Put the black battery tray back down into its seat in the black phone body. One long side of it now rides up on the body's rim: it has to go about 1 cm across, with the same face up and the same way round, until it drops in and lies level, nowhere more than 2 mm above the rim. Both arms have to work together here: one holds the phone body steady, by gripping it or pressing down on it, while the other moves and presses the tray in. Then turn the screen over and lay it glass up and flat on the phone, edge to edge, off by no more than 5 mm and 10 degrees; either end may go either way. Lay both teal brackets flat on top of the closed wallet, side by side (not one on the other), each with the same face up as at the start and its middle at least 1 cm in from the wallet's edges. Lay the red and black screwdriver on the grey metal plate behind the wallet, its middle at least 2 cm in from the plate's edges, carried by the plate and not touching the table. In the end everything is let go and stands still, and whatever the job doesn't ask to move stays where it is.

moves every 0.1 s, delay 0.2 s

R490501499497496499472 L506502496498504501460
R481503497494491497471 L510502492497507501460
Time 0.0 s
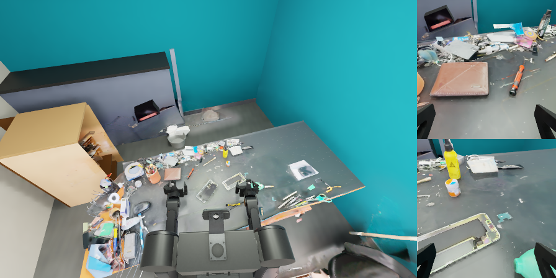C548 R559775397496536593600498505099e577772278 L446772394496535594600501504099e440772273

R466501497490484495482 L519504485495512502460
R459499497488480493500 L523504480494516504475
R457496498489478492500 L527502478494518504491
R455498497488478493500 L528502478493519504500
R454500496487478493500 L531503477493519504500
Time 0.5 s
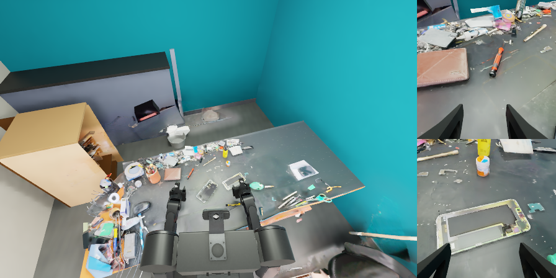C548 R544779394478556580595494531068e579771285 L456776387514546588599502483040e435771270

R455501497487478493500 L530503477493519504500
R456503497487478493500 L531504476493520503500
R458509496485479492500 L530504477493520504500
R458514491486480493500 L529507482494518504500
R457517487487481494500 L529509487495516503500
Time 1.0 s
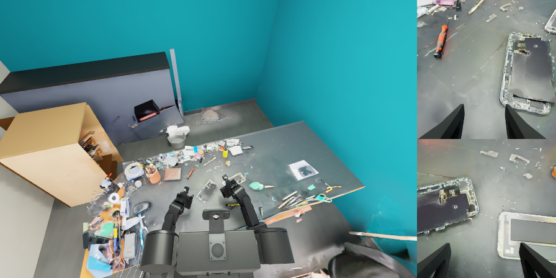C548 R521779390461577551575495566068e579770301 L473782375540560569587499451040e427768271

R466521480491488497500 L521511499498510502500
R478521479496495499500 L511517508499504501500
R492516483e505501492 L503514507
R495510488e506500496 L500506504
R499503497 L500499503
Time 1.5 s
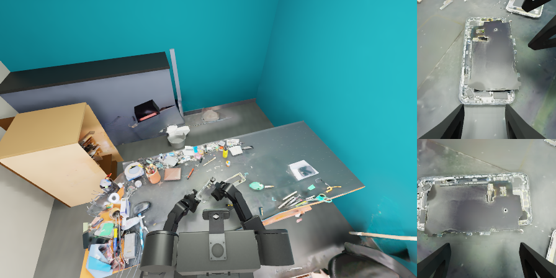C548 R508786382458585534564501577068e576769308 L482787372548564559579498438040e425768274

R504502500 L500499503
R504502500 L500499503
R503501500 L500499503
R502501500 L500499503
hold
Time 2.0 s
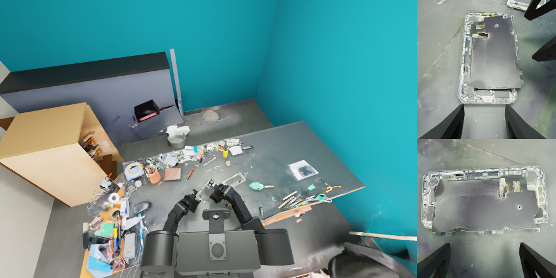C548 R508787381459585533563500578068e576769307 L482787373548564559579498438040e425768275

hold
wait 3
R501505499500499500500 L505507503500499501500
R502510498501498500500 L510513505
R503510497 L512511503
R503515496 L507510501
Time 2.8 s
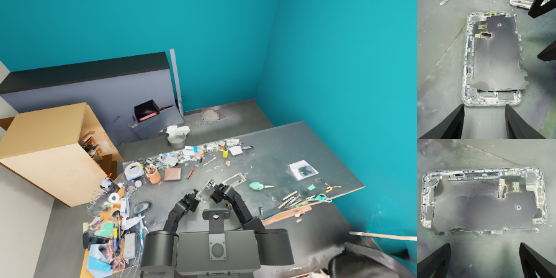C548 R508787381457583534561499579068e577769307 L483790374547565560579500438040e425768276

R501517495498499499500 L501509502
R502516494498499498500e507498499 L501507501
R502513496498499498500e506498502 L501507500
R499508499 L501506500
R498505502 L501506500
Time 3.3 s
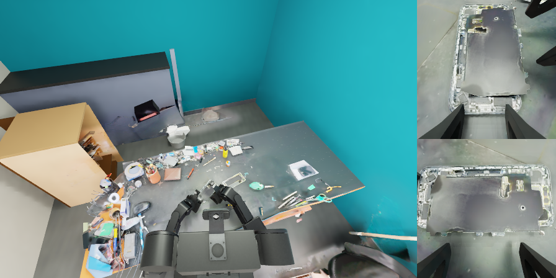C548 R508791381457584533560499580068e579768308 L484793375547565560579500438040e427769276

R496502502 L501509499
R495502502 L500511498
R495503502 L500514497
R495502502 L499515496
R495501501 L499515496497499501500
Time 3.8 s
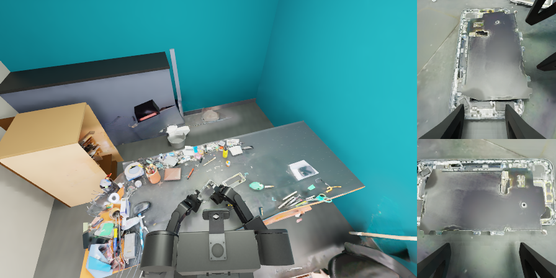C548 R508792381458585533560499580068e580768309 L485794376548562562579500438040e427769276

R495501500 L498514496497499502500
R494501499 L498513495496499501500
R495501499 L498513495496499501500
R496501499 L498513495496499501500
L498513495496499501500
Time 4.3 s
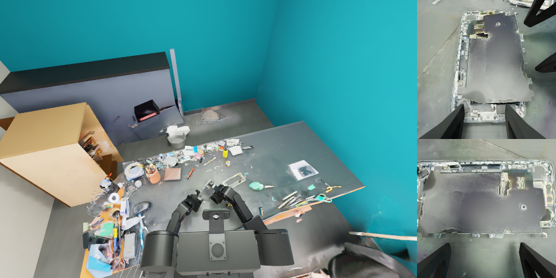C548 R507792382457584532560499580068e580768309 L485794376548562562579501438040e427769277

L498513495496499501500
L498513495496499501500
L498513495496499501500
L498513495496499501500
L498513495496499501500
R497500502 L498513495496499501500
R494500504 L498513495496499501500
R495500504 L498513495497499501500
R496498505 L498513495497499501500
R496499506 L498513495496499501500
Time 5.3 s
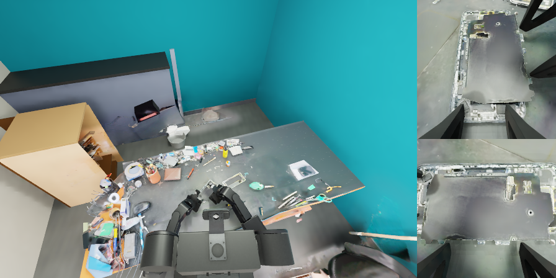C548 R505793382457585532559500581068e578768310 L485794376548562562579501438040e427769277

R495499506 L498513495496499501500
R494500506500501500500 L498513495496499501500
R495501505 L498513494496499501500
R495501504 L498513494496499501500
R498502502 L498513494496499501500
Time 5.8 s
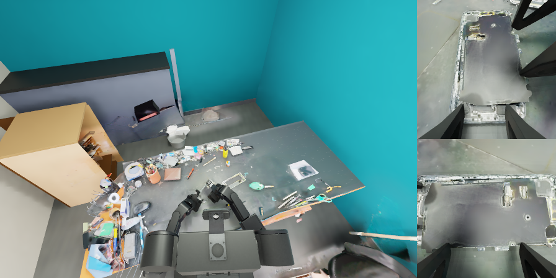C548 R503792384458585533560499580068e576768311 L485794376548562563579502438040e427769277

R500500502e504498504 L498513494496499501500
R501499502 L498513495496499501500
R502499502 L498513495496499501500
R503499502 L498513495496499501500
R503499502 L498513494496499501500
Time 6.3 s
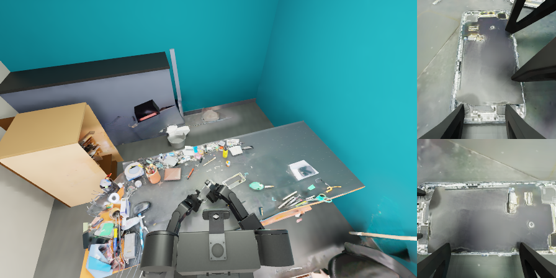C548 R501793384458585532560499580069e575768313 L485794376548562562579502438040e427769277

R503499502 L498513494496499501500
R503500502 L498513495496499501500
R503500501 L498513494496499501500
R502500500 L498513495496499501500
L498513494496499501500
L498513494496499501500
L498513494496499501500
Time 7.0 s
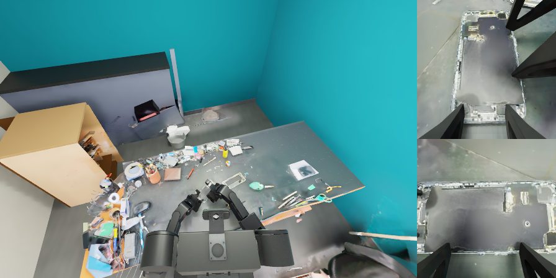C548 R502792385458585533560499580069e575768313 L485794376548562562579502438040e428769277

R497496503 L498513495496499501500
R495493506 L498513495496499501500
R493496507 L498513494496499501500
R493503505 L498513494496499501500
R492508502 L498513494496499501500
R492506500 L498513495496499501500
R491504499 L498513494496499501500
R492506498 L498513494496499501500
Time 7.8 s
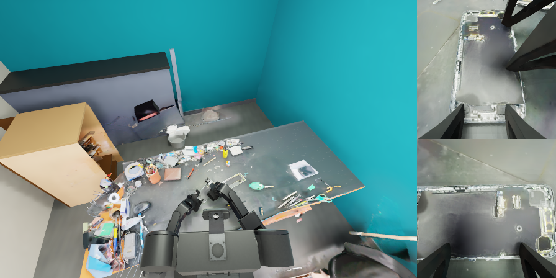C548 R502793388459585533561499579069e575767315 L485794376548562562579502438040e428769277

R493508497 L498513494496499501500
R493508497 L498513494496499501500
R494508496 L498513494496499501500
R494508496 L498513494496499501500
R494508496 L498513495496499501500
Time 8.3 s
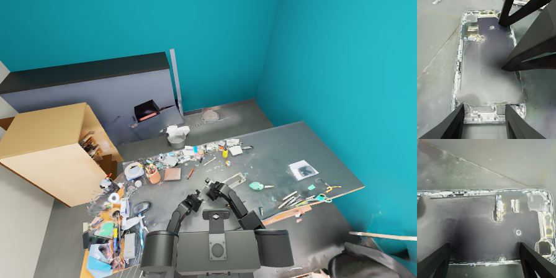C548 R501793388458584534561499579069e575767315 L485794376548562562579502438040e428769277

R494507496 L498513494496499501500
R494508496 L498513494496499501500
R494508496 L498513494496499501500
R494507496 L498513494496499501500
R494496496 L498506495496499501500
R494485496 L499500496496499501500
R503474502499492498532 L498491495
R513467508501485497532 L496482494
R531474522503480493519 L492471495502504496540
R544490523502476490500 L489463497506508493540
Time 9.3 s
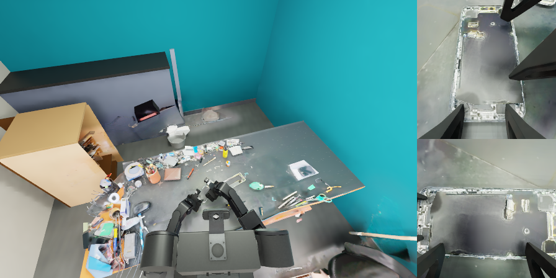C548 R501787387456586525551500586097e578763321 L485793375546567559579500439040e426768278

R548504523500476488500e545454545 L477469506508510494540
R546509520498476488500e539450543 L478473512509512492524
R548508520498475486500 L478476517509512491513
R545506521498476488500 L477483515506512491500
R543505521498476489500 L476487514505512492500
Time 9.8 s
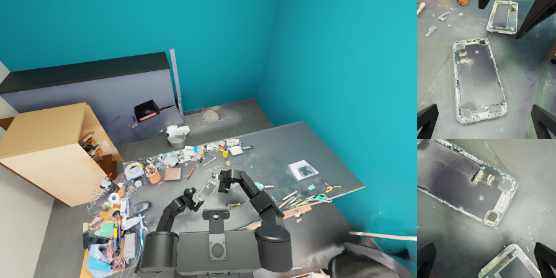C548 R522783398463592509504492600099e593744341 L483778375570549552562496421096e415763282

R545506520498477488500 L477485516506512492500
R546505521497478488500 L479485515506511492500
R540503519497477490500e496444535 L481487514505511493500
R522502514497483495500e498438533 L485491511503508494500
R522506510501482491500e495441529 L487493511502505496500
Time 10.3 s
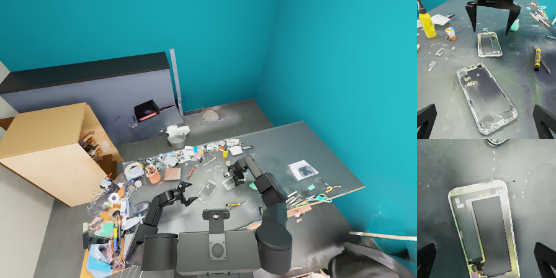C548 R542785408476597494463497593099e594724356 L476769379588530537539499408096e405756293

R521507503500490491500 L493498503500503498500
R514507496499497494500 L495501502
R501506496 L496502500
R499504496 L497501499
R499505496 L497500500
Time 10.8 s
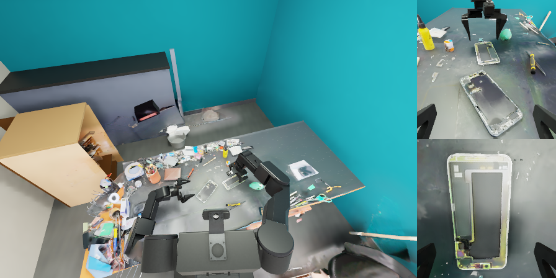C548 R546785412484599493449498586099e592708364 L473767382591526533535499406096e403753298

R500505496 L497500499
R499503497 L498500499
R499502499
hold
hold
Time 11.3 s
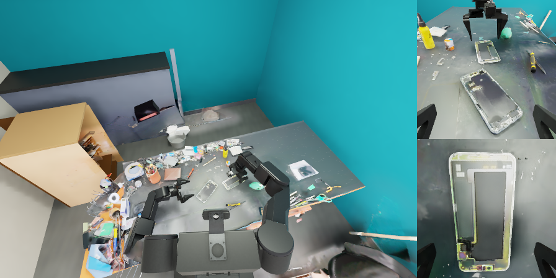C548 R547786411485599492449499586099e592709364 L472767382591526533535499406096e402753298

R501509498
R502516497
R503519494
R503517496e495498503
R503513499e494494505
R505509500
R503501506
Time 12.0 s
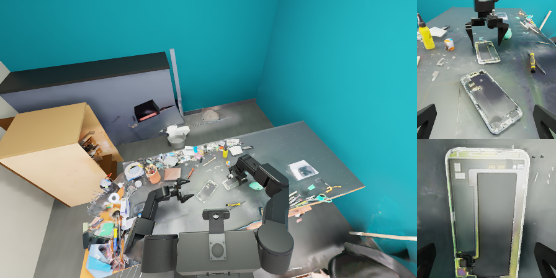C548 R547795408485598491448500585099e592710364 L472767382591526533535499406096e402753298

R501500505
R502503505
R500504504
R500505503
R499504503e493495505
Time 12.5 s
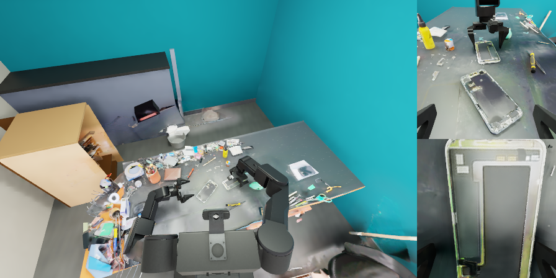C548 R549796409485598492449499586099e591710364 L472767382591526533535499406096e402753298

R499503503e494495504
R500503503500500499470
R498503502500500500470
R499503502500500499481
R498503501500500499495
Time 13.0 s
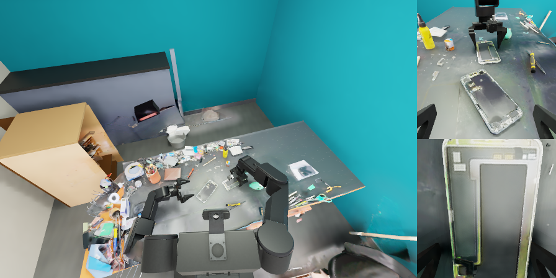C548 R549796410484598491449499586075e590708365 L472767382591526533535499406096e402753298

R498503501500500499495
R497503501500499500495
R497503501501499500505
R499503501
R498503500
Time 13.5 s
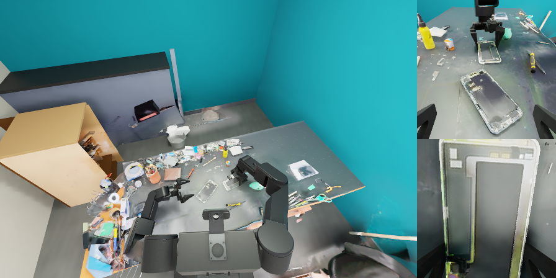C548 R549796410483598491449500586075e590708365 L472767382591526533535499406096e402753298

R498503500
R498503500
R498503500
R497503500
R498503500
R496490500500501501500 L502497502500501496500
R495476499499501502500 L504494504499502493500
R484466496496504514500 L506492508498504489500
R475461497495507525500 L508489511498506486500
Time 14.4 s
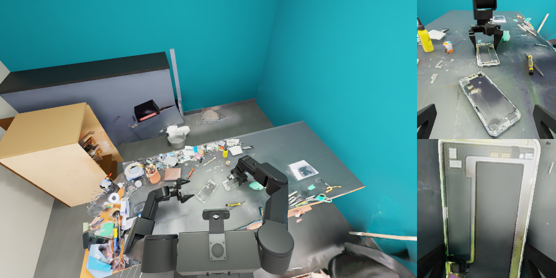C548 R548795408485598489449502586075e592708365 L472766381592522532533498406097e403753299

R477462497494509527500 L512488513497506483500
R476465494494509527500e520494491 L514490512496507482500
R473470492493509528500e517499490 L514490513496507481500
R478477489493507526500 L514489514495507481500e515496531
R477482489492509527500 L517489514495507482500e517495532
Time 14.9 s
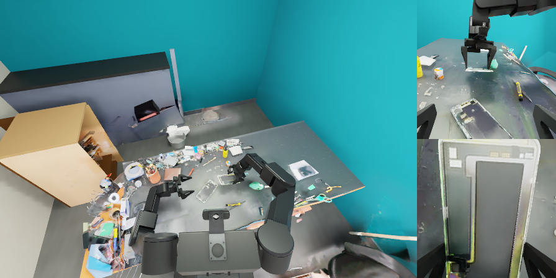C548 R534778404440578481463494593075e599708361 L476757385598494520519489402097e408753309

R475483489491509527500 L521492512496508484500
R474482490492509527500 L531494511497505486500
R473481491492509528500 L541495509497503489500e527504520
R474481489492508528500 L533496505498501495500e512497515
R475482489492509528500 L526502500500503502500
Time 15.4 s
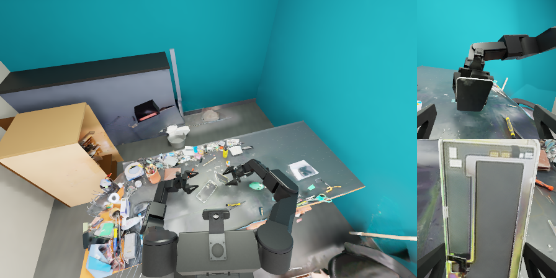C548 R521770397409538482480499598075e603717355 L487750391592464512506482402097e416753321

R472480489492509528500 L513501498
R472481488492508528500 L508500499
R474482490494505524500 L506498500e493491507
R475484491495504519500 L506498500e490489509
R485487497498502511500 L505502496501502503500
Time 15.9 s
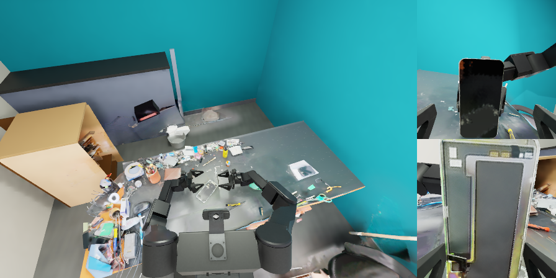C548 R511764392400493495494510599075e604730347 L492751392592463513506481402097e419752324

R494491498501500505500 L501499498
R497493502 L503498498
R497493502 L501498500
R497493502
R497493502 L502500499
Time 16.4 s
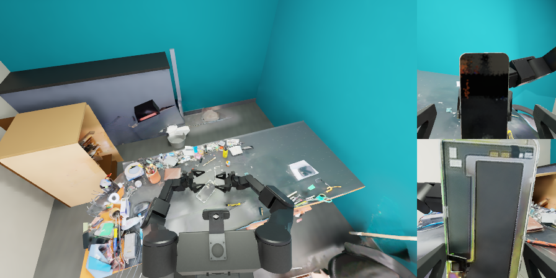C548 R508762390401484498496513599075e601734345 L493751392593466510504482402097e417751325

R497494501
R497496500 L501501499
R498497500
hold
hold
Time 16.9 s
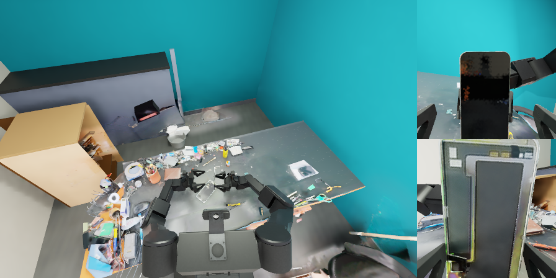C548 R507760390402483498495512599075e601735345 L494751391593466510504482402097e417751325

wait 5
L511500500
L521500500500500501500
L527497498
L529493497e511499509
L526493497501502498500e509498509
L520494497502502501500
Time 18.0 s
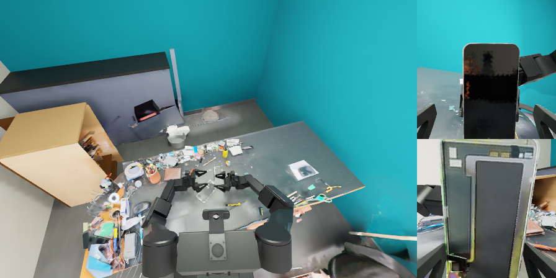C548 R507760390402483498495512599075e601735345 L500753393594468513507481402097e419751326

L516491499
L513491497502502498500
L513492498501502498500
L512494499
L513494499
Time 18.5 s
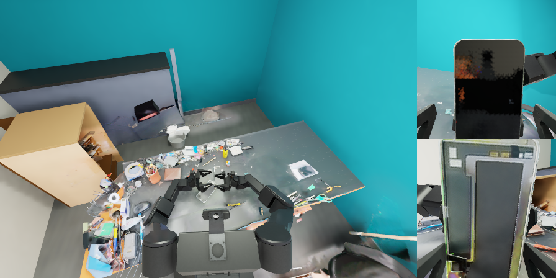C548 R507760390402483498495512599075e601734345 L505753393594469512506481402097e421751328

L514493499
L514494499
L510493499e503497506
L507494499e501496505
L505494499
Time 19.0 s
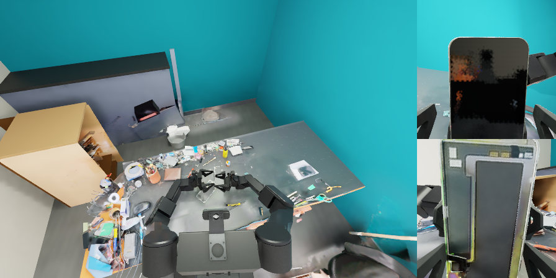C548 R507760390402483498495512599075e601734345 L508753393594469512506481402097e423751329

L503494500
L503495500501500499473
L503494500501500499473
L502495499501501499484
L501496500501500499495
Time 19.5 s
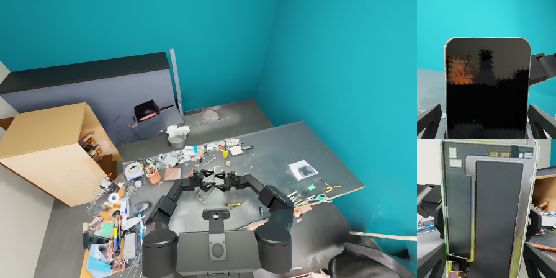C548 R507760391402483498496511599075e601734345 L509752392594469511505482402075e423751330

L501497500501500500495
L500497500501500499495
L500498500501500499505
L500497500
R500502500
R500502500
R500502500
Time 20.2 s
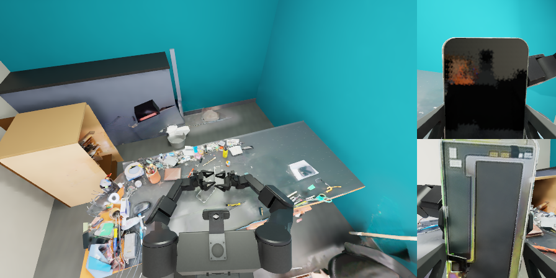C548 R507759391402482498496511599075e601734345 L509751393594468511506482402075e423751330

R500502500
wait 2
R500501499499500500521
R500501499499500500521
R500501500500500500515
L500503501
L499503501
L499503501
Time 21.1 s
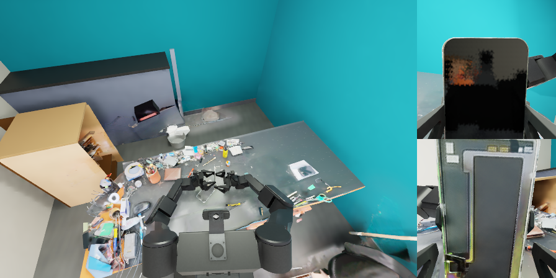C548 R507759391402482497495511599094e602734345 L510750392594467511505483402075e423751330

L499503501
R515501501 L499503501
R528501501500500499500 L500502501
R545506506502500493460 L500502501
R560509511503500488460
R557509520506499481474 L497504500497498506500
R546512522507497475494 L495508499495496512500
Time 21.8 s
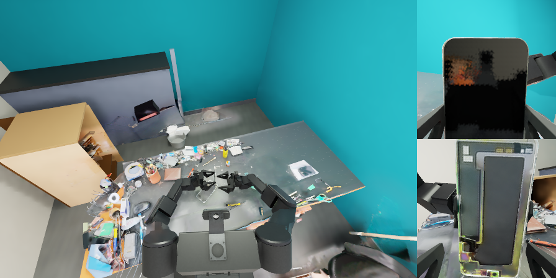C548 R519761391401487493492510599061e605730346 L510751392594467510505483402075e421750329

R534512522507495474500 L490509492494494518500
R530512521508494473500 L487515487492492522500
R529513520508495473500 L488515480493493524500
R528512520508495473500 L492509480493494523500
R528513519507494474500 L494505480493495523500
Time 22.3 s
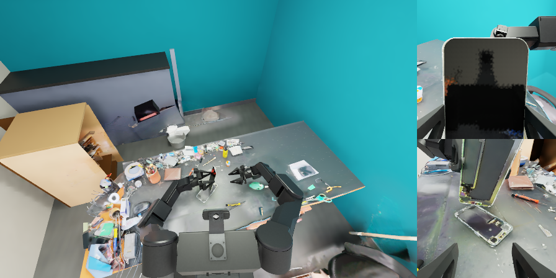C548 R535768401407533485484499599053e608715353 L505759395596504529529472408075e413749324

R528512519507494474500 L493505482492494522500
R524512519507494474500 L493507482492494522500
R521512518507493474500 L493510482492494523500
R523512518507493474500 L494514483493493523500
R524512518507493474500e481479517 L493516484493493523500
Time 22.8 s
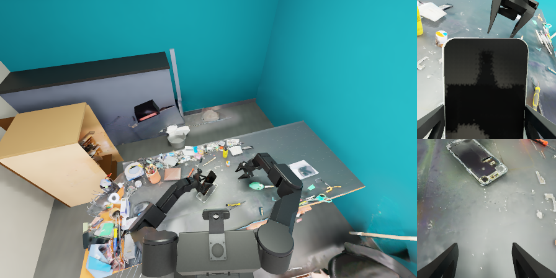C548 R549775410434574485472494596053e603704360 L499766391578550537555473421075e407747320

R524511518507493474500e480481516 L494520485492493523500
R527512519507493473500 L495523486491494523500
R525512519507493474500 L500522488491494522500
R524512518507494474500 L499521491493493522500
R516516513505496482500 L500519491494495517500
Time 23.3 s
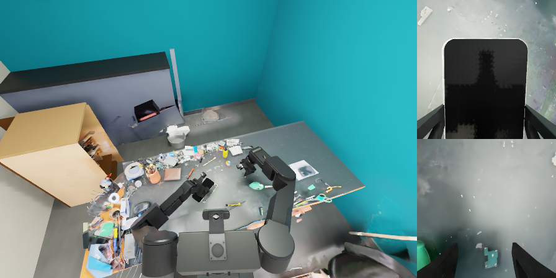C548 R561782419476597492458497591053e594697366 L492780386540585534576489436075e410748322

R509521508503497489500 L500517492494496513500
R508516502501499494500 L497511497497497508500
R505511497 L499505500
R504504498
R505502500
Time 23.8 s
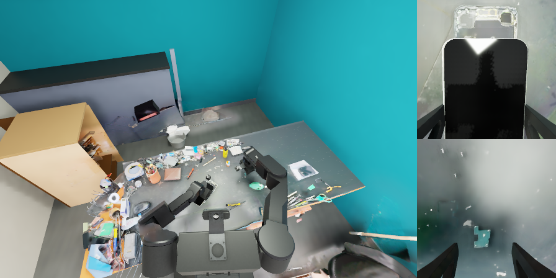C548 R565788424494600498453499588053e587698369 L492786383522593528581499441075e416749327

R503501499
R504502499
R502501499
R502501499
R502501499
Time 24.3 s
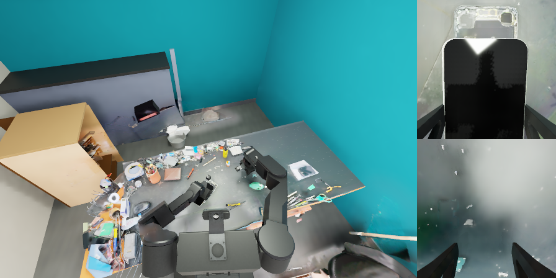C548 R566789424495600498453499588053e586698369 L492786383521593529581500441075e416749327

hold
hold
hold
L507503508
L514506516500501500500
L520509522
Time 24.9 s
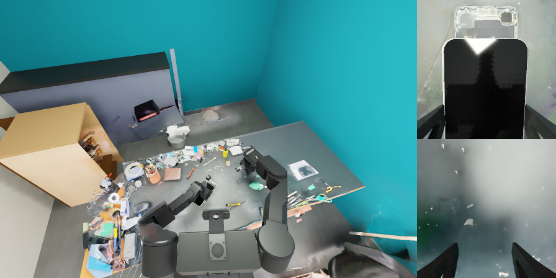C548 R566789424495600498453500588053e586699369 L491787384521594529581500442075e418748329

L523510522e521493522
L514514513499501499500e512494515
L504515506
L499513498
L500512496
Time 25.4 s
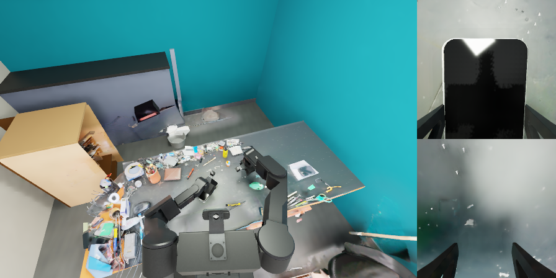C548 R566789424495600498453500588053e586699369 L498790395522592531580501441075e423746335

L502508495
L502507494
L503505493
L503504493
L503503495
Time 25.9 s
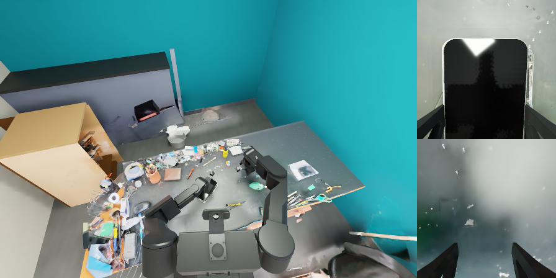C548 R566789424495600498453500588053e586699369 L497792395521593531581502441075e423746335

L503501497
L502500499
hold
hold
hold
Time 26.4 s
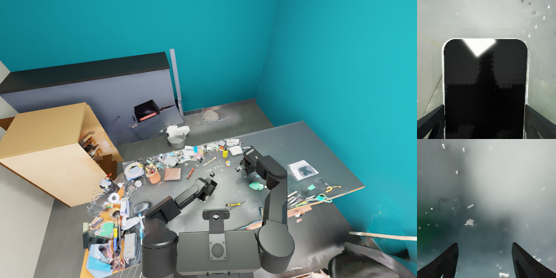C548 R566789424495600498453500588053e586699369 L498793394521593530580500440075e423747335

L501500498
L502500496
L502499497
L502499498
L502499498
L502499498
L502499498
L502499498
L502499498
L502499498
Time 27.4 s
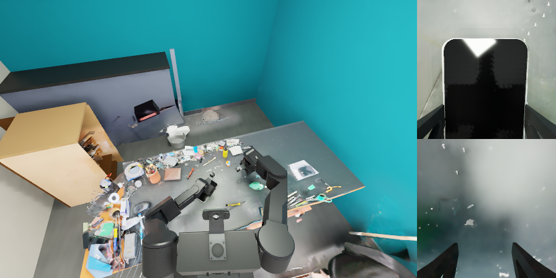C548 R566789424495600498453500588053e586699369 L498794393522593529581500441075e423747334

L501499499
L502499499
hold
hold
hold
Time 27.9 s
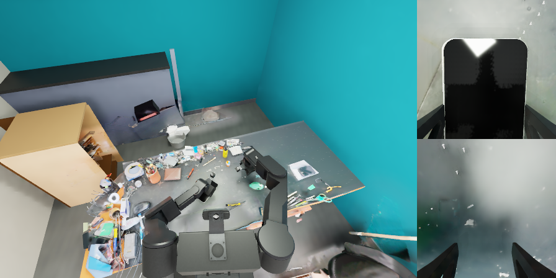C548 R566789424495600498453500588053e586699369 L499794392522593529580500440075e424747334

L498499501
L499499501
L499499502
L499499502
L499499502
L499499502
L499499502
hold
L498500501
L498500502
L498500502
L498501501
L498501501
hold
L498501501
L498500502
L498500502
L498501502
L498501502
L498501503e498494506
L497501503e498494506
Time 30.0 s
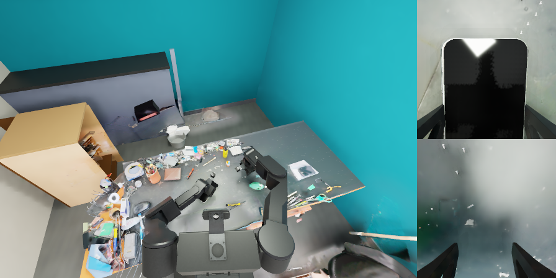C548 R566789424495600498453500588053e586699369 L499794392522593529580500440075e424747335

L495500504
L494502503
L495502502
L496502501
L497501501
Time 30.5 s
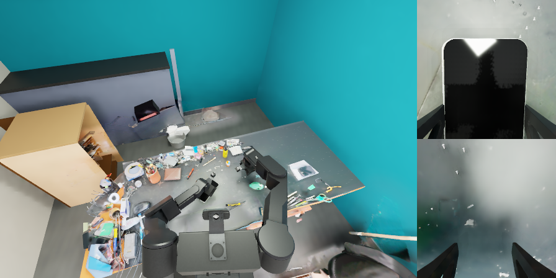C548 R566789424495600498453500588053e586699369 L499793393523593529580499440075e423746335

hold
hold
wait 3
R508498498500504500500 L500500500500500500519
R516496496500507500500 L501500500500500500519
R526494492500513502500 L500489500500500500514
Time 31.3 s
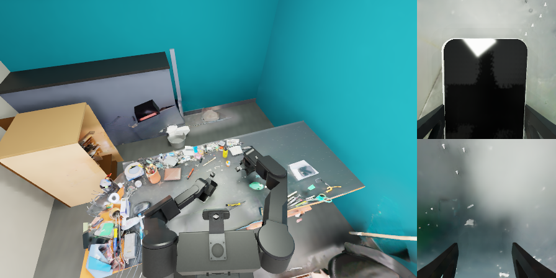C548 R567789424497600498454500589053e589699368 L498793393522593529580500440079e423745336

R536491491501517501500 L500478500
R538492490501518502500 L489472514501498499460
R536492491501518503500 L480472527503496497460
R522502494501512503500 L465481539504492498463
R511511498501506503500e503502498 L457489544503490498484e481481506
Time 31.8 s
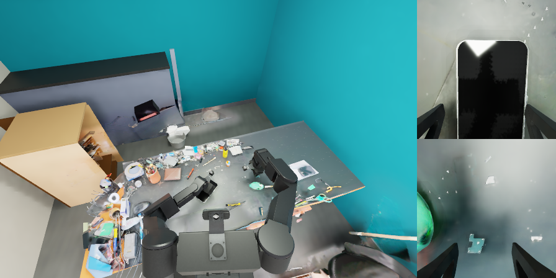C548 R584786420497600499479500598053e599701363 L494787396521593529581500442059e420742338

R503510499e496499503 L454497544501489499500e484482506
R504503498 L452497546502490500500
R500497503 L456497544502490499500
R499497504 L456498542501490499500
R499497504 L468506530500492499500
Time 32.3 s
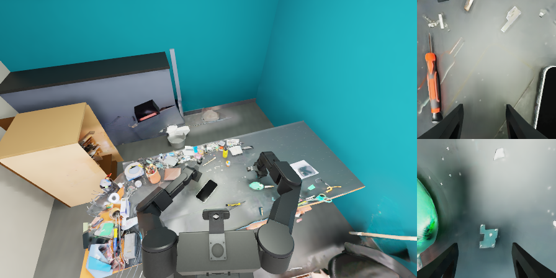C548 R587790418495600499484500599053e603702361 L474784416518591536589501454042e414735340

R499497503 L477516520501494500500
R498497503 L491515507
R498497503e497495503 L498508500
R498499502e497496503 L503502498
L504502498
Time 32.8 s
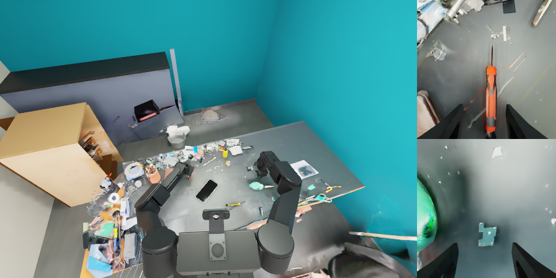C548 R587789419494600500485499599053e603701361 L463787425515591539592501461042e413732342

L505501498
L504501498
L504501498
L505501498
L504500499
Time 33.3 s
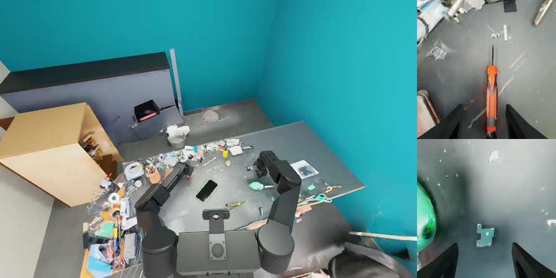C548 R587789419495600500484499599053e602700361 L463788425515591539592501461042e413732342

L504499500
hold
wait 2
R500506499500504499500 L500507497
R499512498500506499500 L500513495
R496515497499506502500 L500517493
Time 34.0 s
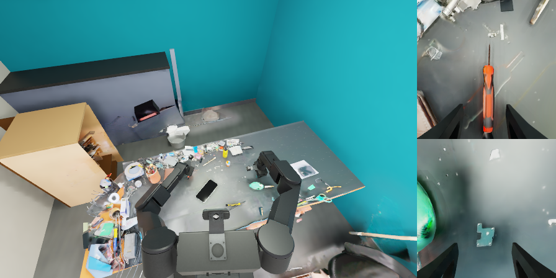C548 R588789419497600500486499599053e602701361 L464788425516591539592500461042e413733342

R494510498499504502500 L500512495
R494507501 L499509498
R494506502 L498510500
R496508500 L498512499
R496509499 L497513498
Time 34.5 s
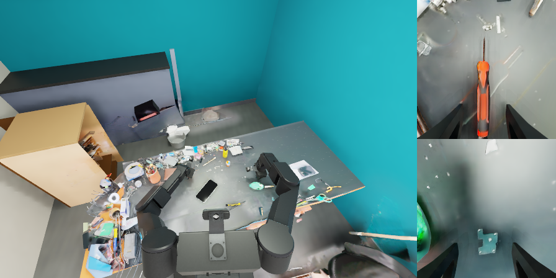C548 R588794419496600500492500600053e601704361 L465792424517590539592500461042e414735340

R498509499 L497512498
R498509498 L497512498
R498510497 L497512498
R498507498 L498509498
R498504497 L497507498
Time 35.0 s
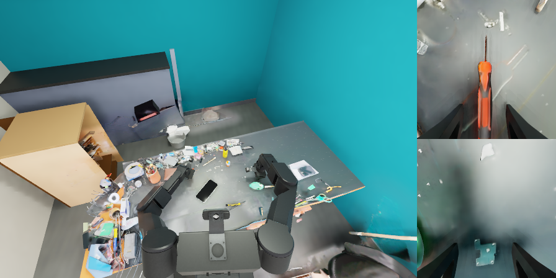C548 R587797419495600501493499600053e600705362 L464795424517590540592499461042e415735340

R499504497499499500462 L498505499499500501465
R498504497499499500462 L498504499499501501465
R499504499500500500475 L498504499499500501479
R497504499500500500495 L497504499
R498504498 L498503499
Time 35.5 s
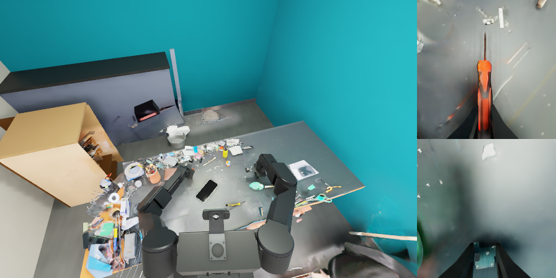C548 R587797419495600500492499600019e599705362 L464796423517590539592499461011e415736340

R498504498 L498503499
R498504498 L498503499
R498504498500500500507 L498503499
R498504498 L498503499
R498504498e498499502 L498503499
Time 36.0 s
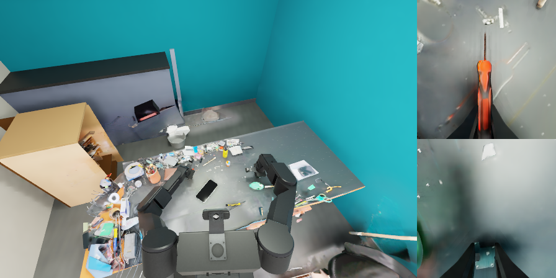C548 R587797419495600500492499600019e599705362 L464796424517590539592499461011e415736340

R499504498e498499502 L498503499
R500504498 L498503499
R498504498 L498503499
R498504498 L498503499
R498504498 L498503499
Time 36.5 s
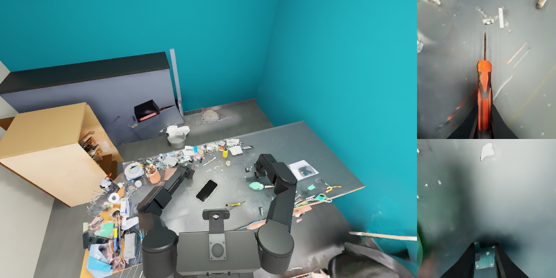C548 R587797419496600500493499600020e600704362 L464796424517590539592499461011e415735341

R494492496 L498493500
R490479494 L498483499
R466473487500497504500 L491469506
R455472483501497504500 L487457513
R440485476501494506500 L468458529504492499500
R434495474501492506500 L457466538505483499500
R434497471500492505500 L452482539504477498500
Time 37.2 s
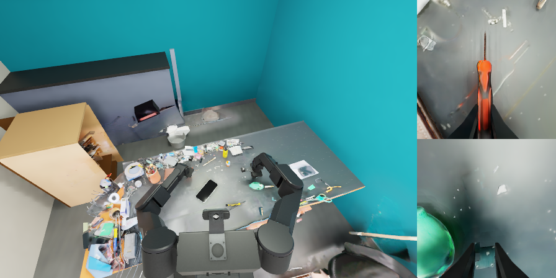C548 R573788412496600499493500600020e606706358 L460787426514592537593500463011e413732342

R437496472501492504500 L448493539503474499500
R435496472501492504500 L448497538502473499500
R430496470500492505500 L455495539502474498500
R428498468499491505500 L459499536502477498500
R431498467500491504500 L459505531502480499500
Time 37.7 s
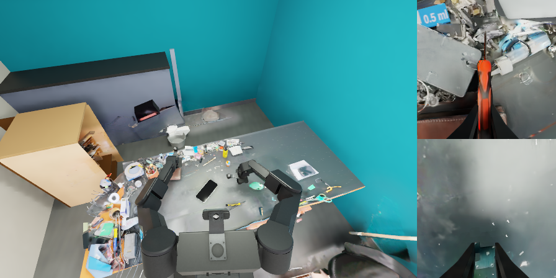C548 R545788399491600499487499599020e604714356 L435784443497589545600501504011e416726348

R447508473500493503500e478523502 L469517518500488499500
R459517478499494503500e480524500 L480525508498494499500
R479519488 L489521501498496499500
R492512498 L494513498497496499500
R501507504 L497504501
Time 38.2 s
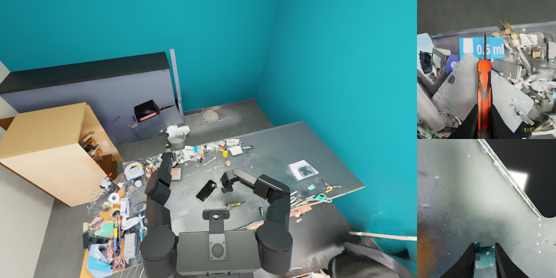C548 R523794386488599496477501597020e595722357 L423792451488589545598503521011e427719357

R501505503 L499500503
R498503500 L501497504
R498501500 L501497502
R498499500 L501497502e497503498
R498499501 L501496503
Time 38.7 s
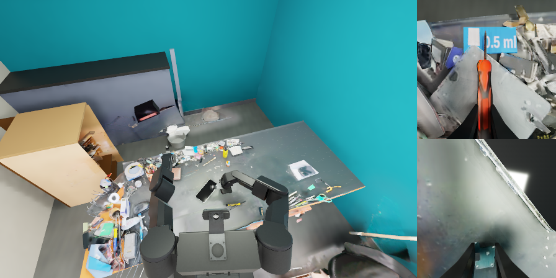C548 R523796387488599497478500598020e593724357 L422794451488589544598503522011e431716360

R498499501 L506496504502499495500
R498499501 L504498502
L501498501
L500497502
L501498502
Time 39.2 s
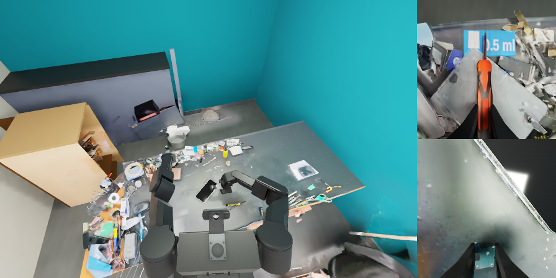C548 R523796387488599497478500598020e593724357 L423793452489589545598501522011e431717360

hold
hold
hold
R500500500500500500514 L500500500500500500518
R500500500500500500511 L500500500500500500518
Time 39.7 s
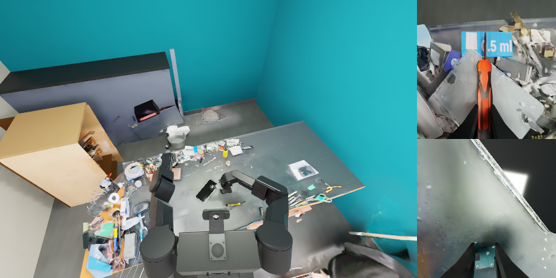C548 R523796387488599497478500598020e593724357 L423792452489589545598501522011e431717360

R500500500500500500507 L500500500500500500513
hold
hold
hold
hold
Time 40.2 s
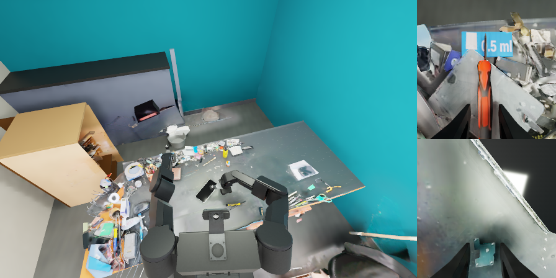C548 R523796387488599497478500598030e594724357 L423792452489589545598501522027e429718359

R502490499500501500528 L501487499
R503480499500501500528 L502474498
R520479494501502500517 L522474490501512501527
R540482492502504500500 L539481478499520503527
R558488489501507499500 L557491469498525503516
R559492487500508498500 L562497465497527504500
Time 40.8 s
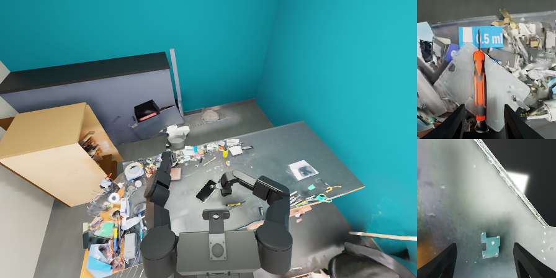C548 R528791385487599498481500598056e599722354 L428785446493591541599502513052e422724353

R553495481499506499500 L562496465497527504500
R551494482500506499500 L558495464496526505500
R554493483501507499500 L552498462496525505500
R554494483501507499500 L553500462495525505500e504509495
R554494482500507499500 L555502460495525505500
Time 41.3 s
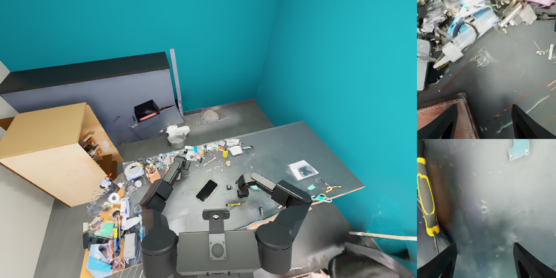C548 R555789381490600499494500600056e619716342 L458784430504594533595506470054e419732346

R555494483500507498500 L558502461495525503500
R555494484500507498500 L564501459494527503500
R555494484500506498500 L564501459494526504500
R555494484500507498500 L561501459494525504500
R556494484500508498500 L560500459494525503500e524490517
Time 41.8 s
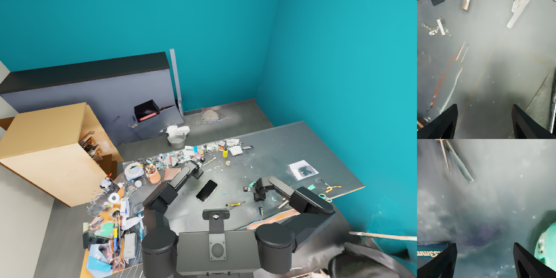C548 R581787375491600500506501600056e634707327 L483785413507598521574509433054e424734347

R558495484500508497500e518481467 L560499459494525503500e527486520
R559495484500508497500e515482469 L555496464496526506500
R558496485500509497500 L558496464495525504500
R558495486500509497500 L558499461494525504500
R542505490500506497500 L540510472496517503500e533483516
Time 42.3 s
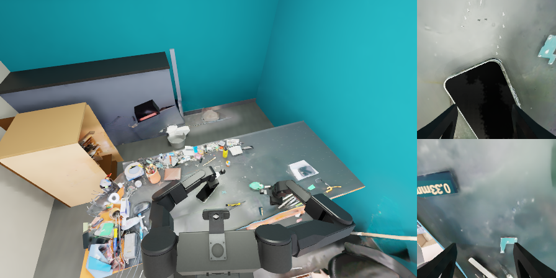C548 R605786368492600501517500599056e642700315 L511785394508599506539503408054e436731354

R528514493500504497500 L521520487498509503500e523482514
R511511495 L497518500500504506500
R503505497 L493511503499500504500
L495505501
L497504501
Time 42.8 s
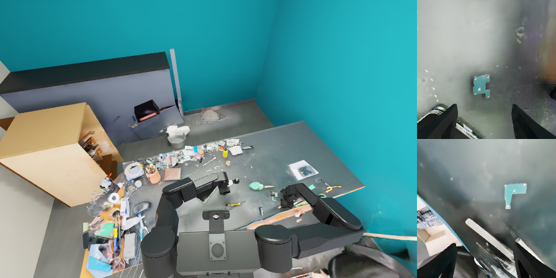C548 R618789366496600502523499597056e644696310 L524788386507600501522499402054e447728358

L497504501
L496504501
L497503501
L499501501
hold
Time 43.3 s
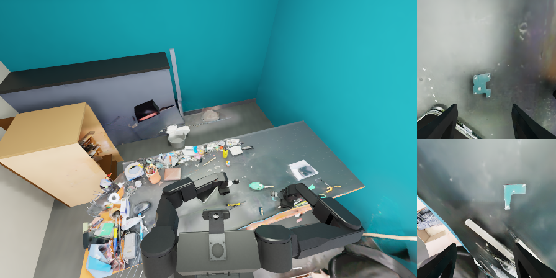C548 R618789366496600502523499597056e644696310 L523789386506600500522499402054e447728358

hold
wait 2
R490502510500499501500 L501509501
R481504520500498501500 L501518502
R475505526500497501500 L500518501
R477504523500497501500 L501512499e506493504
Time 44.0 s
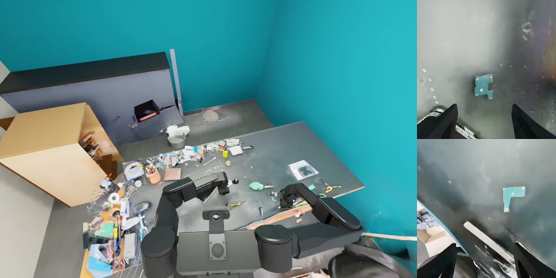C548 R615790369496600502522499598056e643698312 L523792387506600501522499402054e448727359

R487504517 L502510496e505491505
R491504512500499499500 L499507498
R495502506 L501500503
R499504502 L502502501
R502507500 L502504500
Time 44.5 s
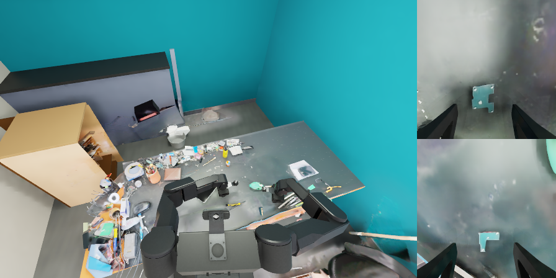C548 R606792376494600502518499598056e639704320 L522796387505600500522499402054e450725360

R502510499 L502504499e504492504
R500508499 L502503498e504491505
R501508497 L500505498
R502510496 L502506498
R502509495 L502505498
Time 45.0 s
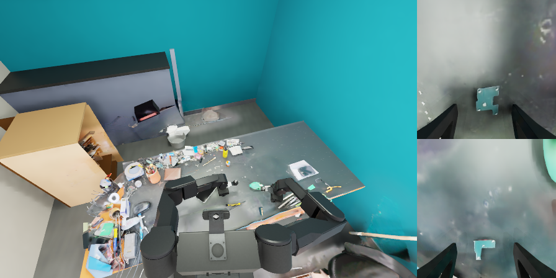C548 R606794377494600503518498598056e638706321 L522797388505600501522500402054e450723361

R501508496 L502505498
R501508497 L501505498
R502507497 L501505498e504496502
R502505495 L501505498e504496502
R502503496499500500462 L501505498500500501462
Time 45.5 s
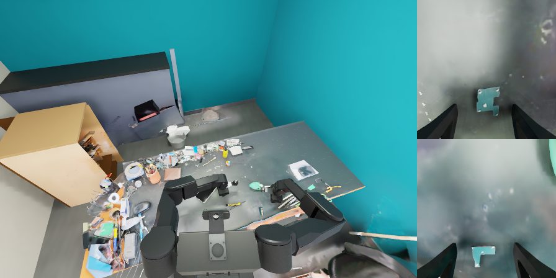C548 R606797377494600502518499598056e637707321 L523797388506600501522499402054e451722362

R502503496499500499462 L501505497500499501462
R503503496499500499474 L501505496499500500475
R502503496499499499495 L499502496499500500495
R502502496 L498502497
R502502497 L499502497
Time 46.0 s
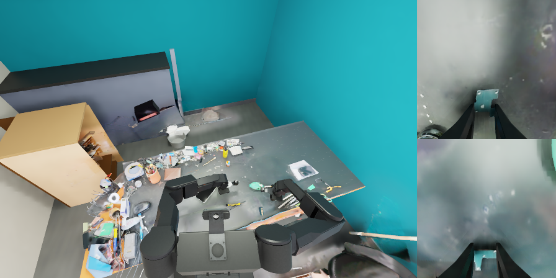C548 R606797377494600503519499598022e637707321 L523797388505600501522500402020e451721362

R501502497 L500502497
R501502497499500500507 L499502497500500499507
R501502497 L499502497
R502502497 L500501496
R502502497 L501502496
R502502497 L500502496
R502502497 L501502496
R502502497 L501502496
R502502497 L500501496
R498490499 L498490497
R495479501 L496478499
R473472513501497501500 L482466509500499499500
R457468527503494501500 L470458520
R441478533503489502500 L455464534503495498500e458467507
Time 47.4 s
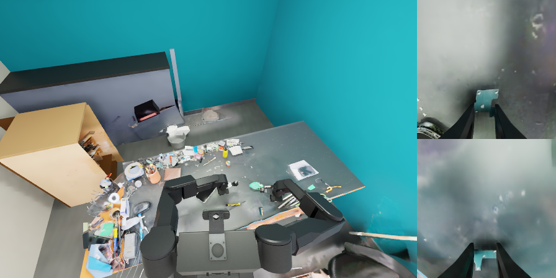C548 R604794376497600499519502598022e635708324 L520794385503600498522497402020e447719362

R429490534503486504500 L449478536503492498500e459471503
R429494532502486504500 L445489533503492500500
R437493531501487502500 L445494528501492500500
R441492534501488502500 L445495529500491500500
R441493534501489502500e458513540 L443493535501490500500
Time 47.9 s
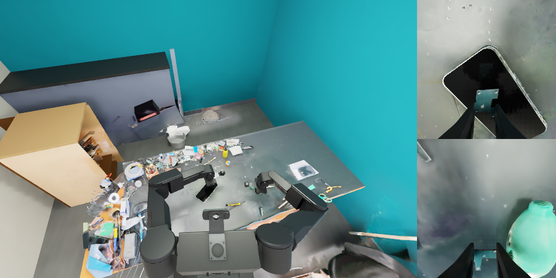C548 R575789388496600500497500600022e624713338 L497786398505600500532499405020e431710362

R442494534501490501500e455511538 L441491539502489500500
R440494534501490502500 L441489539502488500500
R442491538503489501500 L441489539502488500500
R443491536502490501500 L442489538503489499500
R443494532500490501500 L441488539503488499500
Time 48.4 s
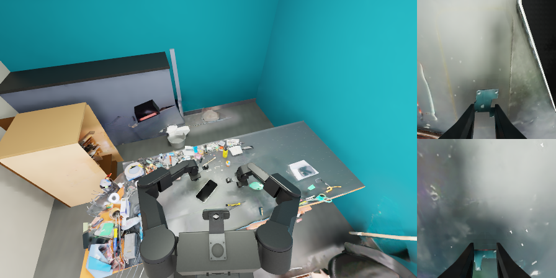C548 R546789400496600499475500597022e600717356 L470787410504600499545498410020e420706359

R443494533501490501500 L439488538502488500500
R443493534501491501500 L440489538502488500500
R444493533500491501500 L442489538502487500500
R458503525500495500500 L456500531502490500500
R472511519500499499500 L474510524503494500500
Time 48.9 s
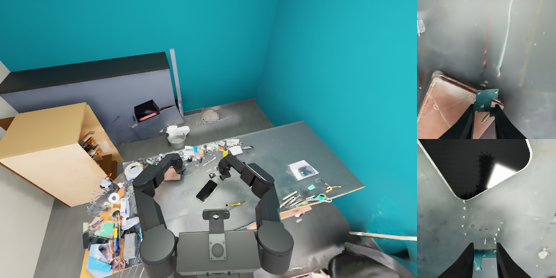C548 R516789412494600498455499589022e570713368 L441786422504600500557498418020e418703359

R491516510e461488504 L492512513e526506509
R506513507500503498500 L497508507
R507504507 L498506502
R503500505 L497503503
R502498504 L502499504
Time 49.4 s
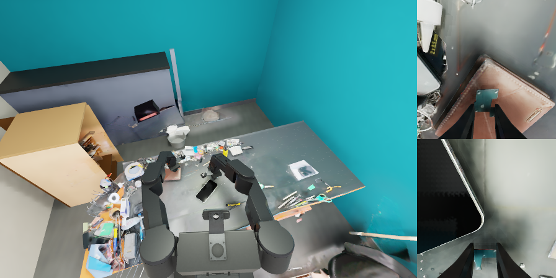C548 R508796415495600497453500588022e549708371 L434791427504600502562500421020e426704362

R501497504 L504497504
R501496504 L504497503
R501496504 L502497503
R501496504 L502497503
R500496504 L502496503
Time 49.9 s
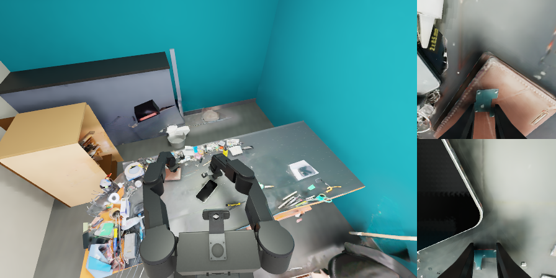C548 R509797416495600497453500588022e549708371 L434792428504600503562500421020e427705363

R501497503 L502497503
R501497503 L503497503
R500497502 L502497502
R499497502 L501498501
R499498501
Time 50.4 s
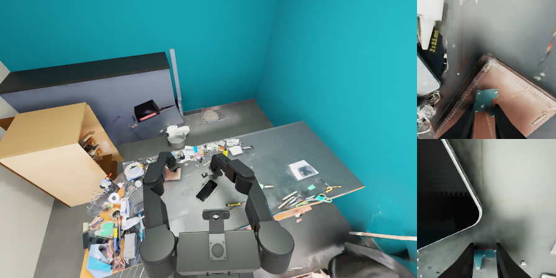C548 R509796416495600498453500588022e549708371 L435792428504600503562500421020e427705363

hold
hold
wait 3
R499500500500500500514 L501501498
R499500500500500500511 L500502496
R503487499500500500507 L499502495500501500514
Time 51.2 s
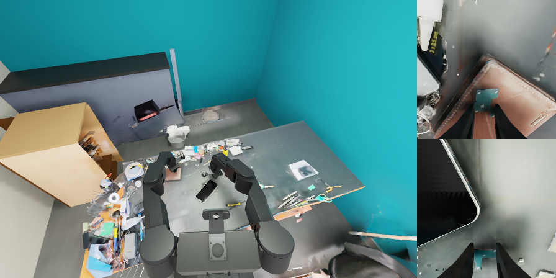C548 R509796417495600498453500588025e551708371 L435792428504600503562500421020e427705363

R507474498 L496501497500500500511
R522465494 L500490498499500500523
R542464490 L506479498499500500516
R554470484501506504500 L529481495501502498510
R554476478501511506500e582502476 L548486493502504497500
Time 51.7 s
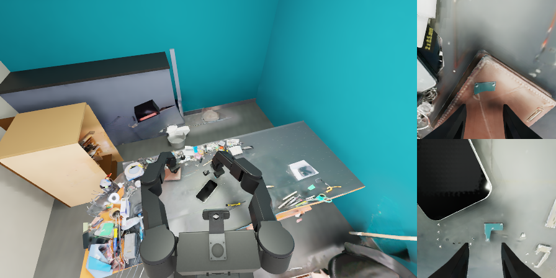C548 R518783415497600498454500589032e566707370 L436790426502600501561499421045e424704362

R542486476501517508500e572502472 L568494488501508496500
R539490478502521506500 L574497486500508497500
R530494477501523509500 L575500484499508498500
R527497474501523510500 L573501482499508497500e523517504
R528492478502524509500 L570500483499506497500e525517504
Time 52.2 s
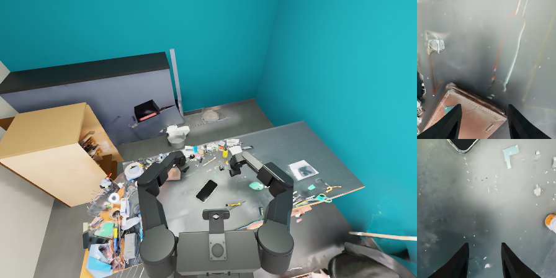C548 R540775409484599504491494599032e601709359 L459785424502600503557502418045e424705361

R528490479502524510500 L568501484499505497500
R527491479502524510500 L567500485499506499500
R528492478501525510500 L568499485500506499500
R527491479501525510500 L565500485500506499500
R527490480502524509500 L561502484499506499500
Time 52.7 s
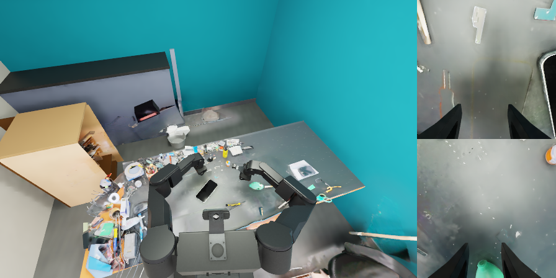C548 R556771402473595517540494591032e622713340 L490784419504600503551500414045e438709364

R521492482502519508500 L543512488499503500500
R515494484501514506500e515502471 L524523494
R505496490500506503500 L502523497
R499498494 L490515500499498503500
R498499498 L492506502
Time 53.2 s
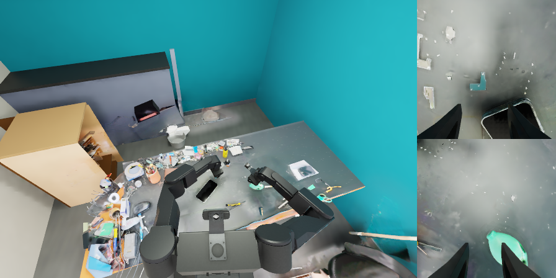C548 R567768397470591529568499574032e633713326 L513787415507600502545499411045e452711366

R499499498 L492504502
R499499498 L492504502
R499499498 L492504502
L493504502
R500501498 L495502501
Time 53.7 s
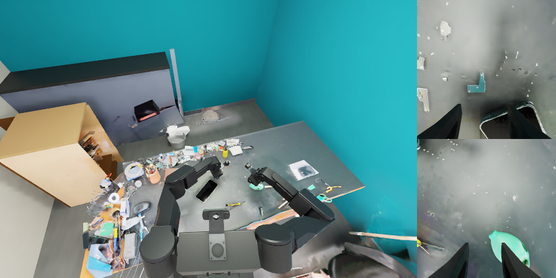C548 R566767397469591529567499574032e633713325 L512788415506600502545499411045e453712366

L498501500
hold
hold
hold
L502508502500499500500
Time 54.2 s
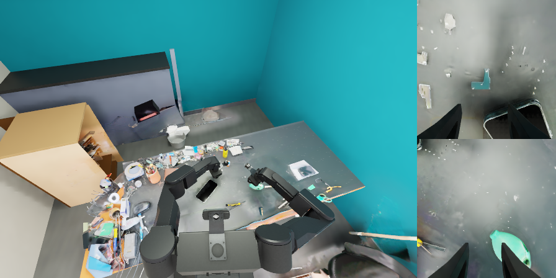C548 R566768396469591529567500574032e633713325 L510788415505600502546499411045e453712366

L503514503
L502517503499498501500
L507511498
L508507497
L504507499
L504509498
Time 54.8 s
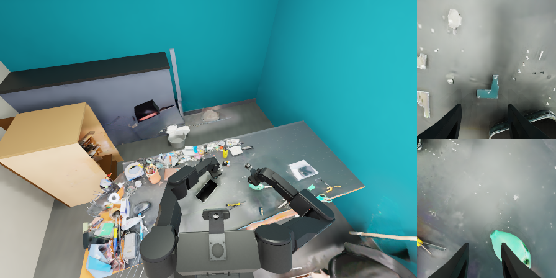C548 R566768396469591529567500574032e633713325 L509793417505600503548500412045e456714366

L505509497
L506508496
L506507497
L505507497
L506505497
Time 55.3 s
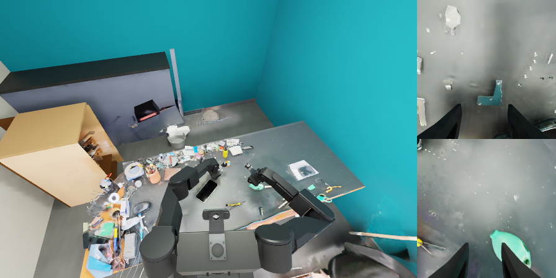C548 R566768396469591529567500574032e633713325 L509796418505600503548500412045e458714365

L506503497
L506503497499500499473
L506503497499500499473
L505502496499500500484
L505502495
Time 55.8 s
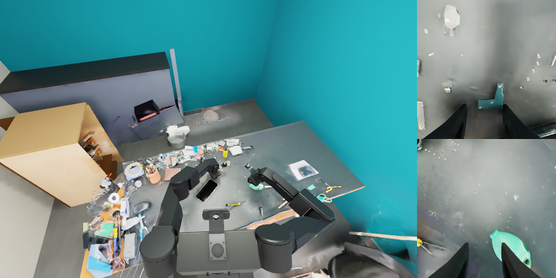C548 R566768396469591529567500574032e633713325 L509797418505600503548500412018e459714365

L506502495
L507502495
L507502495
L507502495
L506502495
L505502496
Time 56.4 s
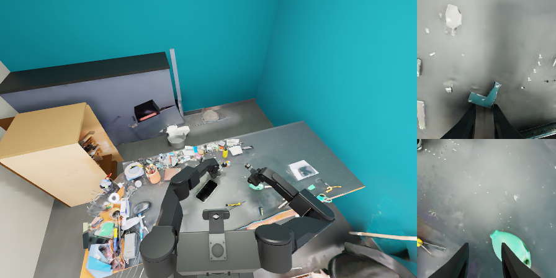C548 R566768396469591529567500574032e633713325 L509797418504600502549500413018e459714365

L504502496
L504502496
L504502497
L504502497
L504502497
L504502496
L505497497500503499520
L505492497500504499520
L507491499500513499513
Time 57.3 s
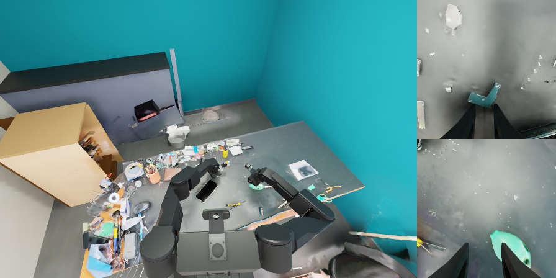C548 R566768396469591529567500574032e633713325 L509797418504600502549500413025e461714365

L506491506500521499500
L502492514502520501500
L500492516503517502500
L494496515502510502500
L489496516502501503500
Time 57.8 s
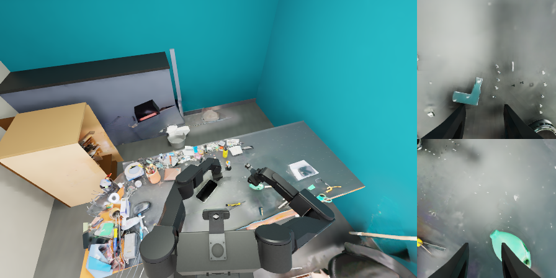C548 R566768396469591529567500574032e633713325 L516797415508600498515497401038e468711366

L487495515503496503500
L488493512503497502500e492496503
L490493510
L491493509
L492493509
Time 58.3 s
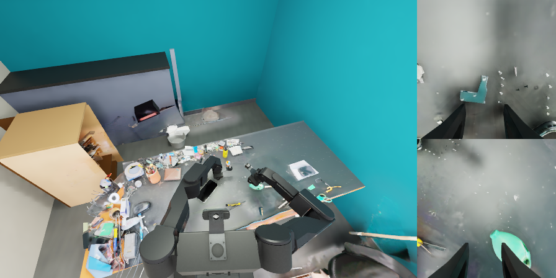C548 R566768396469591529567500574032e633713325 L515797417507600499514498401037e476708365

L494495507
L494495507
L496496505
L499498502
hold
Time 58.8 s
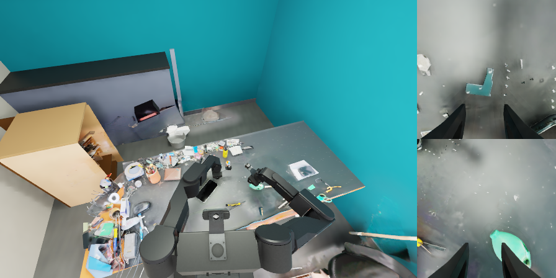C548 R566768396469591529567500574032e633713325 L514795418506600500514499401038e475708366

hold
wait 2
L502497500500494499500
L503495501501487499500
L507493498501481496500
L512491496501476494500
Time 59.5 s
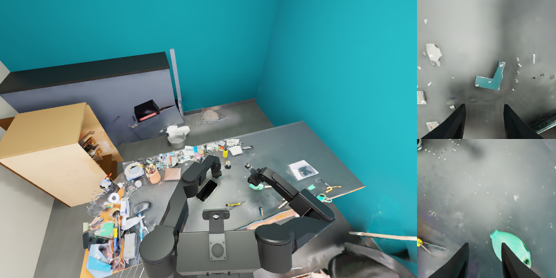C548 R566768396469591529567500574032e633713325 L511794421502600503524503403038e472708366

L518495491500476493500
L519499489500476493500
L517501491500475494500
L513501493500474494500
L511501495501473494500
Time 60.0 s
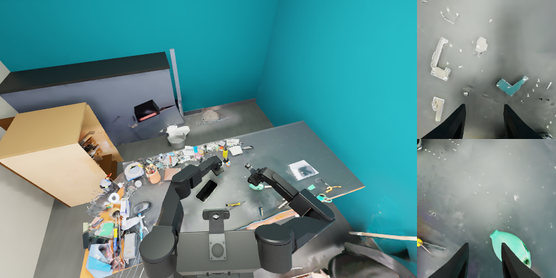C548 R566768396469591529567500574032e633713325 L514791422504599511568505427038e461713366

L512501495501474494500
L514502494501474494500
L514502495501473495500e514518491
L521501493500477494500
L522502492500478493500
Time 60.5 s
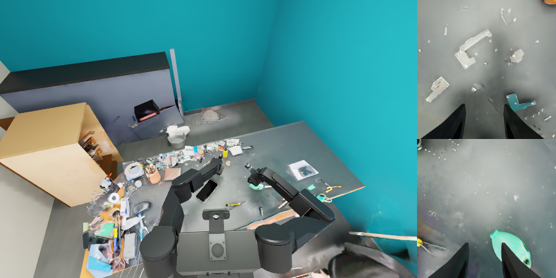C548 R566768396469591529567500574032e633713325 L512792424500598518596506471038e462719363

L512510495499485496500
L503519496498493498500
L499518495497496499500
L500511494497498499500
L504504496
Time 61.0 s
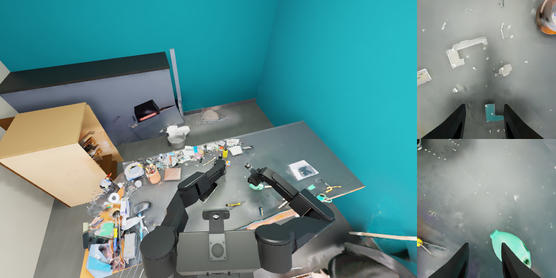C548 R566768396469591529567500574032e633713325 L517794424500598520600502491038e468722361

L505502496
L505503496
L505502497
L504503496
L502503497
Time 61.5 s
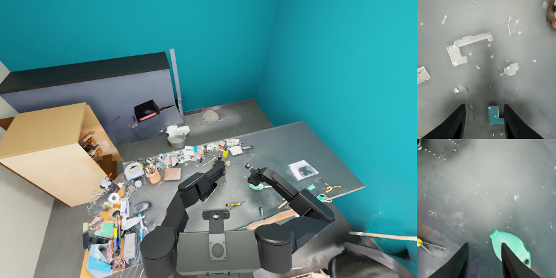C548 R566768396469591529567500574032e633713325 L517795423501598520600501492038e468723361

L500503498
hold
hold
hold
L503500499
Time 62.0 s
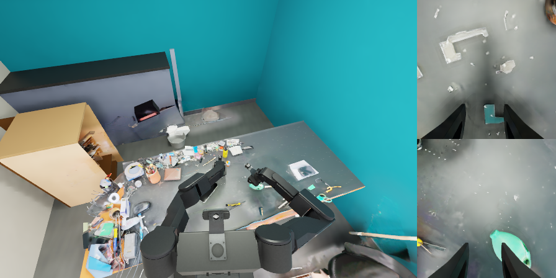C548 R566768396469591529567500574032e633713325 L518795423501598519600500492038e469723361

L504501497
L505503497
L503505497
L501505498
L499506499
L499504500
L499503499
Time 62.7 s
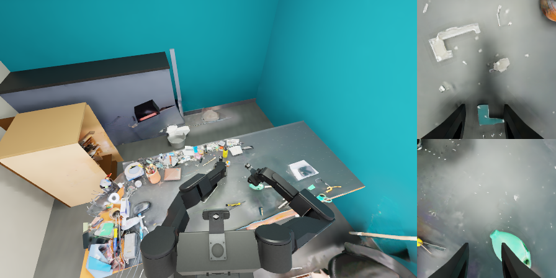C548 R566768396469591529567500574032e633713325 L519797422502598519600500492038e470724360

L499503499
L499503499
L499503499
L499504499
L499504499
L499503499
L499503499500500501470
L499503499500500501470
L499504498499500501482
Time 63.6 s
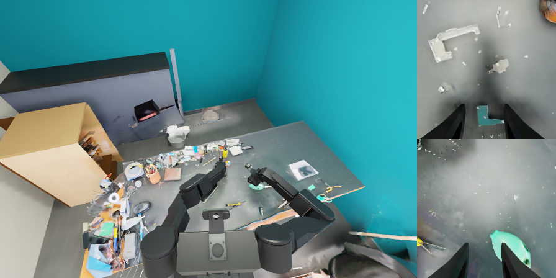C548 R566768396469591529567500574032e633713325 L519797422501598519600500492026e471724360

L498503498
L498503498
L498503499
L498503499
L498503499
L498503499
L498503499
L498503498
L498503498
L498503498
L498503499
L494490499
L491477499
L474466503
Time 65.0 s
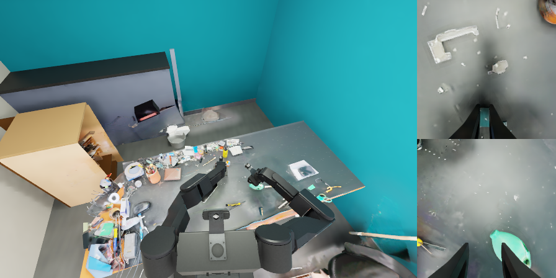C548 R566768396469591529567500574032e633713325 L519796421501599517600500493009e467723361

L454463506503502500500
L436471510505502501500
L433482508505502501500
L436491501503502500500
L438492500502502500500
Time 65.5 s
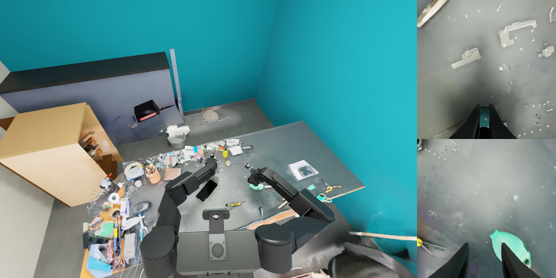C548 R566768396469591529567500574032e633713325 L497786421501599517600500495009e446723360

L435496498
L434495499
L433493500
L433493500
L434494501
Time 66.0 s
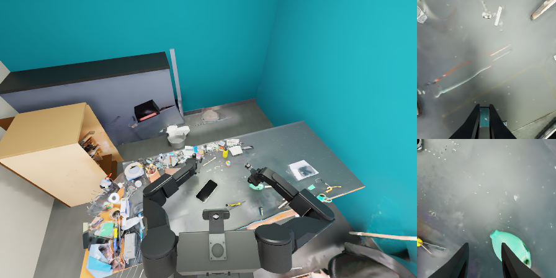C548 R566768396469591529567500574032e633713325 L465785420501598517600501492009e420721353

L434494501
L446504500
L456515500
L475521498
L487518498
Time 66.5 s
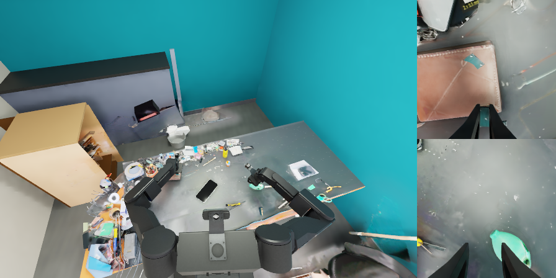C548 R566768396469591529567500574032e633713325 L438786420502598519600500491009e404717345

L494509500
L499505501
L502503500
L502502500
hold
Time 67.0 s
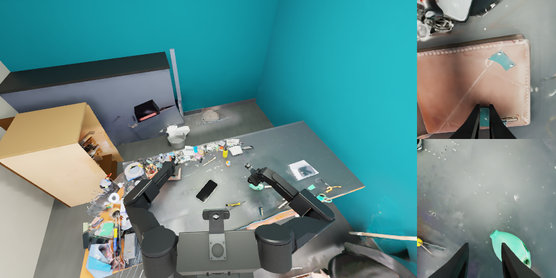C548 R566768396469591529567500574032e633713325 L435792419501598518600501493009e403719343

hold
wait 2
L501500500501500500511
L501500500501500500511
L501500499500500500508
hold
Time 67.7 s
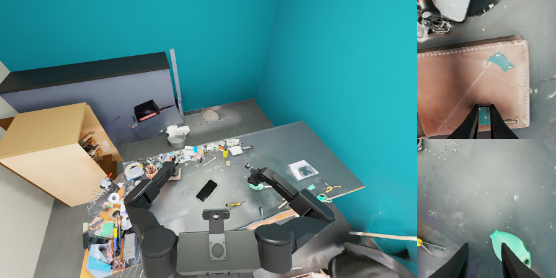C548 R566768396469591529567500574032e633713325 L435792419501598519600501493018e404719343

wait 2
L501489500
L501480499
L506467489
L507459480
L509455474503502500500
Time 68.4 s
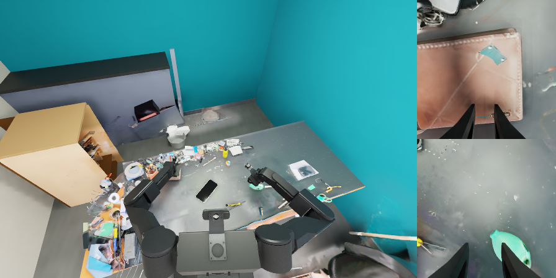C548 R566768396469591529567500574032e633713325 L437789416501599516600500494018e402718342

L515458472503503500500
L516465477503504499500
L512471482503504499500
L503482491e492486499
L499489499e495488501
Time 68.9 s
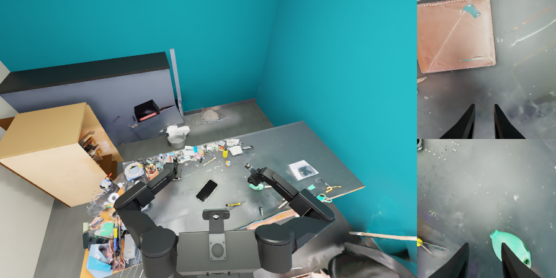C548 R566768396469591529567500574032e633713325 L443774403502599516600499493018e395715338

L496494501
L497499499
L497499499
L497499499
L497499499
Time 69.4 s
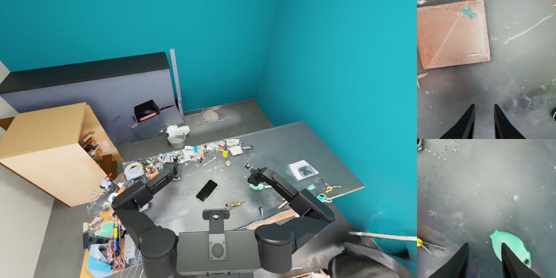C548 R566768396469591529567500574032e633713325 L444771403502598518600499492018e394712337

L498498500
L499498501
hold
hold
hold
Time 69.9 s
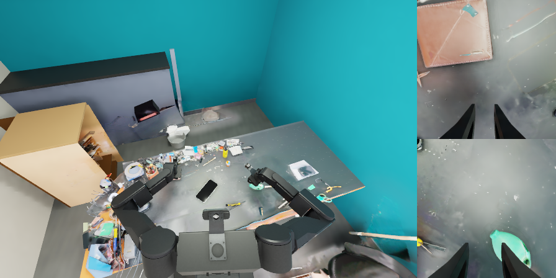C548 R566768396469591529567500574032e633713325 L443771403502598518600500492018e393712337

hold
hold
hold
hold
hold
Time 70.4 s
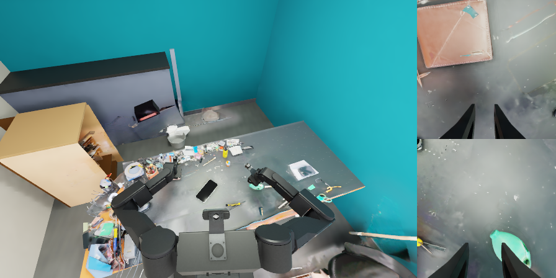C548 R566768396469591529567500574032e633713325 L443771403502598518600500492018e393712337

hold
hold
hold
hold
hold
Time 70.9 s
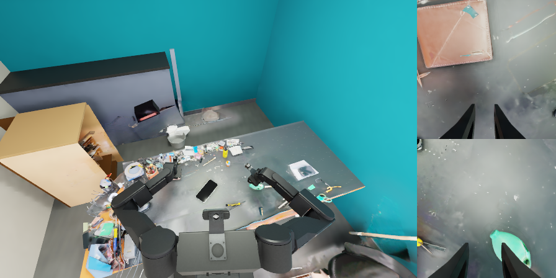C548 R566768396469591529567500574032e633713325 L443771403502598518600500492018e393712337

hold
hold
hold
hold
hold
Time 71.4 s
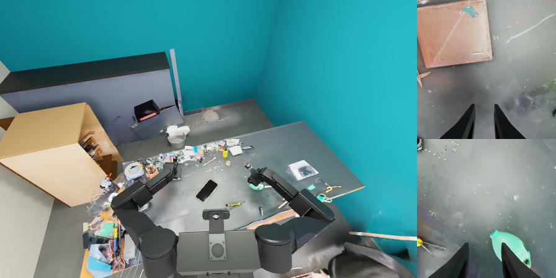C548 R566768396469591529567500574032e633713325 L443771403502598518600500492018e393712337

done
